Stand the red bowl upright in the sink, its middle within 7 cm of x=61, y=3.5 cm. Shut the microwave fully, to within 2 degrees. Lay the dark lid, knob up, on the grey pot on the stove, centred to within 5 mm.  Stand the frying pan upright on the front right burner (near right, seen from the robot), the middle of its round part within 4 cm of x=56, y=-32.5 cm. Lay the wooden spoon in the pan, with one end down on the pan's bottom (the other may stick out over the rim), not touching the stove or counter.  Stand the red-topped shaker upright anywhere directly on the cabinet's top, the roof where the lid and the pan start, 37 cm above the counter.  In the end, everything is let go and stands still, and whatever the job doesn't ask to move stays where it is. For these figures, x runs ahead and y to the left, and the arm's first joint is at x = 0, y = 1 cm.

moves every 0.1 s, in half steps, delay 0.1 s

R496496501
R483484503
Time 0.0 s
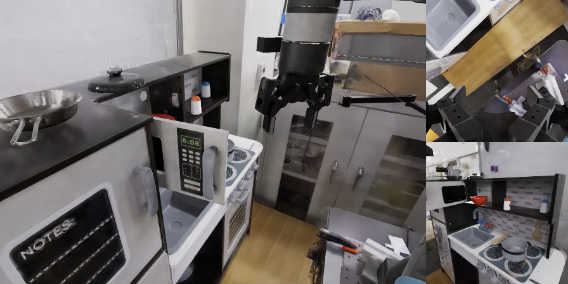C530 R533555356499600499594502534085

R466466506498498500500
R445450508
R427436508496496499500
R407428506
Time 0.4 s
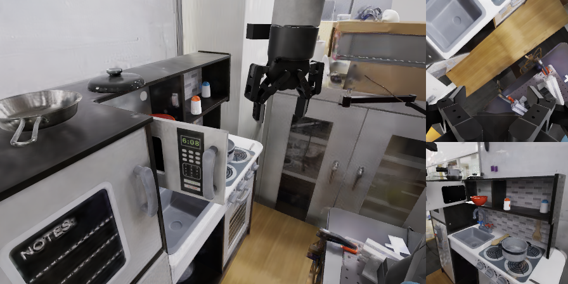C530 R527548357499600498594502535085

R390422501494496499500
R375422494494496499500
R362424485492496498500
R352430473494496499500
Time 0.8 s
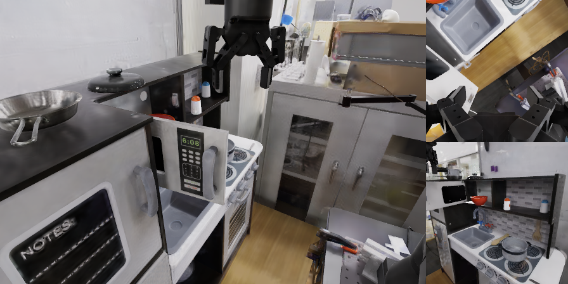C530 R504532357499600495593503537085

R345440461493496496500
R343452446493494496500
R346464435493494495500
R353476420495494495500
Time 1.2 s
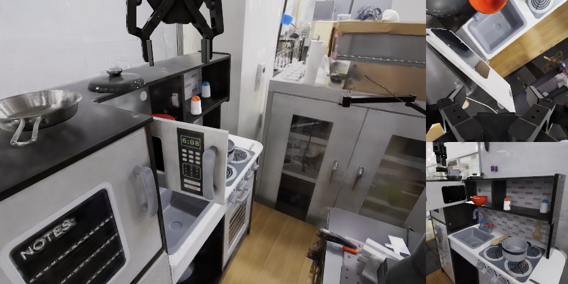C530 R476522349501600491592503540085

R361486411495496495500
R374498404495496495500
R389506402495496495500
R405514404497496495500
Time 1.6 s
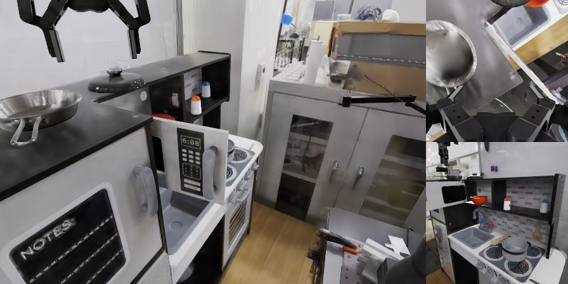C530 R452520333503599489591502542085

R422516411497496495500
R440518423
R459516441
R477514463
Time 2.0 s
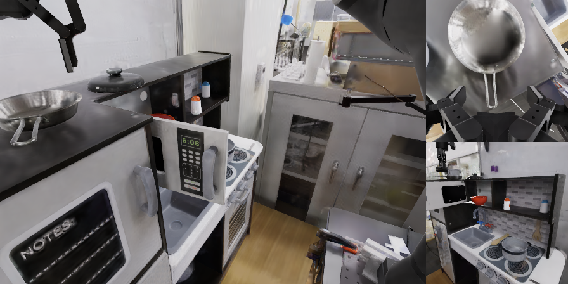C530 R440522319505599488590501544085

R489508482
R497506493
R499504496
R500506498
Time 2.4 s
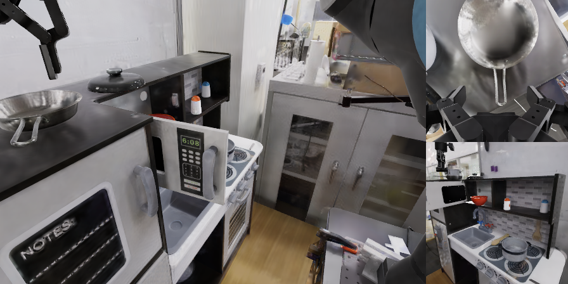C530 R439522317505599488590501543085

R500504498
R500504498
hold
hold
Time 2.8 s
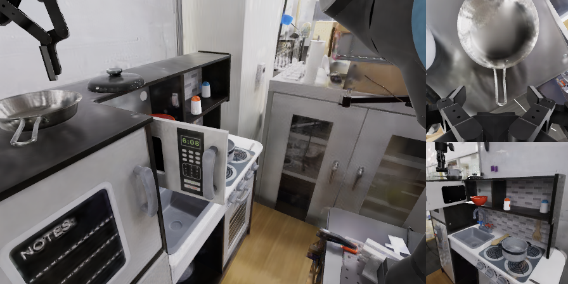C530 R439523317505599488590500544085

R502512498502498500486
R507522497504496501486
R509528498508494502474
R511526498507494504486
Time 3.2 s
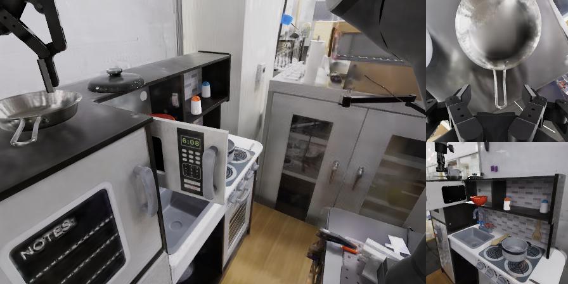C530 R439525317506599489589500545070

R509524498507494504478
R509522496505496503490
R507520497504496503490
R506520499
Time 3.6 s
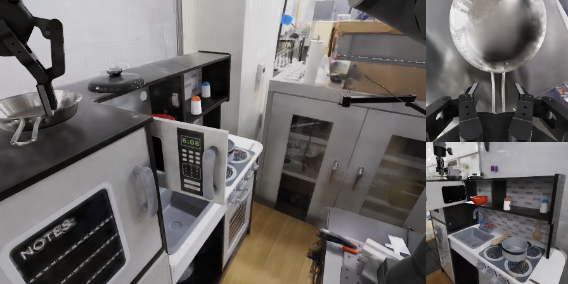C530 R441531316504600493588499548048

R504510501
R504508501
R504508501
R504508501
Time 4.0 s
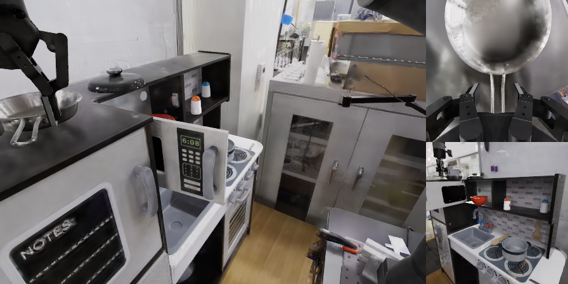C530 R441534316504600493588500548046

R502504500
R502502500
R502500500502500500460
R502496500502500500460
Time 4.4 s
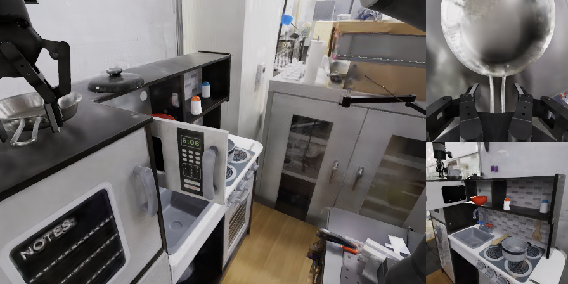C530 R441535316504600493588500548045

R502496500502500500460
R502498500500500502470
R502498500500500502481
R502496500500500500481
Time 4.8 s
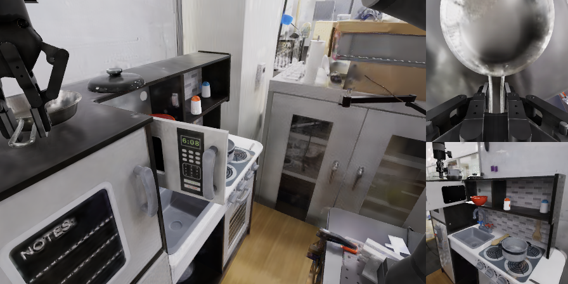C530 R441535316504600494588500548019

R502498502500500500481
hold
hold
hold
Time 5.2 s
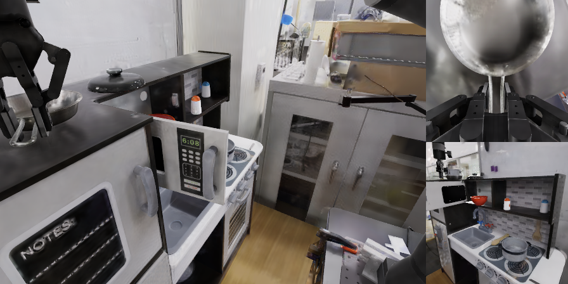C530 R441535316503600493587500548019

hold
R502490502
R504482503
R505476505
R507478505
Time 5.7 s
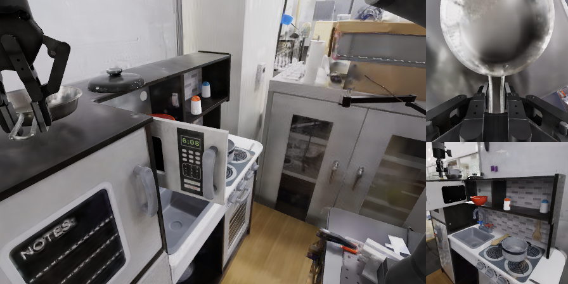C530 R442533316503600493588500548019

R507478507
R507478507
R503484505
R502494502
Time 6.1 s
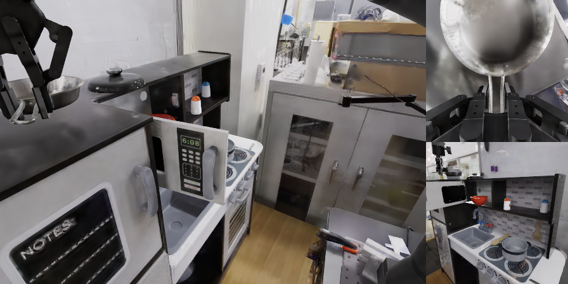C530 R443529317503600493588500548019

R498500502
hold
hold
hold
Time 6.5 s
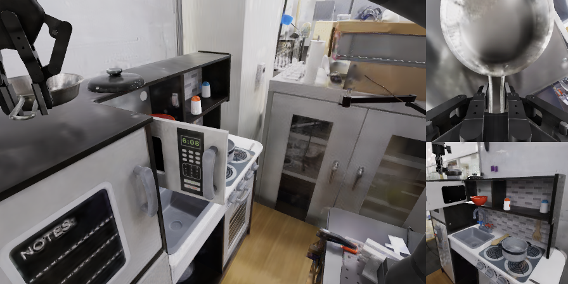C530 R443528317503600493588500548019

hold
R508500512500502500490
R528494542500508500490
R559486585500516500490
R595478625500522500490
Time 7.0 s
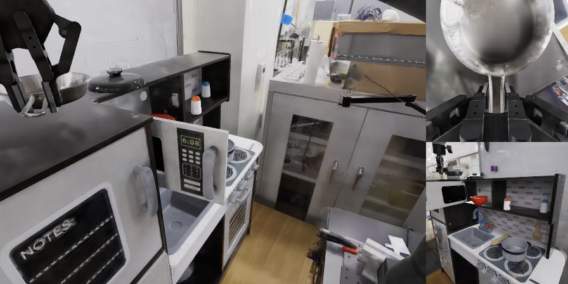C530 R446528321503600493589500546019

R630478648500528500490
R663482655502532500490
R687492647502538500490
R705504630502538500490
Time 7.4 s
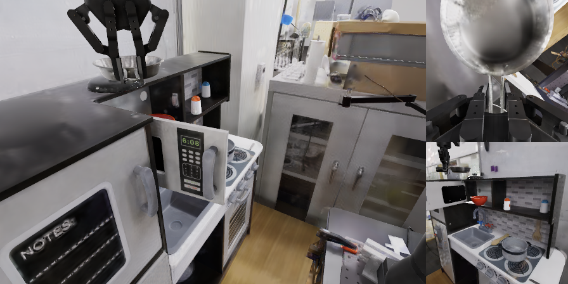C530 R474525350502600493596500527019

R710520605500540502490
R705532577500538502490
R690542550500536500490
R666546527502532500490
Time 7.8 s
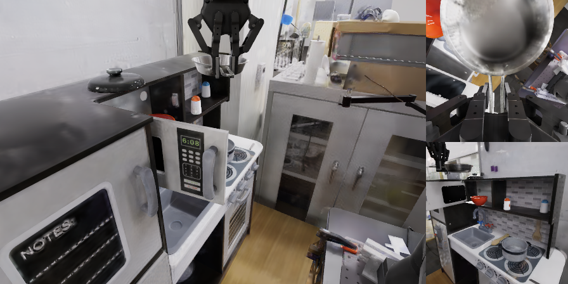C530 R506530365500600492600500505019

R636548513502528500490
R601540504502522500490
R561528500500512500490
R527512497
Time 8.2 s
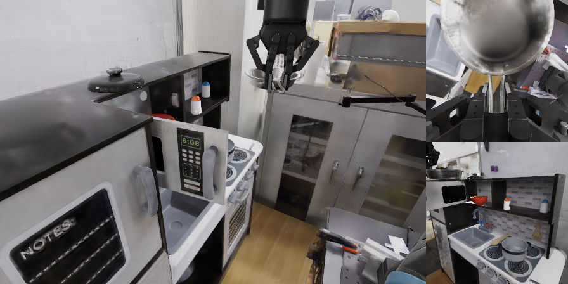C530 R529538368499600493599500489019

R508504500
hold
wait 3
R496508511
R488532549500494500490
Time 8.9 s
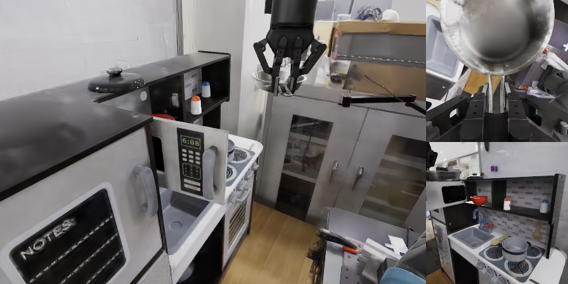C530 R531539368499600493599500488019

R480570602500488500490
R478612653500480500490
R484650684500476500490
R501682702500470498490
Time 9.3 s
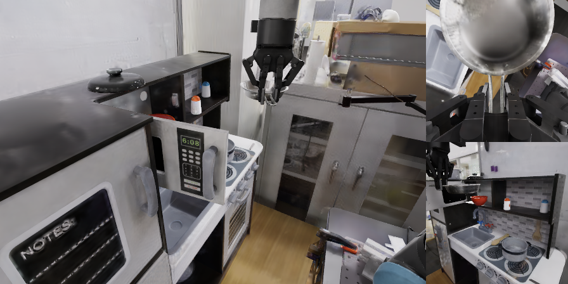C530 R527555391499600493600501498019

R523706702500468498490
R545718686500468498490
R562720661498470500490
R570708630498472500490
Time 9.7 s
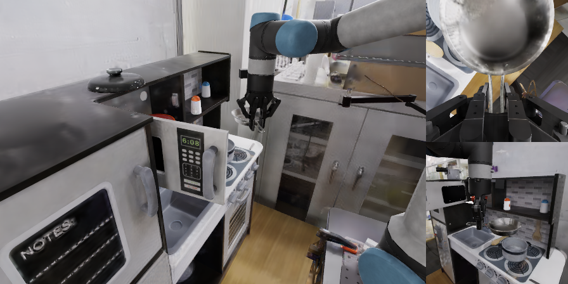C530 R533593426501600494598500518019

R570682598498476500490
R560644565498482500490
R542592537498488500490
R520544514
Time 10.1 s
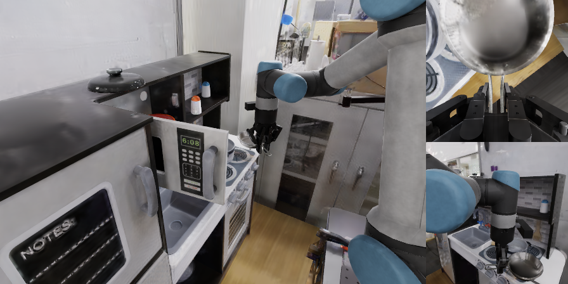C530 R544620440502600493595500530019

R506514501
R500504498
hold
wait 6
R493506496
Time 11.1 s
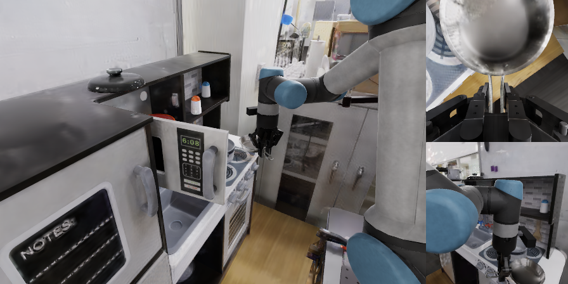C530 R545622440502600493595500531019

R487510495
R485512495
R486512497
R484512497
R484512497
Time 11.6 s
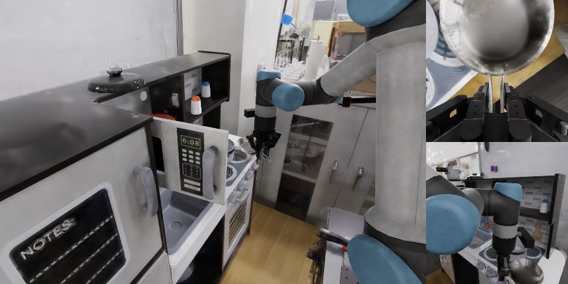C530 R542624440502600493595500531019

R486508497
R488504498
R486504497
R486504497
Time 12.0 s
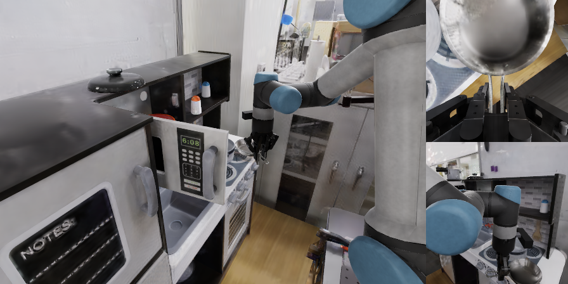C530 R540625439502600493595500531019

R490502500
R490500500
R488500500
R490500500
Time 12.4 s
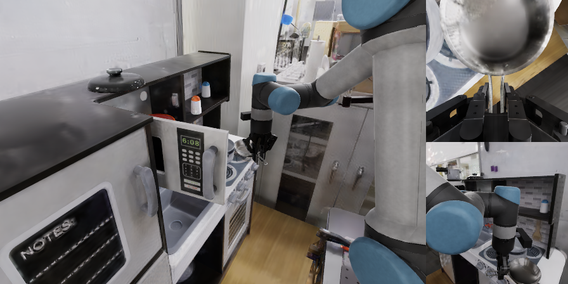C530 R539626438502600493595500531019

R490498500
R492498500
R490498500
R490498500
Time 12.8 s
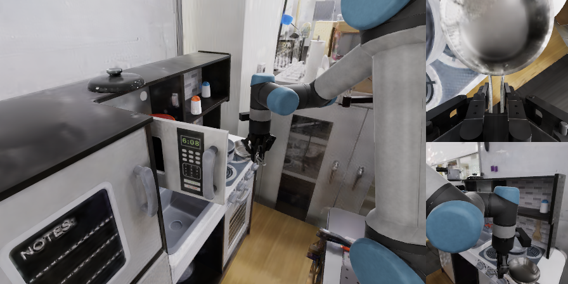C530 R538626438502600493595500531019

R490498500
R490498500
R492500500
R492498500
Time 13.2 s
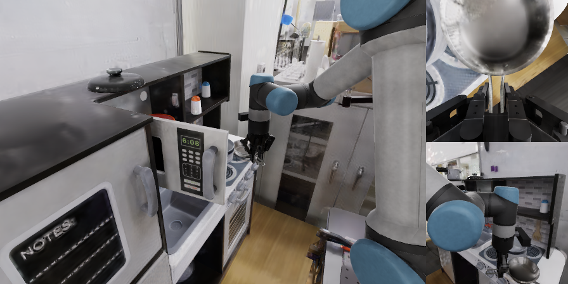C530 R537626438502600493595500531019

R492500500
R490498498
R490498498
R492498500
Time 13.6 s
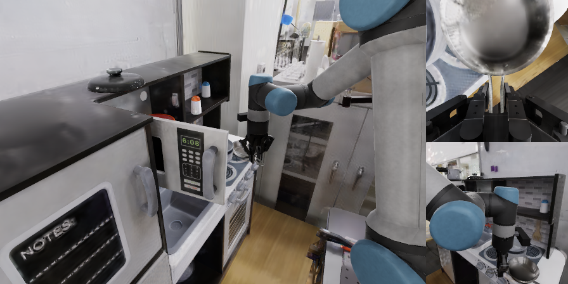C530 R536626437502600493595500531019

R492498500
R490498500
R490498500
R494498501
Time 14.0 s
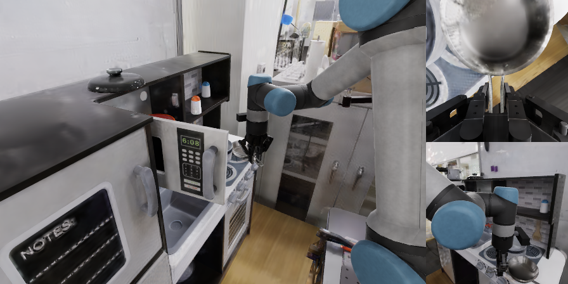C530 R535626437502600493595500531019

R496498501
R496498501
R496498501
R498498502
hold
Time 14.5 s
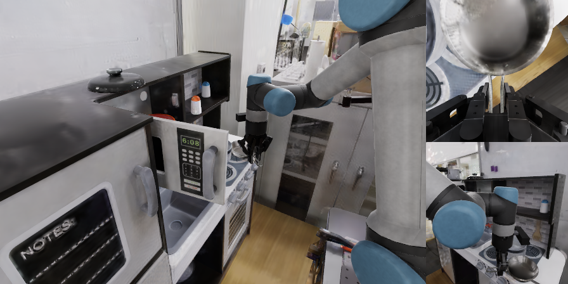C530 R535626437502600493595500531019

hold
R498498500
hold
R496498499
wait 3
R498500500500500500521
R498500500500500500521
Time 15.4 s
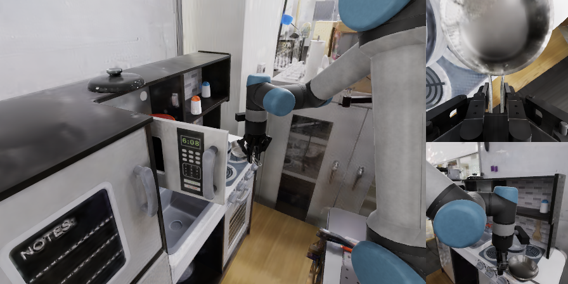C530 R534626437502600493595500531019

R500500500500500500521
R500500500500500500513
hold
hold
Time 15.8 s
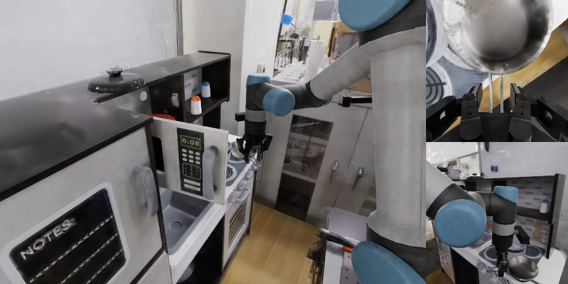C530 R534626437502600493595500531040

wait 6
R500490500500500500506
R500480500500500500506
R500472502500500500511
R500470502500500500506
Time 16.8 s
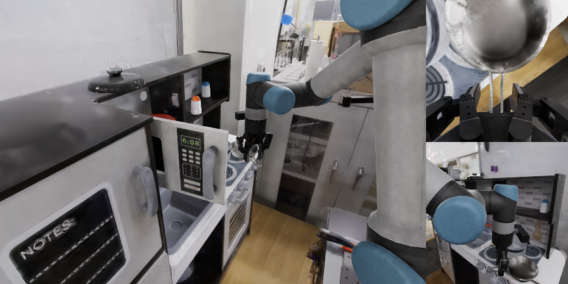C530 R534624437502600493595500531046

R500480502500500500506
R500490502
hold
hold
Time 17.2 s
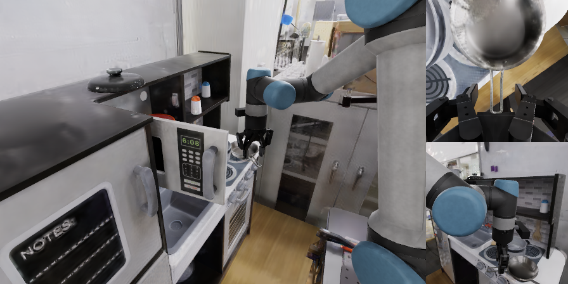C530 R534621437502600493595500531052

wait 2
R493496496504498501500
R473490482511494504500
R444480462522486511500
R420470441532478514500
R405460422539472520500
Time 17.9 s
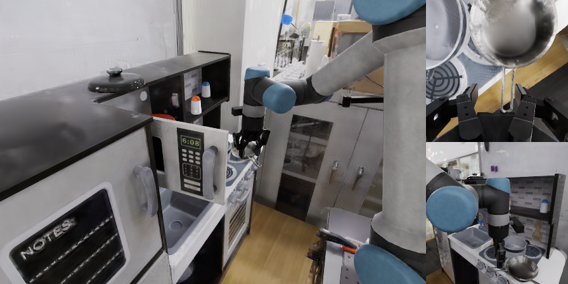C530 R526618433497600504593501538052

R405452406540472522500
R412448397540472524500
R426450400535474521500
R445458416529478518500
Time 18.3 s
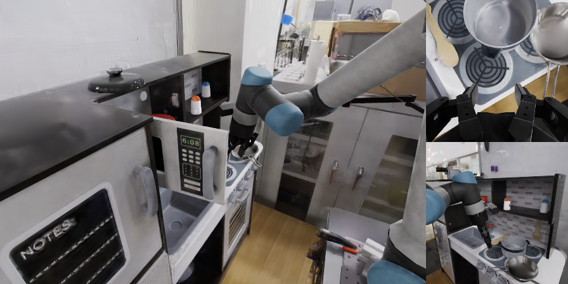C530 R510609416481594527584502554052

R467472442518486512500
R485488471509492506500
R496498489
R501502494
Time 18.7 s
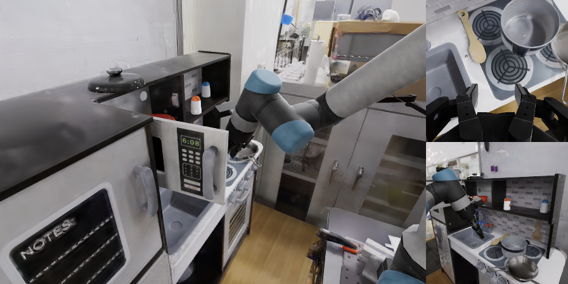C530 R506606409474591533581502559052

R501502496
R501502496
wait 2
R495502503
R481506513505496503500
R462512529511492506500
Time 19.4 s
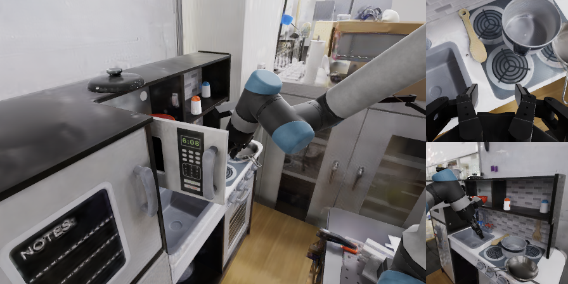C530 R505606409473590533580502560052

R441520541516488511500
R427528549520486512500
R419536549524484515500
R417540547527482516500
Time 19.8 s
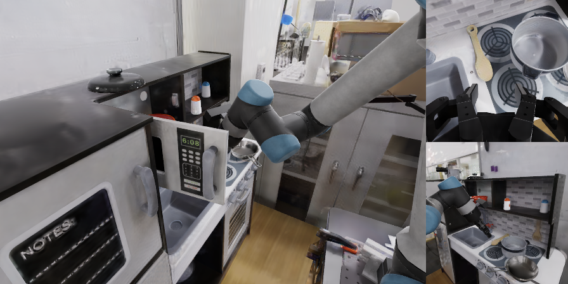C530 R495609416465585540576501565052

R418544541527482516500
R424544532528482514500
R432542523524484513500
R444538513522486511500
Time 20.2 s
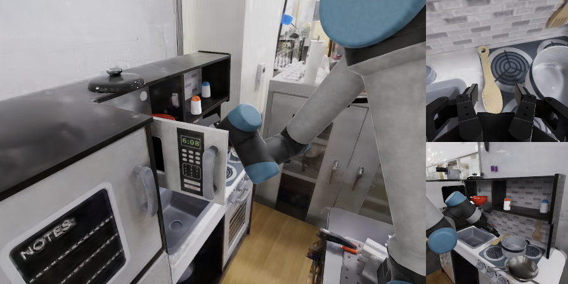C530 R480618423451572550567495574052

R458532506516488509500
R475522503511492504500
R489510502
R495504503
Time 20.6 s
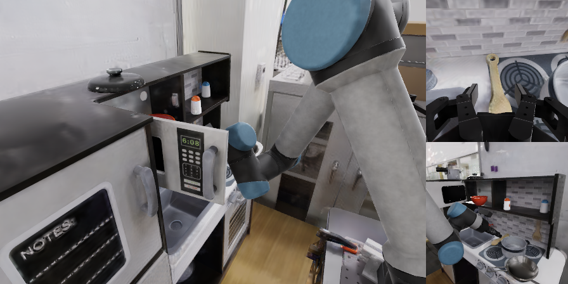C530 R475621424446566552564491577052

hold
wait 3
R497506504497500504500
R495510507495500505500
R494512511493500507500
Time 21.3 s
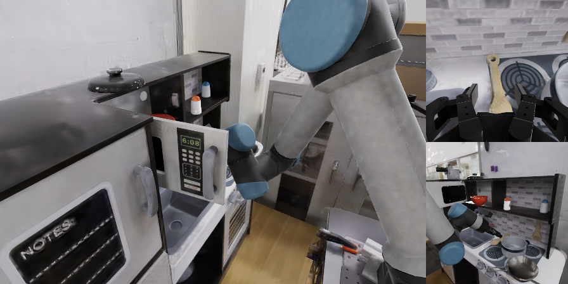C530 R474622424445565551563493577052

R493512513493502505500
R493514513493502505500
R491516515493500505500
R489516514495500505500
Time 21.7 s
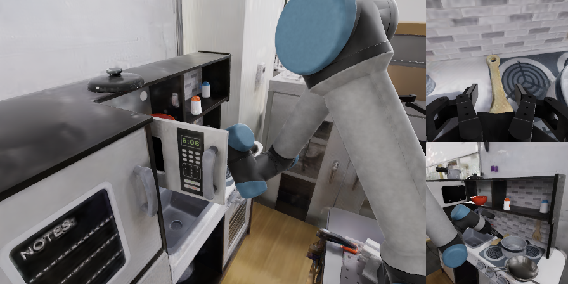C530 R472624426443566549564498577052

R489516514
R491514513
R491512513
R494508509
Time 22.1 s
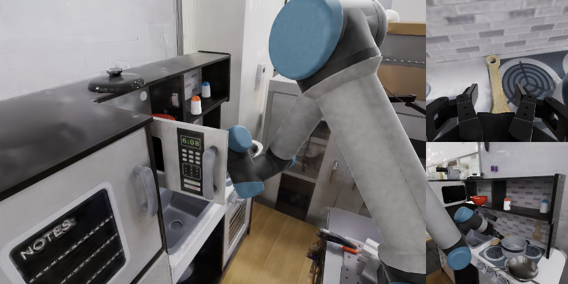C530 R470627428442566548564500577052

R495506505
R497504504
R497504504
R500504502500500500460
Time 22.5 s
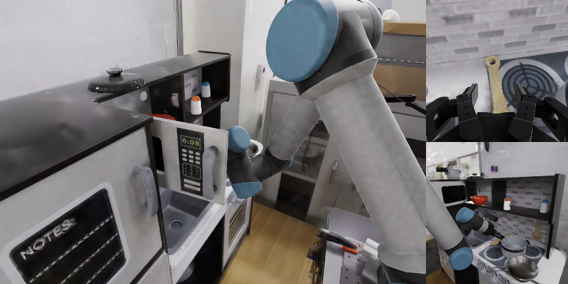C530 R469628429442565548564500577052

R500502502500500500460
R500502502500500500460
R500502500498500500464
R502502500498500500479
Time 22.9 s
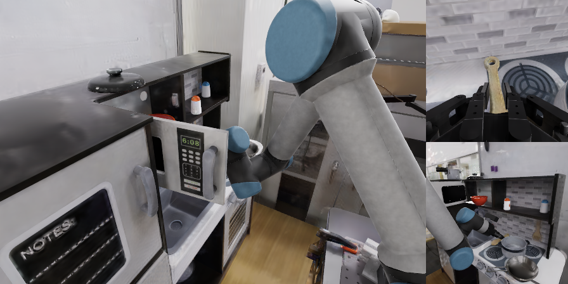C530 R469628429442565548564500577020

R502502500500500500482
R502502500500500500482
R502502500500500500482
hold
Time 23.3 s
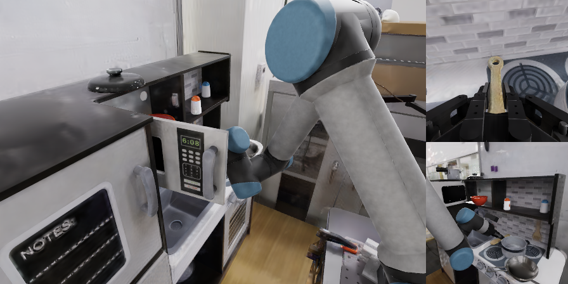C530 R469628429442565548564500577018

hold
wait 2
R509494496
R516486493
R522480490
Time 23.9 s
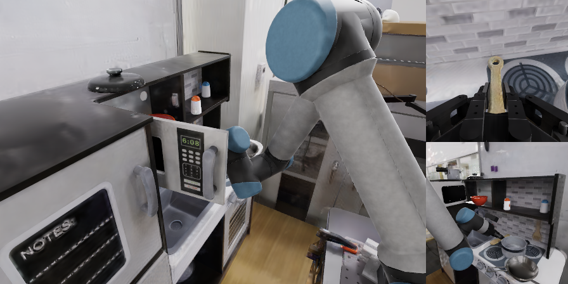C530 R470627428442566548564500577018

R520476490
R520474490
R520472492
R513480496
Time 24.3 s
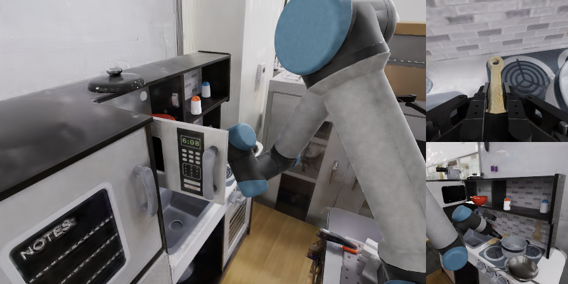C530 R474624426442566548564500577018

R506486499
R500492502
R500492502
R500492502
R500492502
R500494502
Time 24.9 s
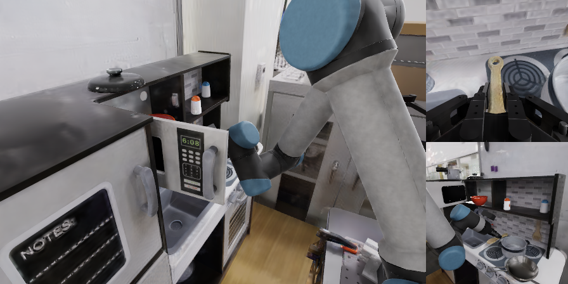C530 R475623426442566548564500577018

R500496502
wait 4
R511480504
R546436517504504503490
R586384527505506505490
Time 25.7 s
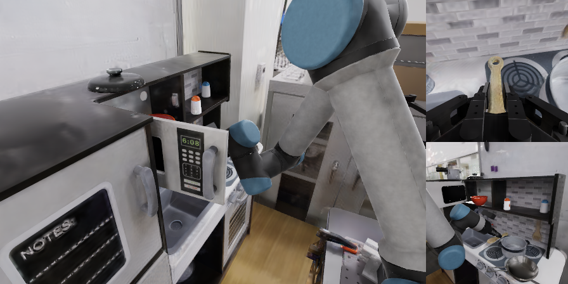C530 R476620427442565548564500577018

R615356527507508507490
R613366514507508507490
R583408504507506505490
R539458498
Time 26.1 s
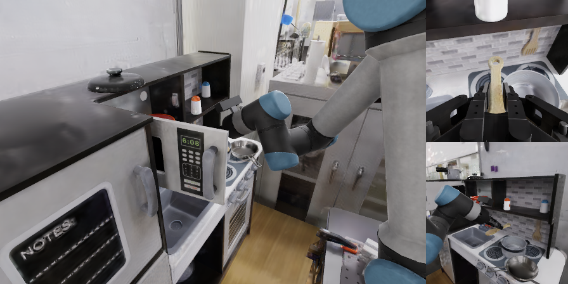C530 R496595431441560554568500573018

R511492498
R500504498
R500506498
R500506498
R500504498
R500504498
hold
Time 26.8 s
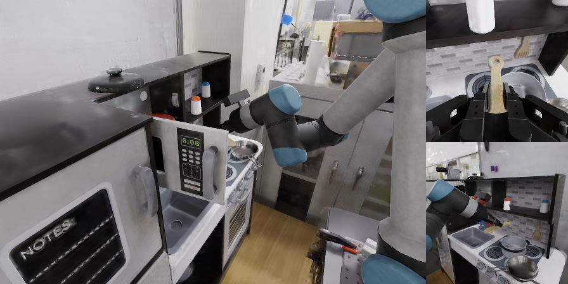C530 R498594431441560555568499573018

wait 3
R508512522500502502490
R535538580501504504490
R575572647504508509490
R614596686510510510490
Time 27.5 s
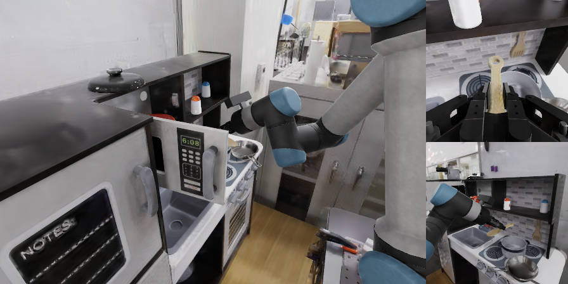C530 R501598438441559556569500572018

R625600670510510510490
R601576618509508508490
R552538557503504505490
R515508517
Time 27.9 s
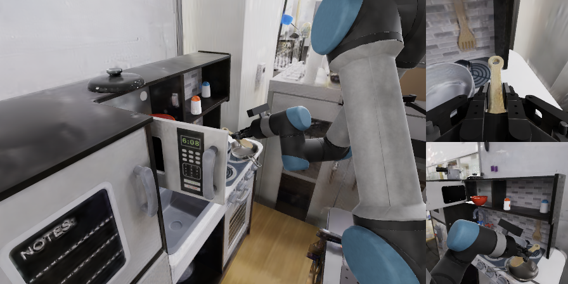C530 R521614465441552562573501568018

R501498504
R501496504
R500496502
R500496502
R500496502
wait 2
R500508500
R500518500
R500524500
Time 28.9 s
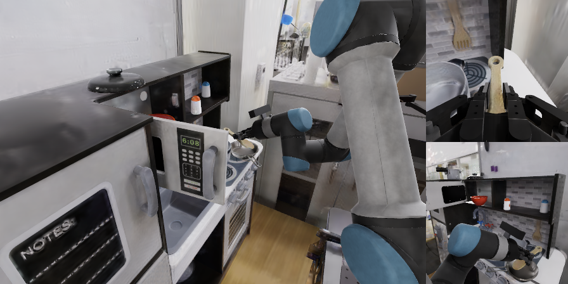C530 R521615466441552562573501568018

R500524500
R500522500
R500522500
R500516500
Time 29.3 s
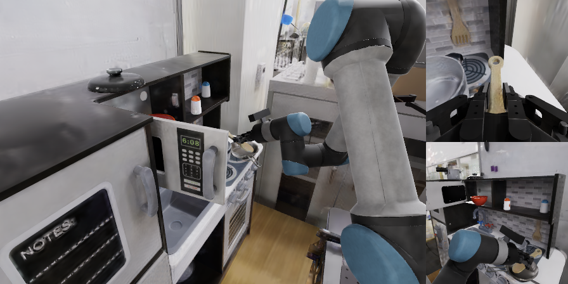C530 R521619466441552562573501568018

R500512500
R500508500
R500508500
R500508500500500500515
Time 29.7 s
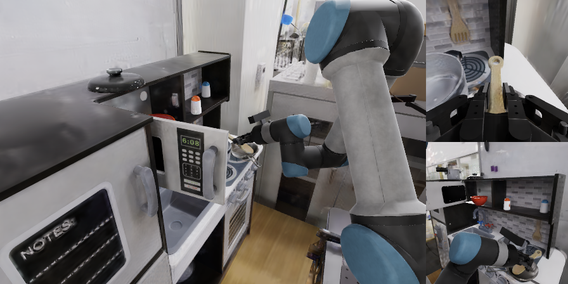C530 R521620466441552562573501568018

R500506500500500500515
R500506500500500500515
R500504500500500500507
R500504500
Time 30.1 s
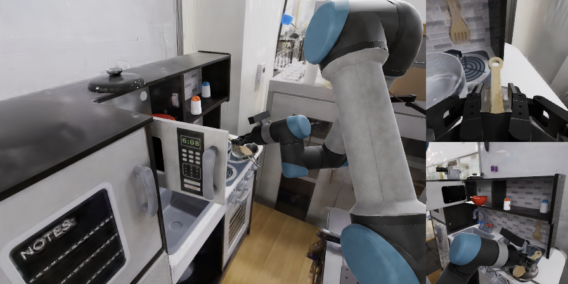C530 R521620466441551562573500568033

hold
hold
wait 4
R505492497500500500510
R507484493500500500510
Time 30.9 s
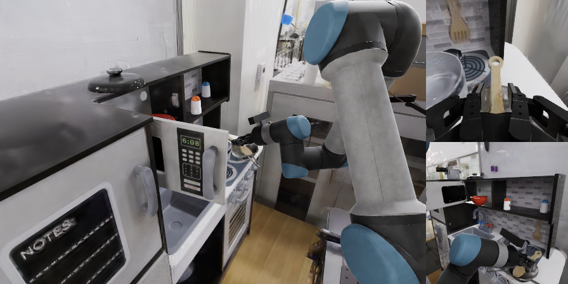C530 R521621466441551562573500568033

R510476490500500500516
R511474488500500500507
R511472488500500500508
R511472488
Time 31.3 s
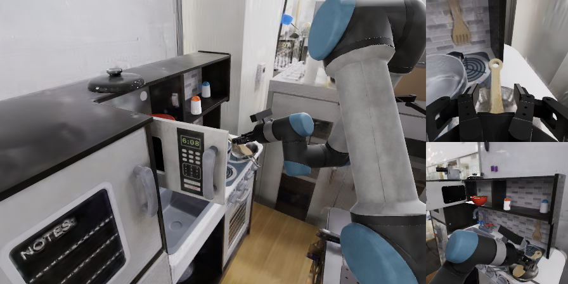C530 R523617464441551562573501568050

R510472490
R511472488
R511472488
R511472488
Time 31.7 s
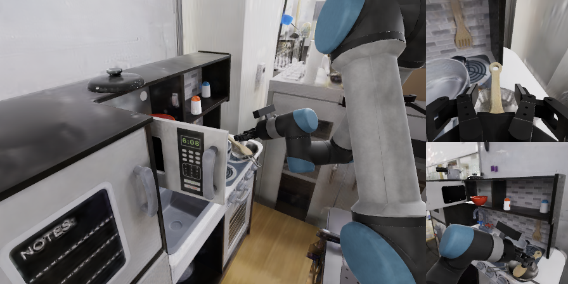C530 R524612462441551562573501568052

R507482493
R503490496
R500496498
R500498498
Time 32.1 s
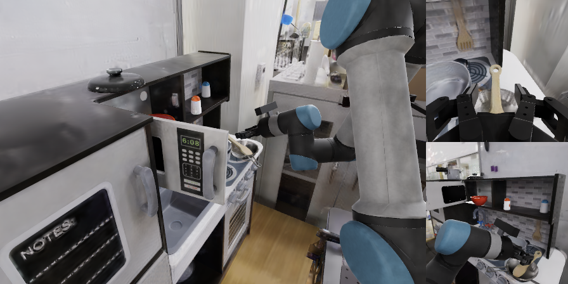C530 R525610461441551562573501568052

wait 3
R495492497
R481476494498498498500
R458452488497494495500
R435424479495492495500
R419402466493490495500
R410384451493488495500
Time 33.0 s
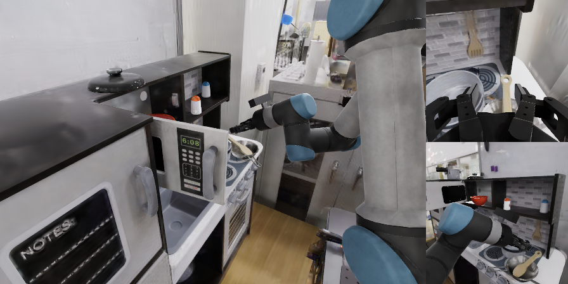C530 R517601459440555559571501571052

R407372435493486493500
R410366421494486491500
R420370409494488491500
R433380405496490491500
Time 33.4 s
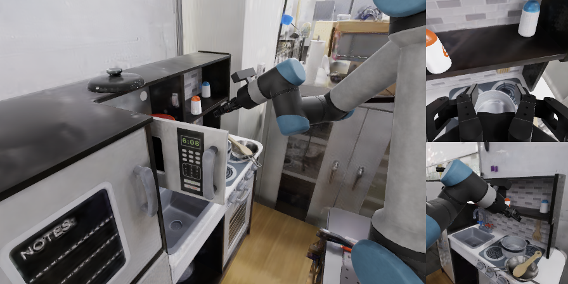C530 R500576445439561550564501577052

R448396410497490493500
R462416425497492495500
R477446451498494498500
R488474477
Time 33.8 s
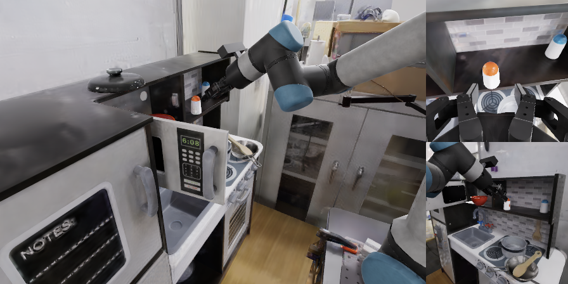C530 R493562432439564546561501580052

R497492495
R498496500
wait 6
R493506507
R486514511
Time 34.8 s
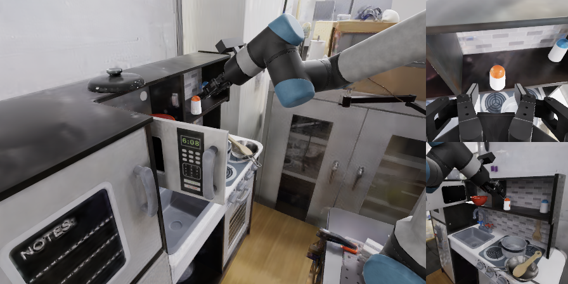C530 R492560430439564546560500580052

R481520515
R481522515
R483522515500500500505
R482522517500500500505
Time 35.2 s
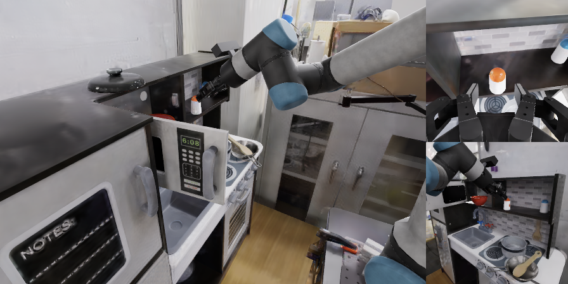C530 R489563432439564546560500580052

R482522517500500500506
R480524517
R481524515
R481524515
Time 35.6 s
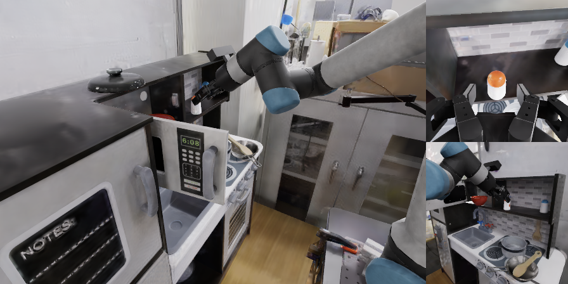C530 R486566435439564546560500580058

R483520513
R483520513
R490514508
R490514508
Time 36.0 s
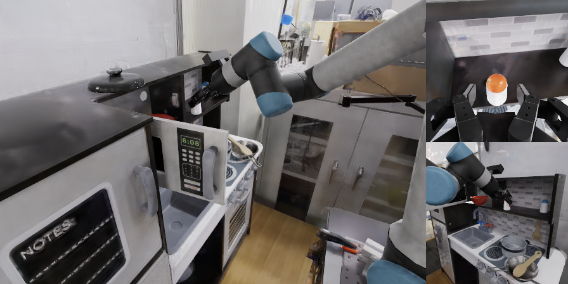C530 R483570437439564546560500580058

R490514508
R491514506
R493510505
R495508503
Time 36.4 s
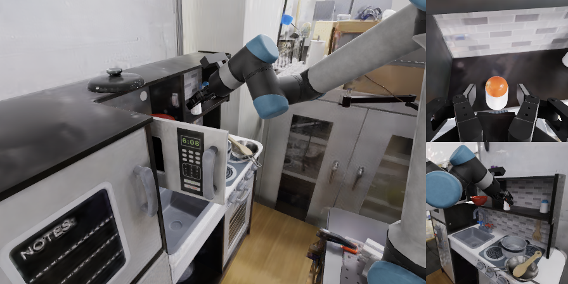C530 R481571438438564546560500580058

R497508504498500500460
R500508502498500500460
R500504502500500500460
R500504502500500500460
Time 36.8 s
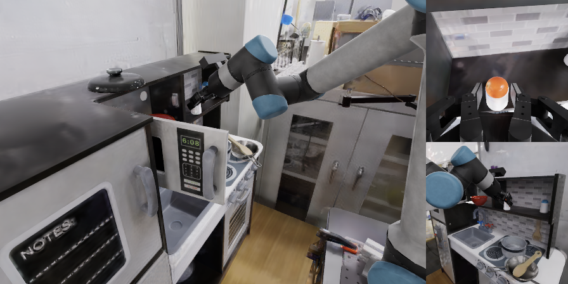C530 R481571439439564546560500580030

R500504502500500500470
R500504500498500500470
R500504500500500500470
hold
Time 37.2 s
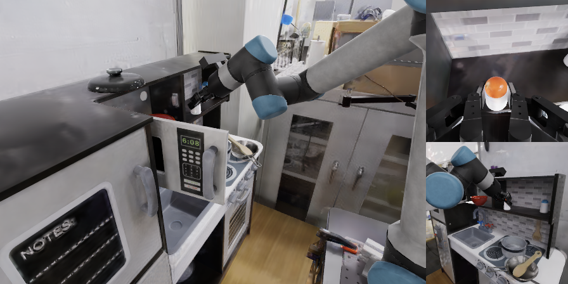C530 R481571439438564546560500580030

hold
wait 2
R507496497
R511488494
R516482491
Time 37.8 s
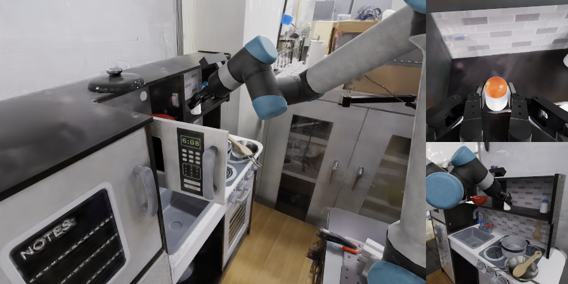C530 R481571439438564546560500580030

R516478491
R518476491
R518474493
R511482496
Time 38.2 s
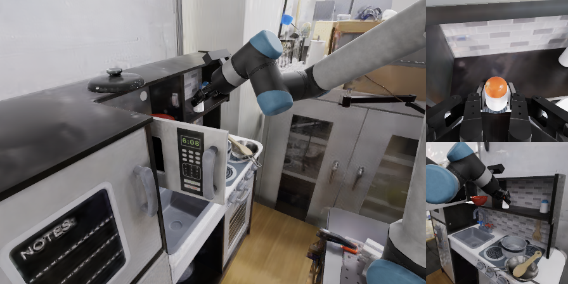C530 R484568437439565545560500580030

R506488499
R502494498
R502494498
R500494500
R500494500
R500494500
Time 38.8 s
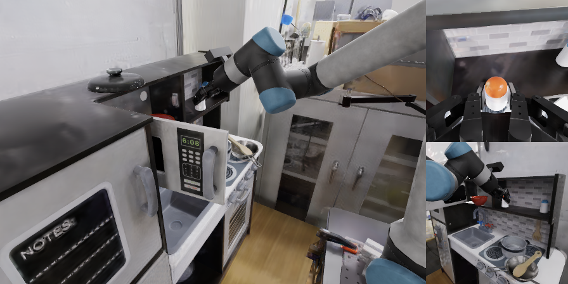C530 R485567437439565545560500580030

R500496500
hold
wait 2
R510480500
R534432494
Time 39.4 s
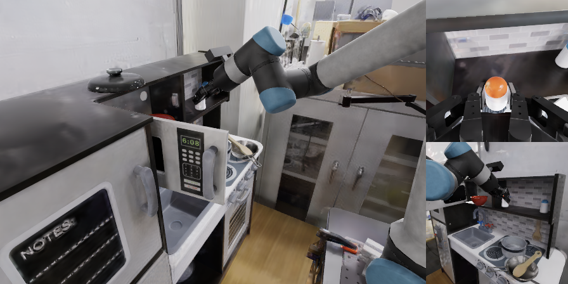C530 R485566437439564546560500580030

R565372480
R591330463
R599322444
R590346436
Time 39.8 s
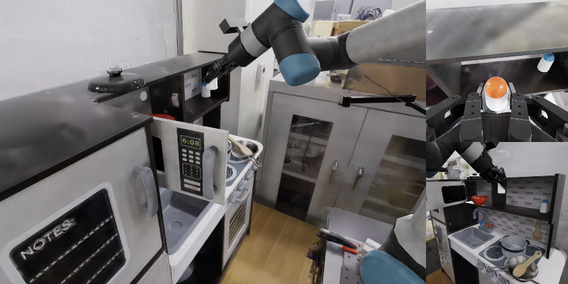C530 R499541431439564545560500580030

R562396447
R530450473
R507486495
hold
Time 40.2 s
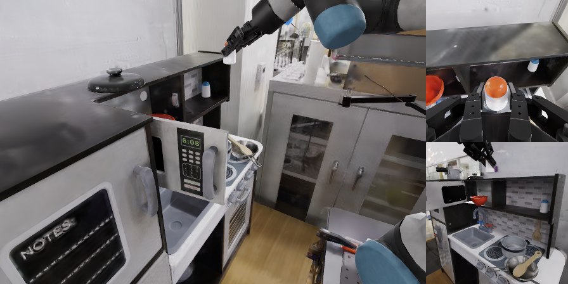C530 R507528424438564546560500580030

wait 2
R483496513
R443492540
R386490571
R342498585
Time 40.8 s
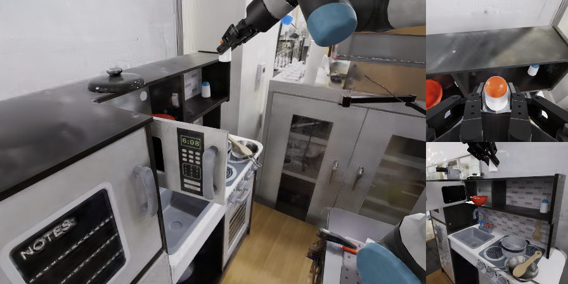C530 R501527428438564546560500580030

R334508575
R375514546
R435510520
R481506502
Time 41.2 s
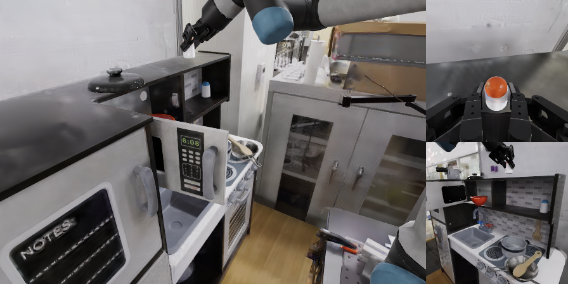C530 R475528441438564546560500580030

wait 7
R500508500
R500516500
R500520500
R500520500
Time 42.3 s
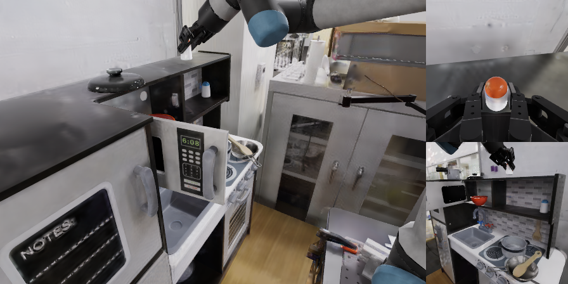C530 R475529441438564546560500580030

R500514500
R500510500
R500508500
R500508500
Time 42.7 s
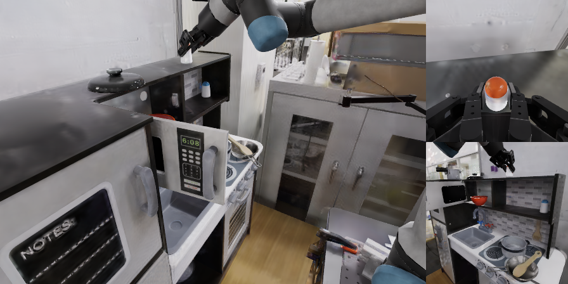C530 R475531441438564546560500580030

R500506500500500500530
R500504500500500500530
R500502500498500500530
R500502498498500500522
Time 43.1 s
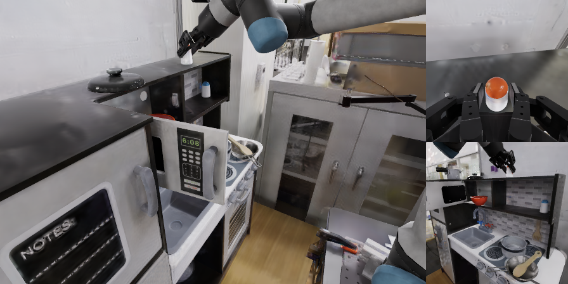C530 R475532441438564546560500580044

R500502500498500500510
hold
hold
hold
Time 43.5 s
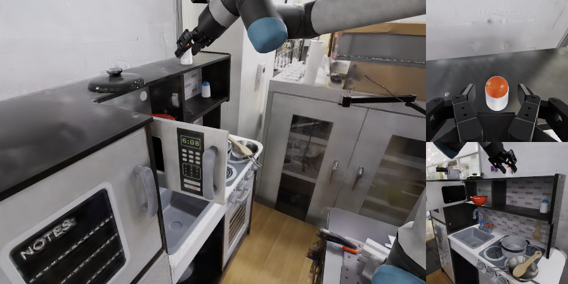C530 R475532441439565545560501580060

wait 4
R507488497
R511478494
R516470493
R516468493
R516468493
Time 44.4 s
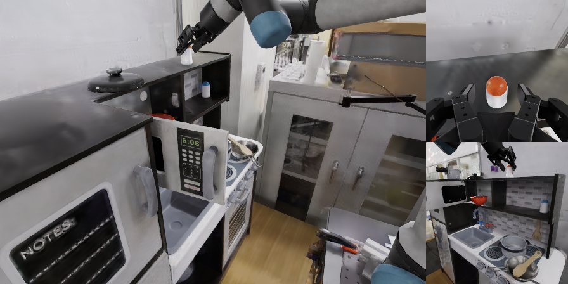C530 R477529440439565545560501580060

R516468491
R516468493
R518466493
R518466493
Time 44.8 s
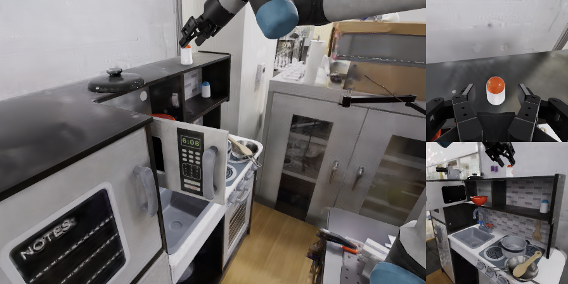C530 R479524438439565545560501580060

R518466491
R516466491
R516466493
R511476496
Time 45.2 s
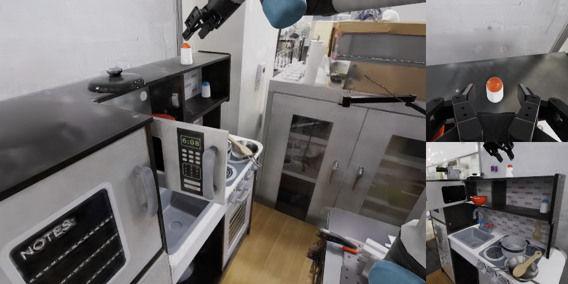C530 R482518437439565545560501580060

R507488497
R502496498
R502496498
R502496500
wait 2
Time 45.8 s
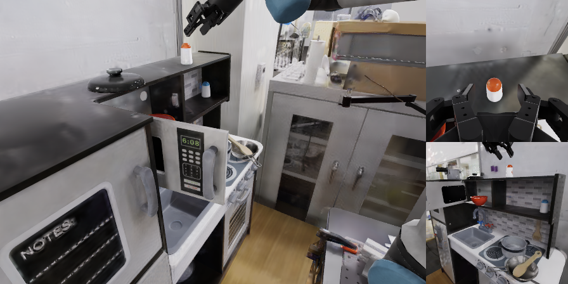C530 R483517437439565545560501580060

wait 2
R480504480498498498500
R428514422490492490500
R368524343480486480500
R335532274476480469500
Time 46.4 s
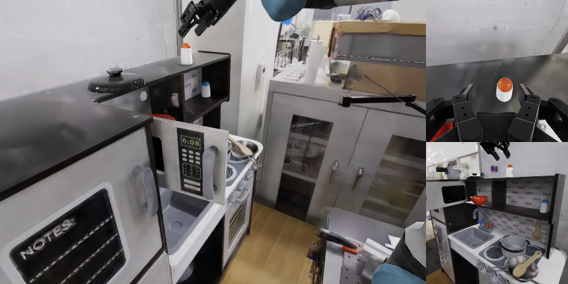C530 R473518425440570539557502582060

R345532241478478465500
R382528254486478467500
R427518322493484476500
R466510414498492487500
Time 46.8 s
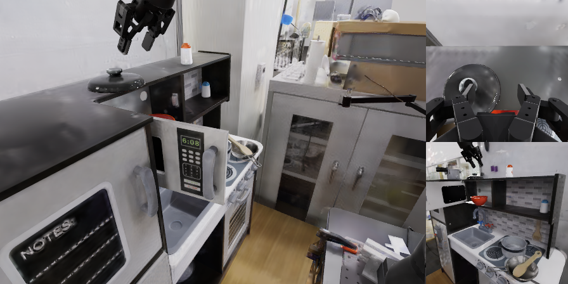C530 R450523382452584524546501589060

R490506478
R496504499
R498504500
R498504500
R498506500
R498504500
hold
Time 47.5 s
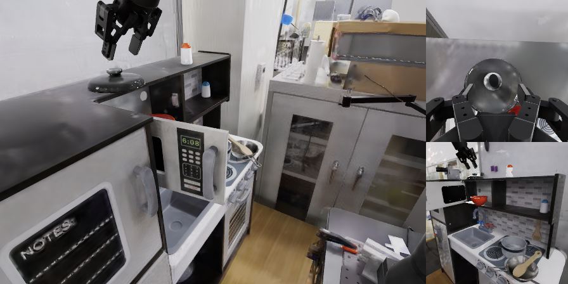C530 R449523380453585524545500589060

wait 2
R492508498
R486516497
R488514498
R490514500500500500495
R489516502500500500495
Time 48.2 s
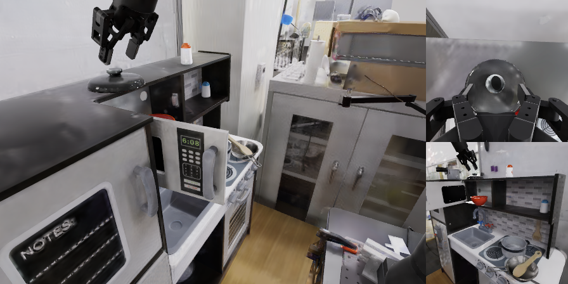C530 R447525379453585524545500589060

R490516500
R492514500
R491514502
R491514502
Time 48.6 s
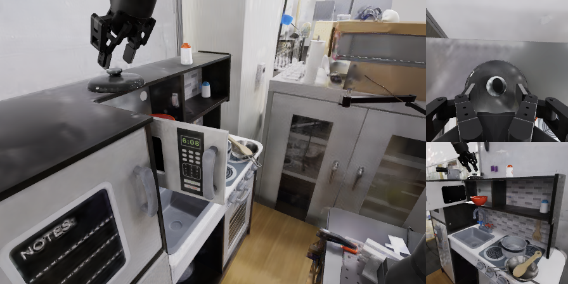C530 R445527380453585524545500589055

R493514503
R495514503
R495514503
R496510501
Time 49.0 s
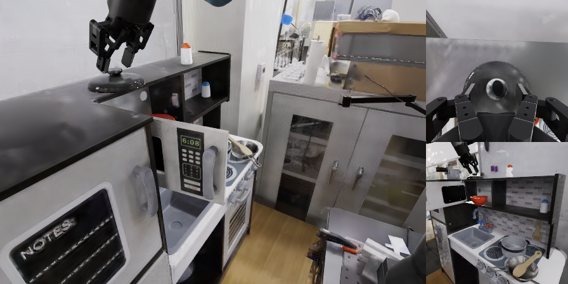C530 R444530380453585524545500589055

R498506502
R498506502
R498504502
R500504502500500500460
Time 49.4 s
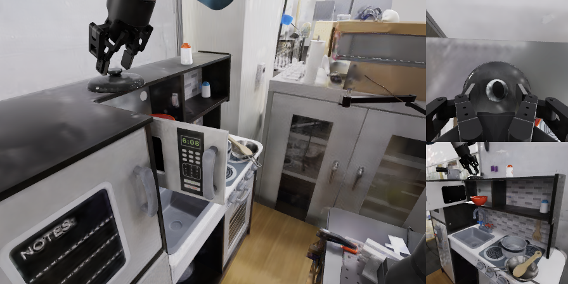C530 R444531380453585524545500589055

R500502500500500500460
R500502500500500500460
R500500500500500500462
R500500500500500500470
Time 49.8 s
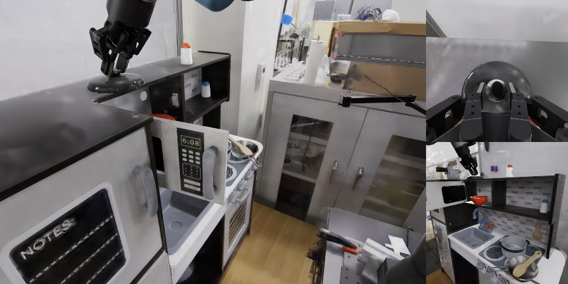C530 R444531380453585524545500589030

R500500500500500500470
R500500500500500500470
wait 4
R502492498
R504482499
R507474497
R507470497
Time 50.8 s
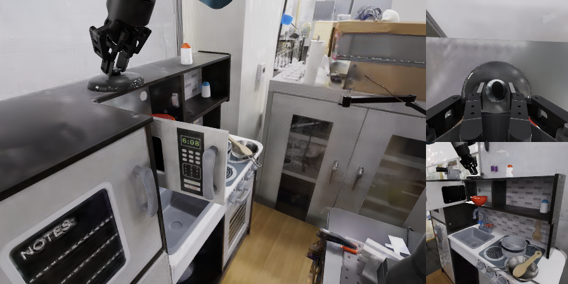C530 R444529380453585524545500589030

R507476497
R504484499
R502490500
R502492500
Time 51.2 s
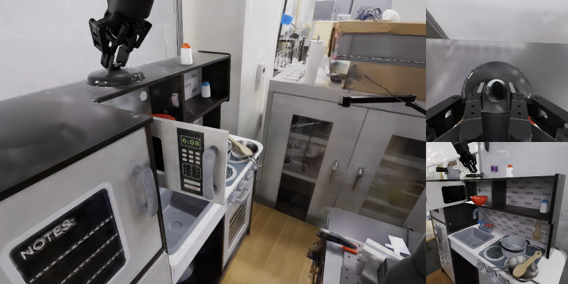C530 R445527380453585524545500589030

R502492500
R502496500
hold
hold
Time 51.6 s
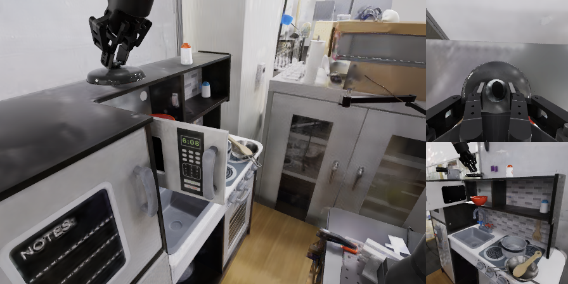C530 R445527380453585524545500589030

hold
R524496503
R585488503
R655486498
R699494484
R687508474
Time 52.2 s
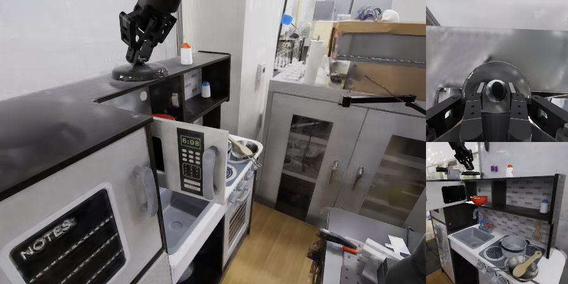C530 R462525380453585524545500589030

R633514475
R562510486
R517506497
R500506500
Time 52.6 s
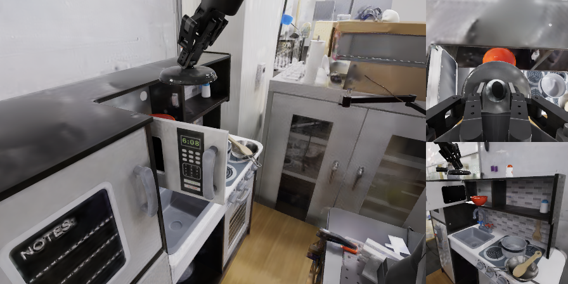C530 R483526376453585524545500589030

R500506500
R498504498
R498504498
R500504500
hold
R502526521
R510584575
R531660641498500498490
R564714680
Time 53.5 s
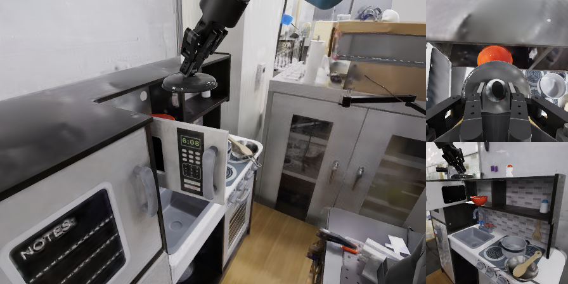C530 R485539387453585524545500589030

R554650621
R571644606
R573630586
R581636585500500502490
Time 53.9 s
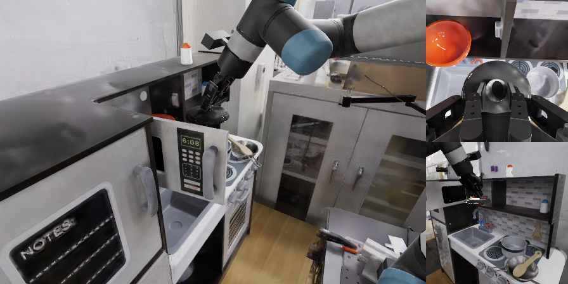C530 R495564407454585524545500589030

R540562536
R512514511
hold
hold
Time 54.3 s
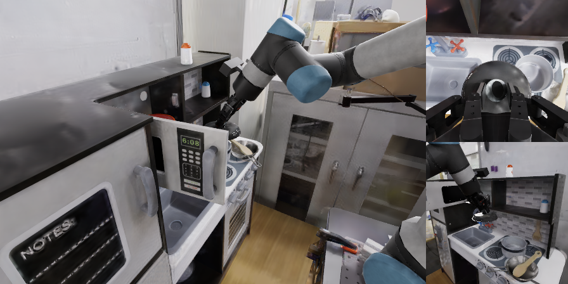C530 R503576414453585523545500589030

hold
R496508518
R488532561
R478568612
R474600652
R479620657
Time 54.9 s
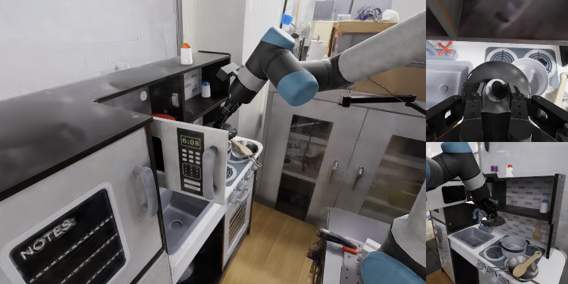C530 R500587430453585523545500589030

R487618638
R493590595
R497544546
R499510514
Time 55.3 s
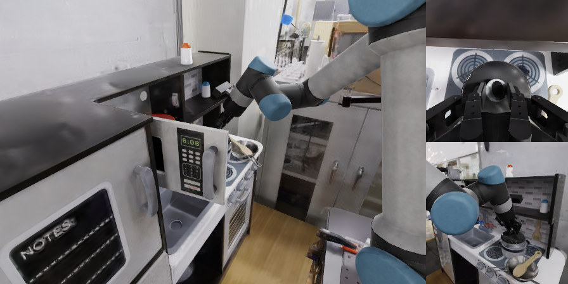C530 R498603448453585523545501589030

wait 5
R500508500
R500516498
R500522498
R501524496
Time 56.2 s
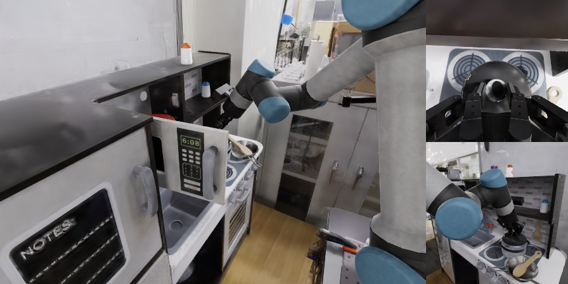C530 R498605449453585524545500589030

R500520498
R501516496
R501512496
R501512496
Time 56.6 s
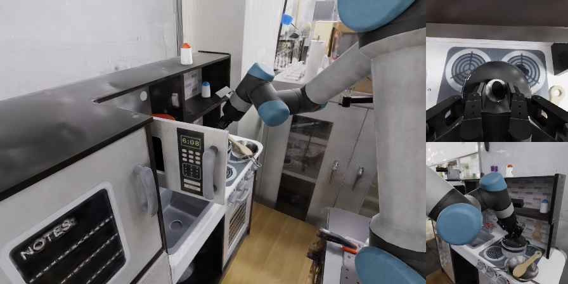C530 R498607449453585524545500589030

R501510496500500500516
R501508496500500500516
R501508496498500500516
R501508496498500500509
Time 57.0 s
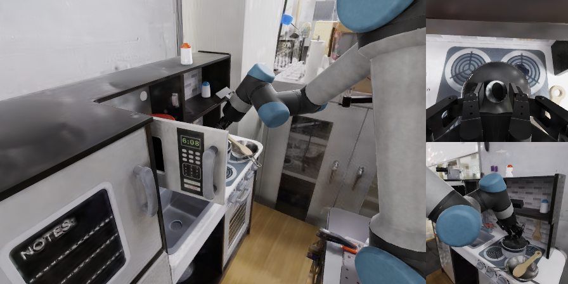C530 R498607449452585524545500589046

R501506496
R500504498
hold
hold
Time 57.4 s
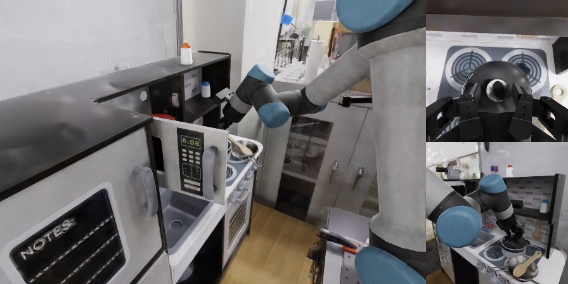C530 R498608449453585524545500589046

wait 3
R505490497
R509480496
R513470494
R513468494
R514468493
R514468493
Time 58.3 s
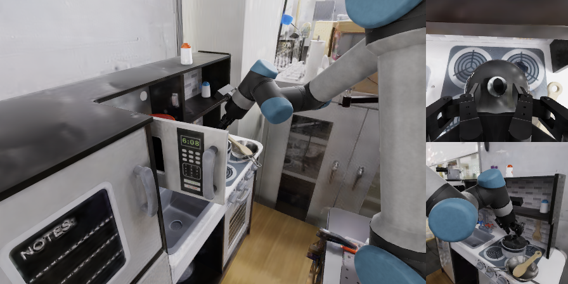C530 R500604448453585523545501589046

R513468494
R513466494
R513466494
R514466493
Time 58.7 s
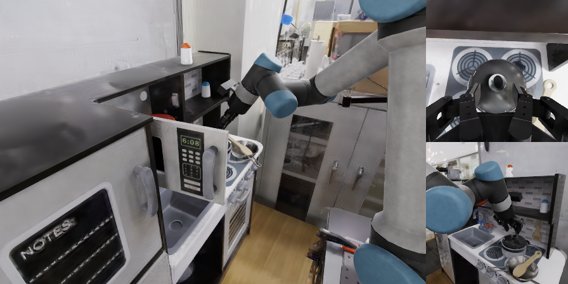C530 R502599447453585523545501589046

R514466493
R514466493
R513466494
R513468494
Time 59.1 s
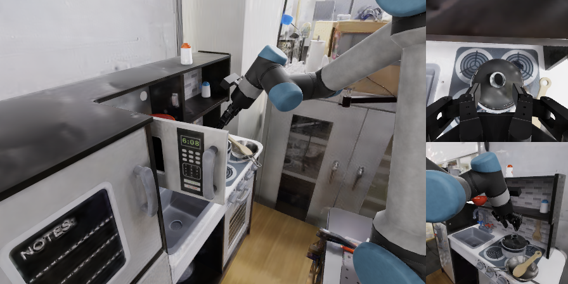C530 R504594446453585523545501589046

R509478496
R507486497
R502494500
R502494500
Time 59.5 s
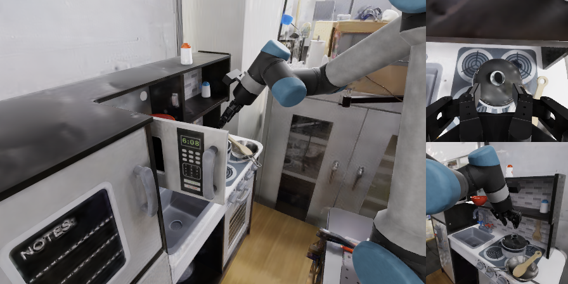C530 R506591445453585523545501589046

R500496500
R500496500
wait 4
R497496495
R489492486500506500500
R475484471500512500500
R463476452500518502500
R453468438500520502500
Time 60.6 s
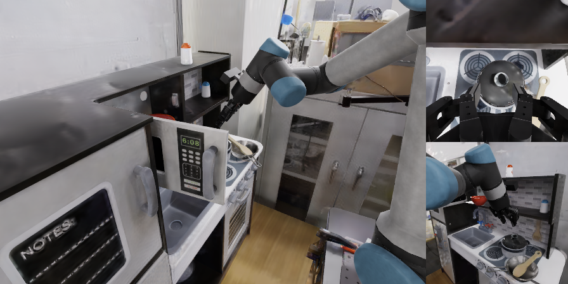C530 R503588441454585526550501586046

R446460422499526506500
R442454413500530508500
R442448403502532513500
R445446397501532515500
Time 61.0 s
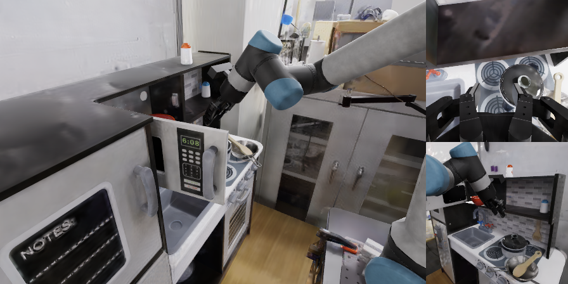C530 R494581428455583533563503578046

R450442392500534518500
R456442391500534520500
R462440393502534523500
R469444398499530524500
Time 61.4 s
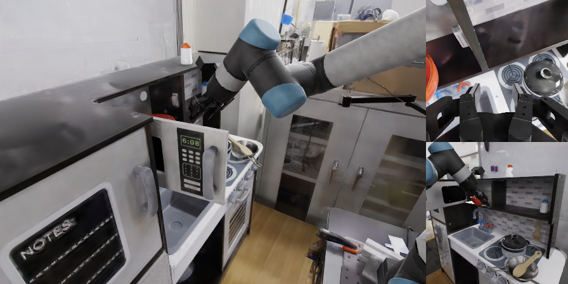C530 R486571410454578543577511563046

R476448406499528526500
R484454417497522526500
R488462428498520522500
R492470445499514516500
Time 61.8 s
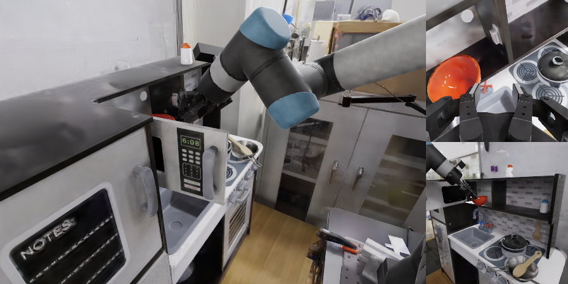C530 R482561392449570551584526548046

R495482464500510510500
R499492485
R499500496
hold
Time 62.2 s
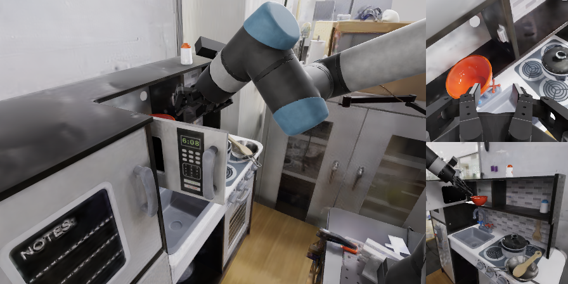C530 R481558388449568553584529545046

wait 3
R491508504
R484514511
R478518516
R476516516
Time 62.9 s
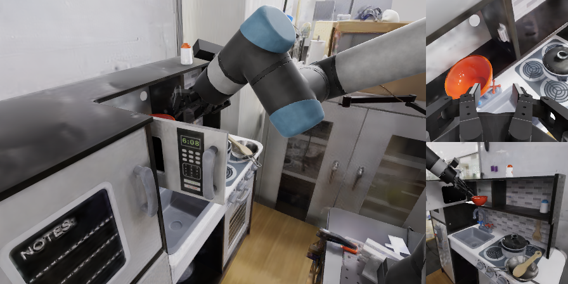C530 R479560389449568553585529545046

R476514516500500500493
R476514518500500500493
R476514518500500500491
R476514518
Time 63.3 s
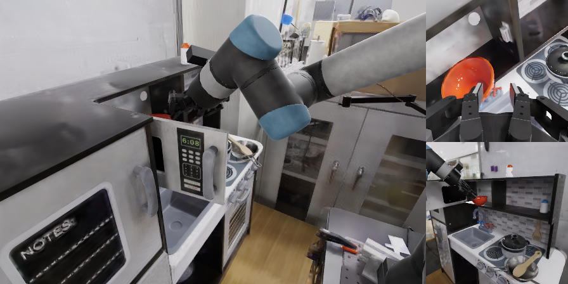C530 R475563392449568553585529545038

R476514518
R478512518
R483508513
R486508511
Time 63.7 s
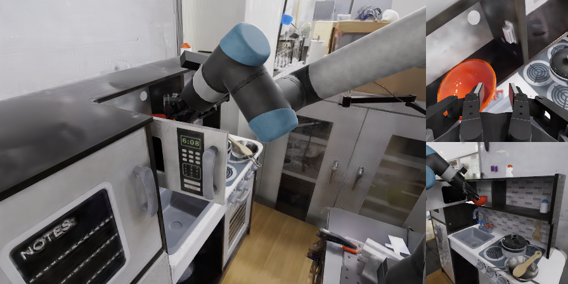C530 R472566395449568553585529545036

R488510510
R488508510
R490508510
R488506510
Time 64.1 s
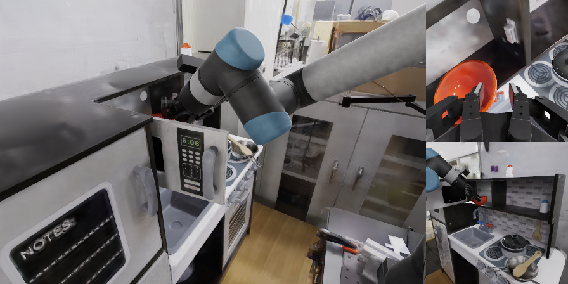C530 R471568396449568553585529545036

R490508510
R490504508
R493504507
R495502507500500500464
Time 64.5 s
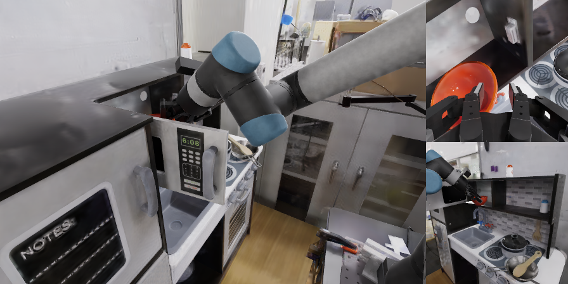C530 R469569398449568553585529545036

R497500505500500500464
R497498504500500500466
R498498502500500500481
R498498502500500500493
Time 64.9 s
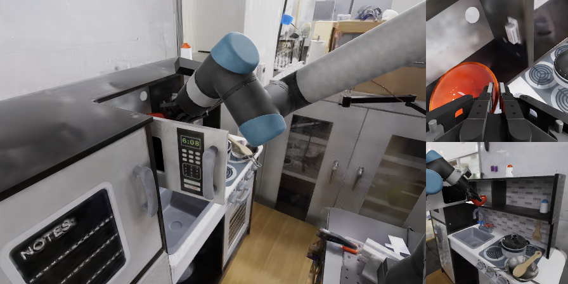C530 R469569398449568553585529545007

R498500502500500500493
R500500502500500500493
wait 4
R507490497
R513482494
R518474491
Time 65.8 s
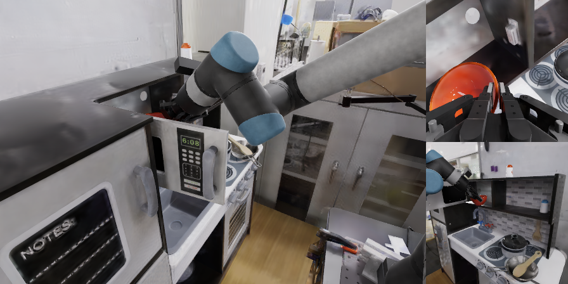C530 R469568398449568553585529545008

R518474489
R512484492
R507494495
hold
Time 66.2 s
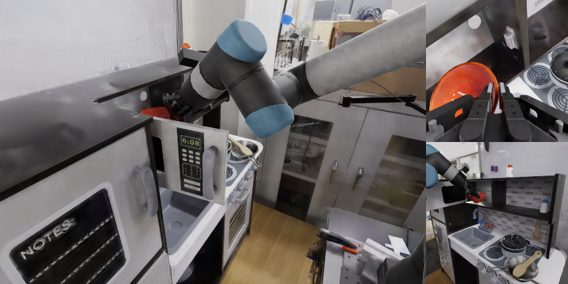C530 R471564397449568553585529545008

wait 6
R505502495500492500493
R515512476497476495493
R530522453496456491493
R539526428496440491493
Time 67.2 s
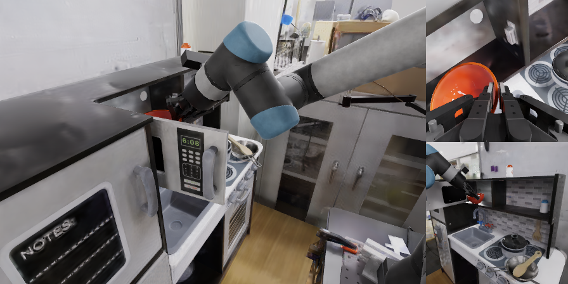C530 R473566394446569547581528552008

R543522419496436497493
R536512422499442504493
R525506446499460504493
R511502474502482502493
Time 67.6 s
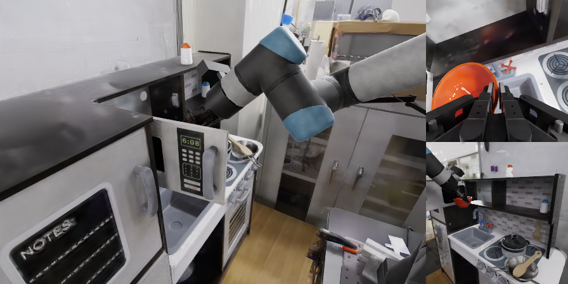C530 R481569379432570522555528579007

R503502495
hold
hold
hold
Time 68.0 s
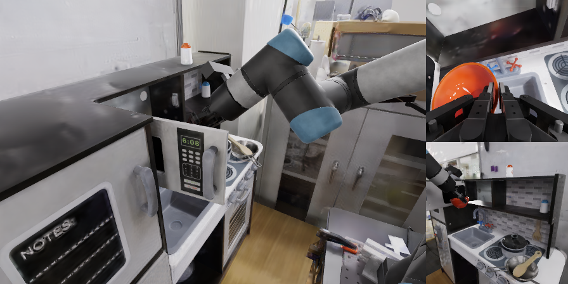C530 R481569379432570521554528580007

R496512501
R488542510
R478584518
R473624523
R474650519
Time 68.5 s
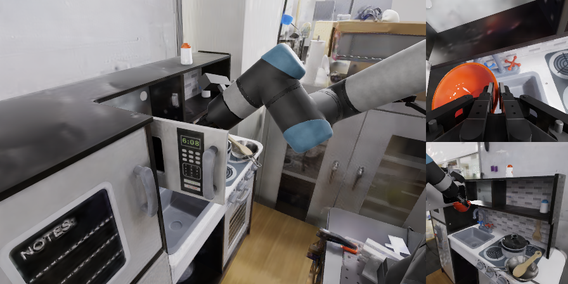C530 R479578381432570521554528580007

R482662511
R490660498
R500642488
R505614485
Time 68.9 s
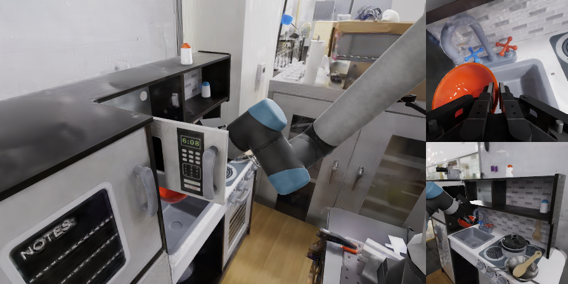C530 R476606383432570521554528580007

R507574487
R502536492
R501510496
hold
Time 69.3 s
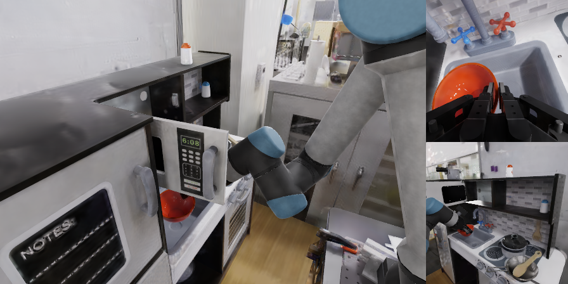C530 R477618381432570521554528580007

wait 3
R494510501
R487520504
R484528507
R484528509
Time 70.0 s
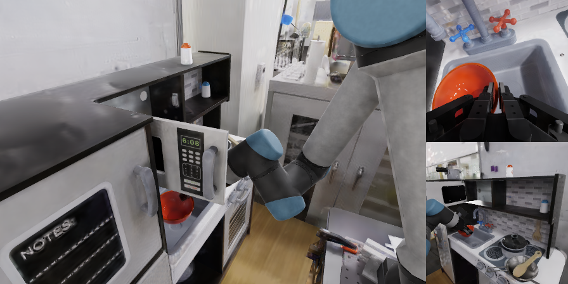C530 R475621381432570521554528579007

R484526509
R482526509
R482526509
R482528509
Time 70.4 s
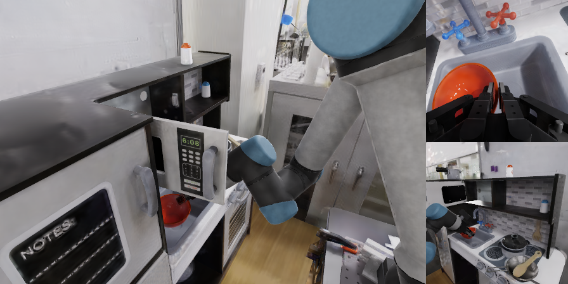C530 R473626383432570521554528579007

R484528509
R484526507
R484526507
R482526507
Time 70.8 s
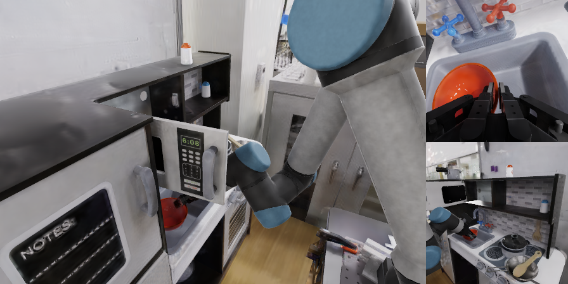C530 R470630384432570521554528579007

R487518506
R489516506
R491518506
R491516504
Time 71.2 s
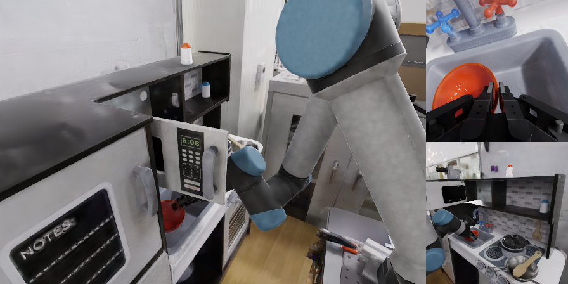C530 R468633385432570521554528579007

R493516503
R493514503
R495516503
R496510501
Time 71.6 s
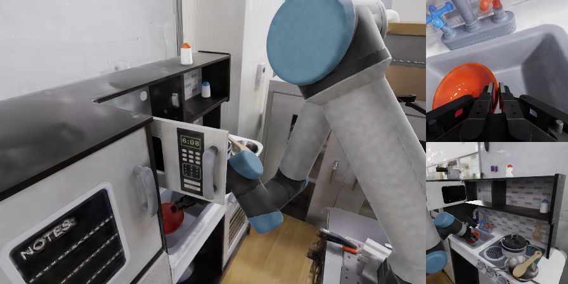C530 R467637386432570521554528579007

R498506502
R498504502
R498504502500500500520
R498502502500500500520
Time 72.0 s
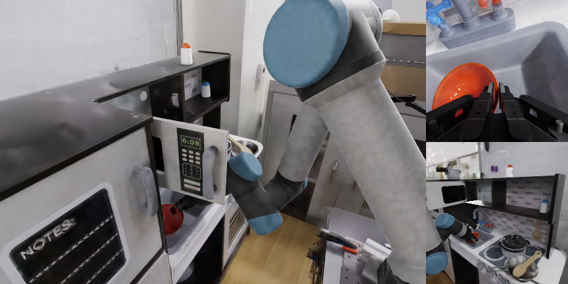C530 R467637385432570521554528579007

R498500502500500500520
R500500500500500500510
hold
hold
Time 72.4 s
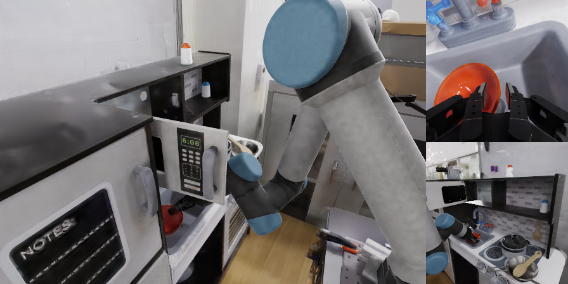C530 R467637386432570521554528579028

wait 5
R502492498
R507482497
R509474496
R511472494
R511472494
R513472496
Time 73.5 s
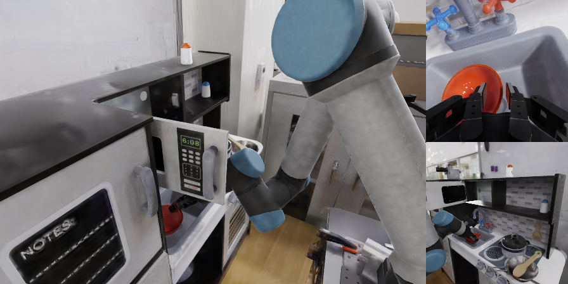C530 R468634385432570521554528579028

R509482498
R506490501
hold
hold
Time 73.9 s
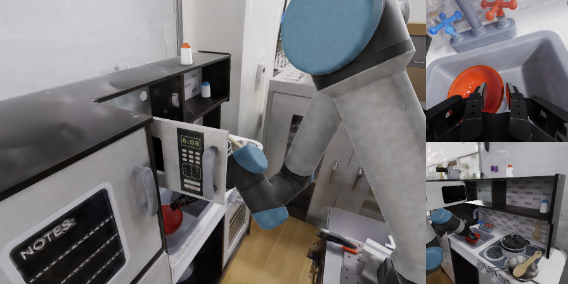C530 R470631384432570521554528579028

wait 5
R498494500
R493478503
R489452506502500498500
R482422507505500497500
R479396504507500495500
R480372500509500496500
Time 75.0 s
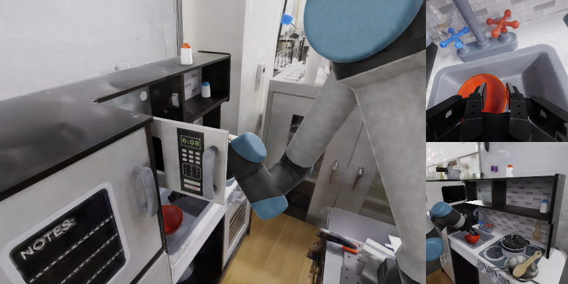C530 R468619385433571522554526580028

R485352493509500496500
R493334484511500496500
R503322472511500496500
R516316460511500496500
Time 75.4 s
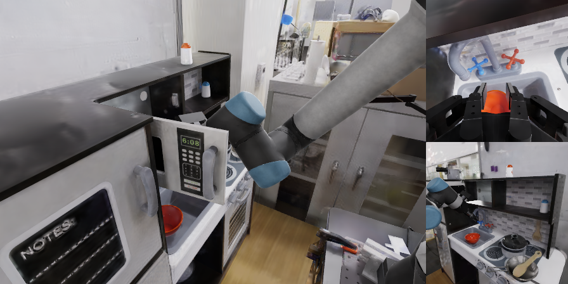C530 R466592383436572526555520581028

R529314449511500496500
R543318439511500496500
R556328432511500496500
R565344429509502496500
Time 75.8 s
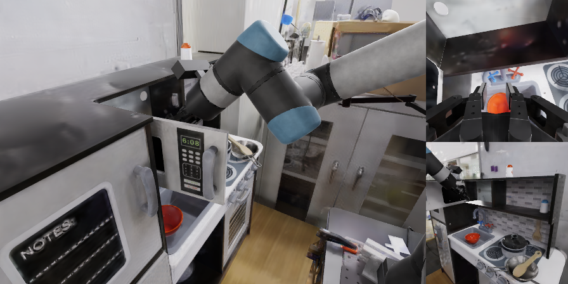C530 R472564375438572530556514582028

R569362430509502498500
R568382434509500498500
R562404443508500500500
R549430457
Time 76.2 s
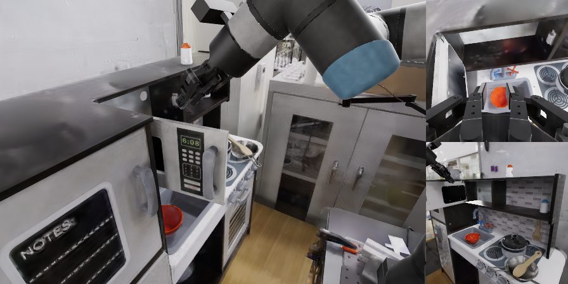C530 R485540362439572534557508582028

R532456474
R513480486
R501492496
R498496500
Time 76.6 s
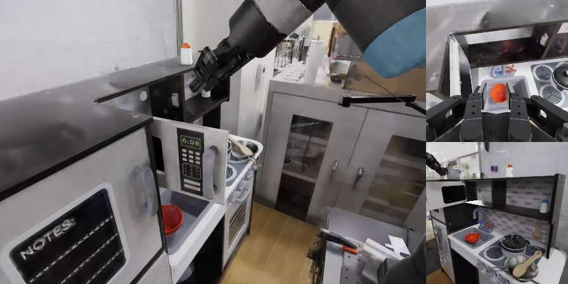C530 R491533358440571536557507582028

R498496502
R498496500
R498496502
R498498500
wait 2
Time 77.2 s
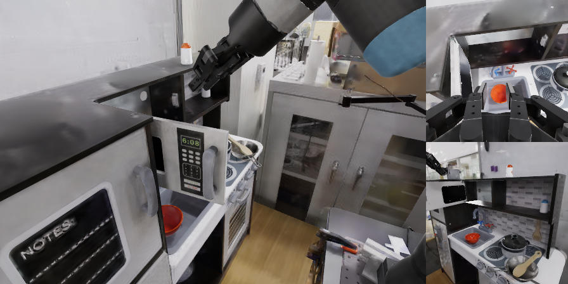C530 R490533358439571536557507582028

R494500489500500498500
R484504458503500496500
R470504415504500493500
R465504381505500493500
R465498369507500495500
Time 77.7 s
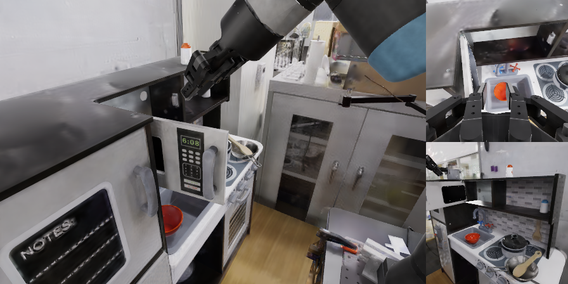C530 R486533346442572537557504582028

R475498379508500500500
R485496413506500501500
R494498458
R498500489
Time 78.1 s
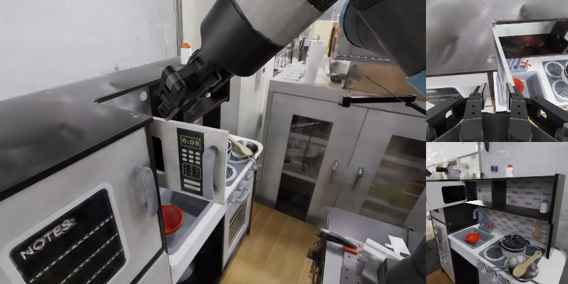C530 R483533330442571540557500582028

hold
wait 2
R500512500500500500493
R500524502500500500493
R500524502500500500494
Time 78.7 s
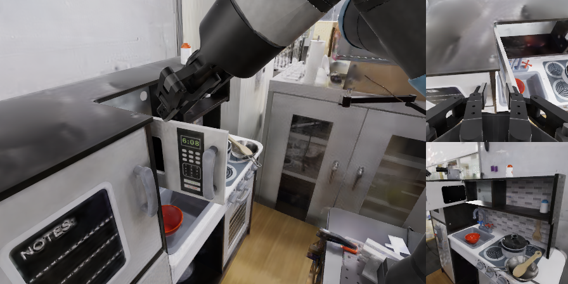C530 R483534329442571540557500582024

R500526502500500500493
R502528502500500500493
R502526502500500498493
R501526504500500498493
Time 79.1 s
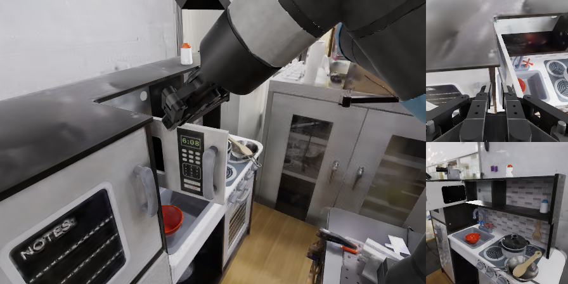C530 R483538329442571540557501582014

R501530504500500498493
R502526502500500500493
R500524508500500500493
R499526514500500500494
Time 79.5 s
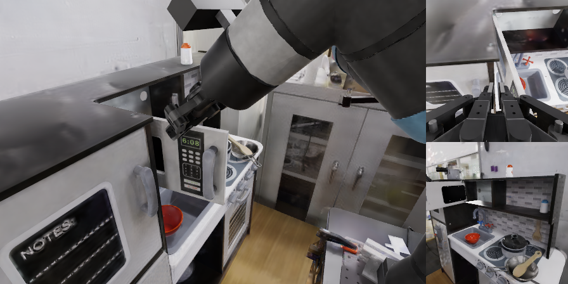C530 R483542330442571540557500582006

R500524512500500498495
R498516518
R495508524
R497508528
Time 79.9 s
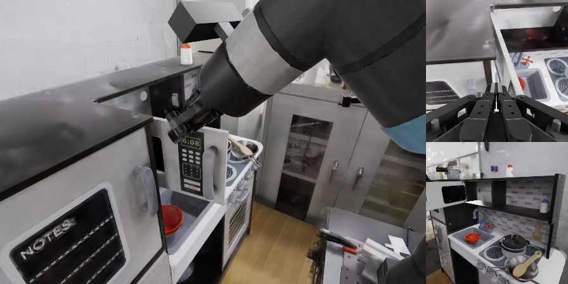C530 R482544332442571540557500582001

R497506528
R496504530
R497504528
R495502527
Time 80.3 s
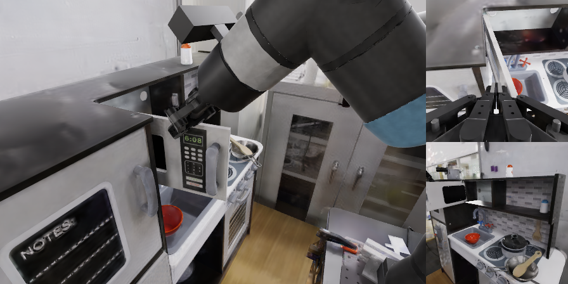C530 R482545337442571540557500582001

R496502530
R494502529
R496502530
R494502529
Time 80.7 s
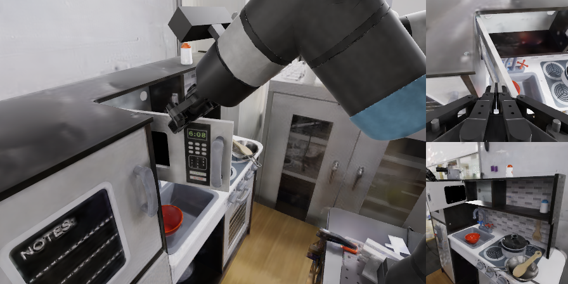C530 R481545342442571540557500582001

R497502528
R495500527
R496500530
R494500529
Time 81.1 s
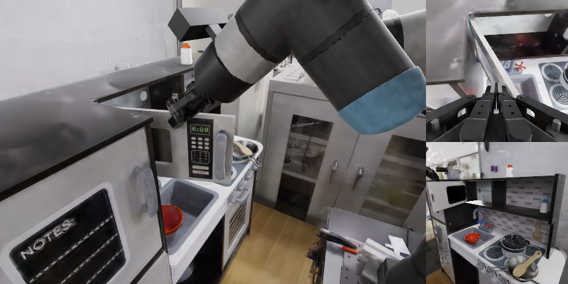C530 R480545347442571540557500582001

R494502529
R494500531
R494500529
R494500529
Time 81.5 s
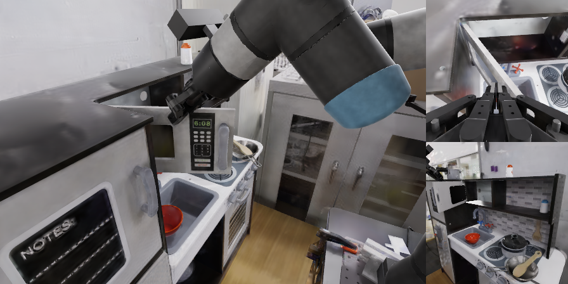C530 R479546353442571540557500582001

R494500529
R494500529
R492500529
R492500531
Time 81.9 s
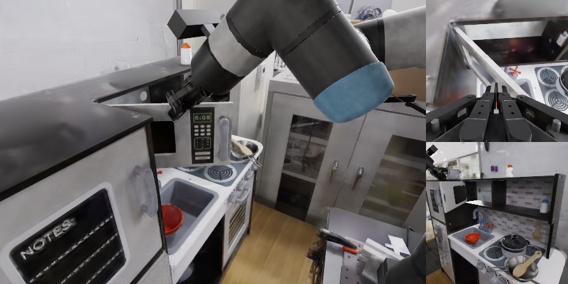C530 R478546357442571540557500582001

R492500529
R492500529
R492500529
R492500529
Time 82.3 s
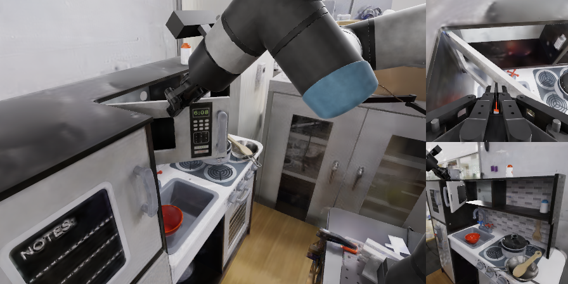C530 R476546362442571540557500582001

R492500529
R490500531
R492500529
R490500529
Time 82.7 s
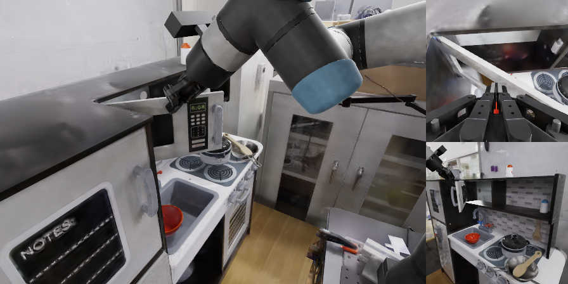C530 R475546366442571540557500582001

R490500529
R490500529
R492500529
R490500529
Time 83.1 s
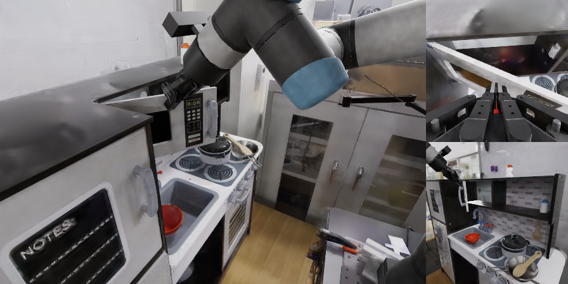C530 R473547371442571540557500582001

R490500529
R490500529
R490502531
R491500527
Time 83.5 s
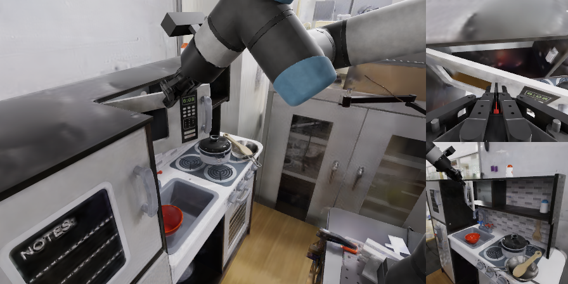C530 R472547375442571540557500582001

R491502527
R490500529
R490502529
R491500527
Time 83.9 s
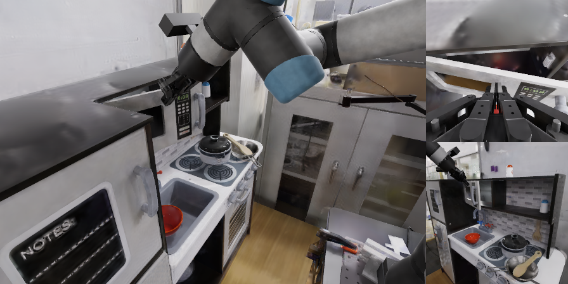C530 R470547381442571540557500582001

R491500523
R491500525
R492500519
R494500519
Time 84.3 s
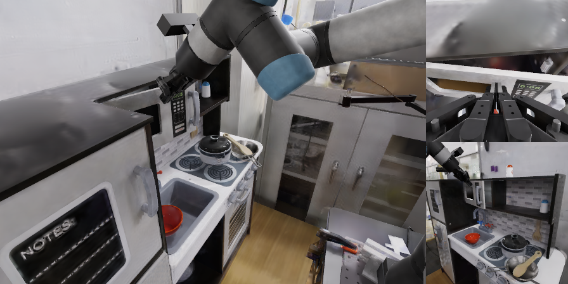C530 R468548384442571540557500582001

R493500515
R493500517
R493500515
R495500513
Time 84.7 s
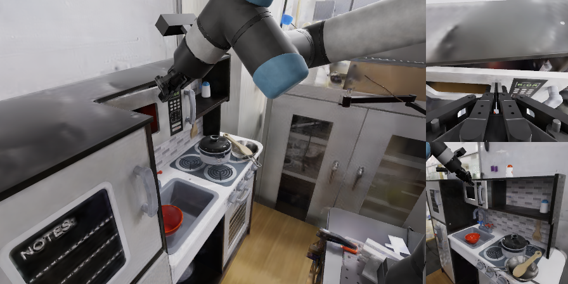C530 R467548387442571540557500582001

R496500511
R494500511
R494500511
R496500509
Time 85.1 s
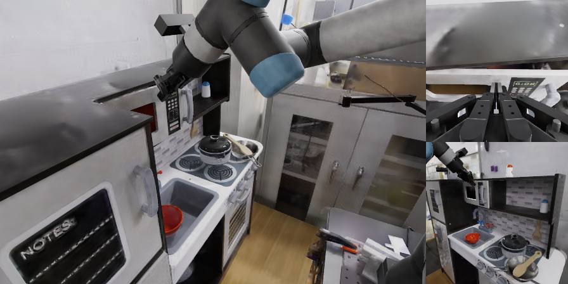C530 R466548388442571540557500582001

R496500507
R496498507
R496498507
R498500508
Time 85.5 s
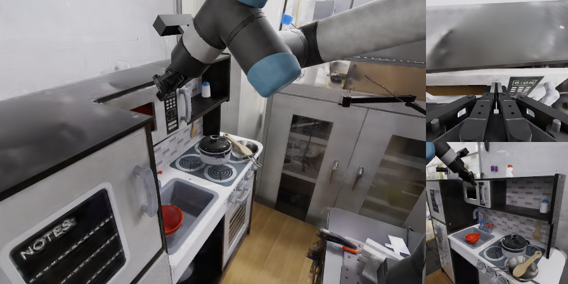C530 R465548389442571540557500582001

R497500505
R496500507
R496500507
R496502507
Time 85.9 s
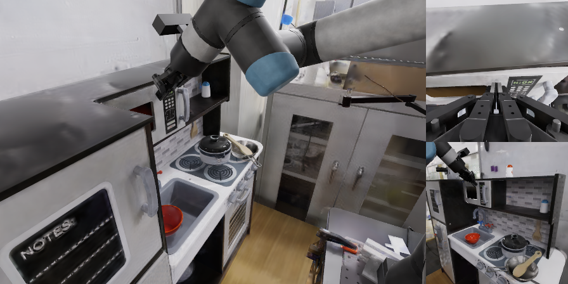C530 R465548390442571540557500582001

R497500505
R497500505
R497500505
R496500507
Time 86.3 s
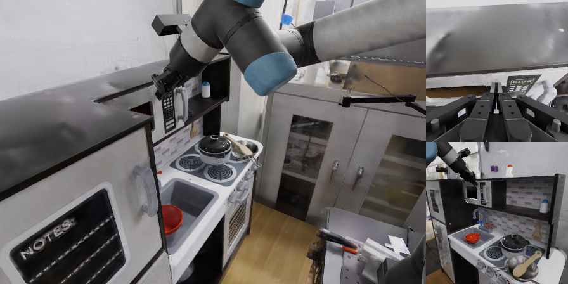C530 R464548390442571540557500582001

R497498505
R499500504
hold
hold
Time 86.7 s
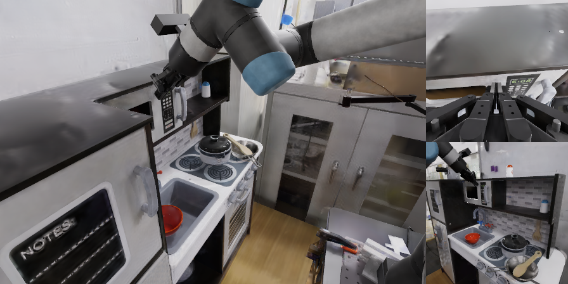C530 R464548391442571540557500582001

hold
R507494497
R511486494
R516480489500500500527
R516480489500500500527
R519480487500500502540
R519480487500500502540
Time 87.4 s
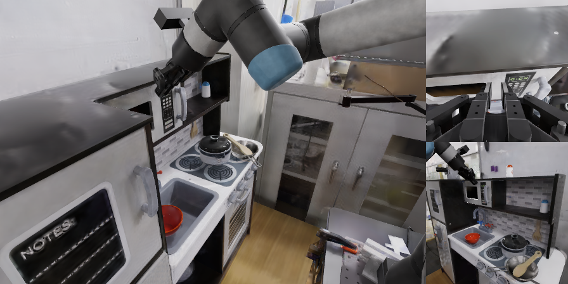C530 R467544389442571540557500582026

R519480487500500500540
R519478487500500500540
R514486493500500500535
R507492495500500500524
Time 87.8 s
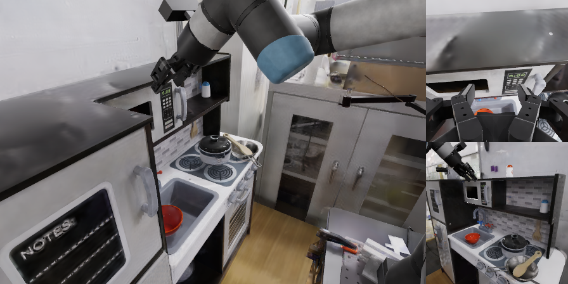C530 R470541387442571540557500582073

R502500498500500500512
hold
hold
hold
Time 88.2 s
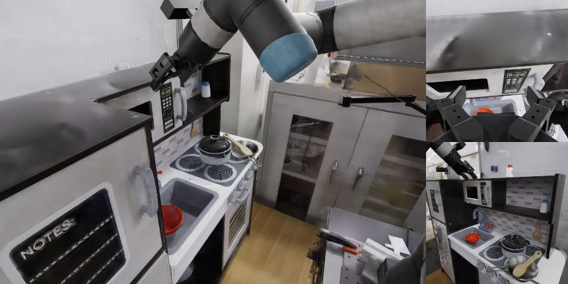C530 R470541387442571540557500582085

hold
hold
hold
hold
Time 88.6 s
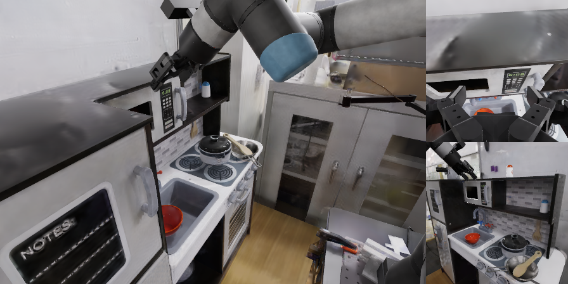C530 R470541387442571540557500582085

hold
hold
hold
hold
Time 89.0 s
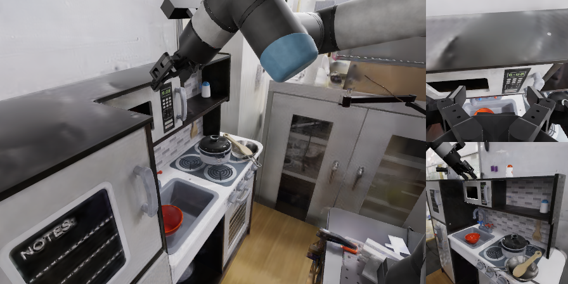C530 R470541387442571540557500582085

hold
hold
hold
hold
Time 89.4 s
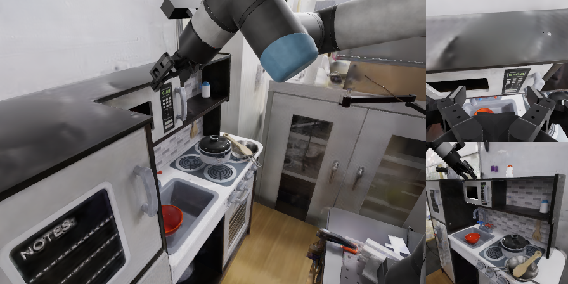C530 R470541387442571540557500582085

done
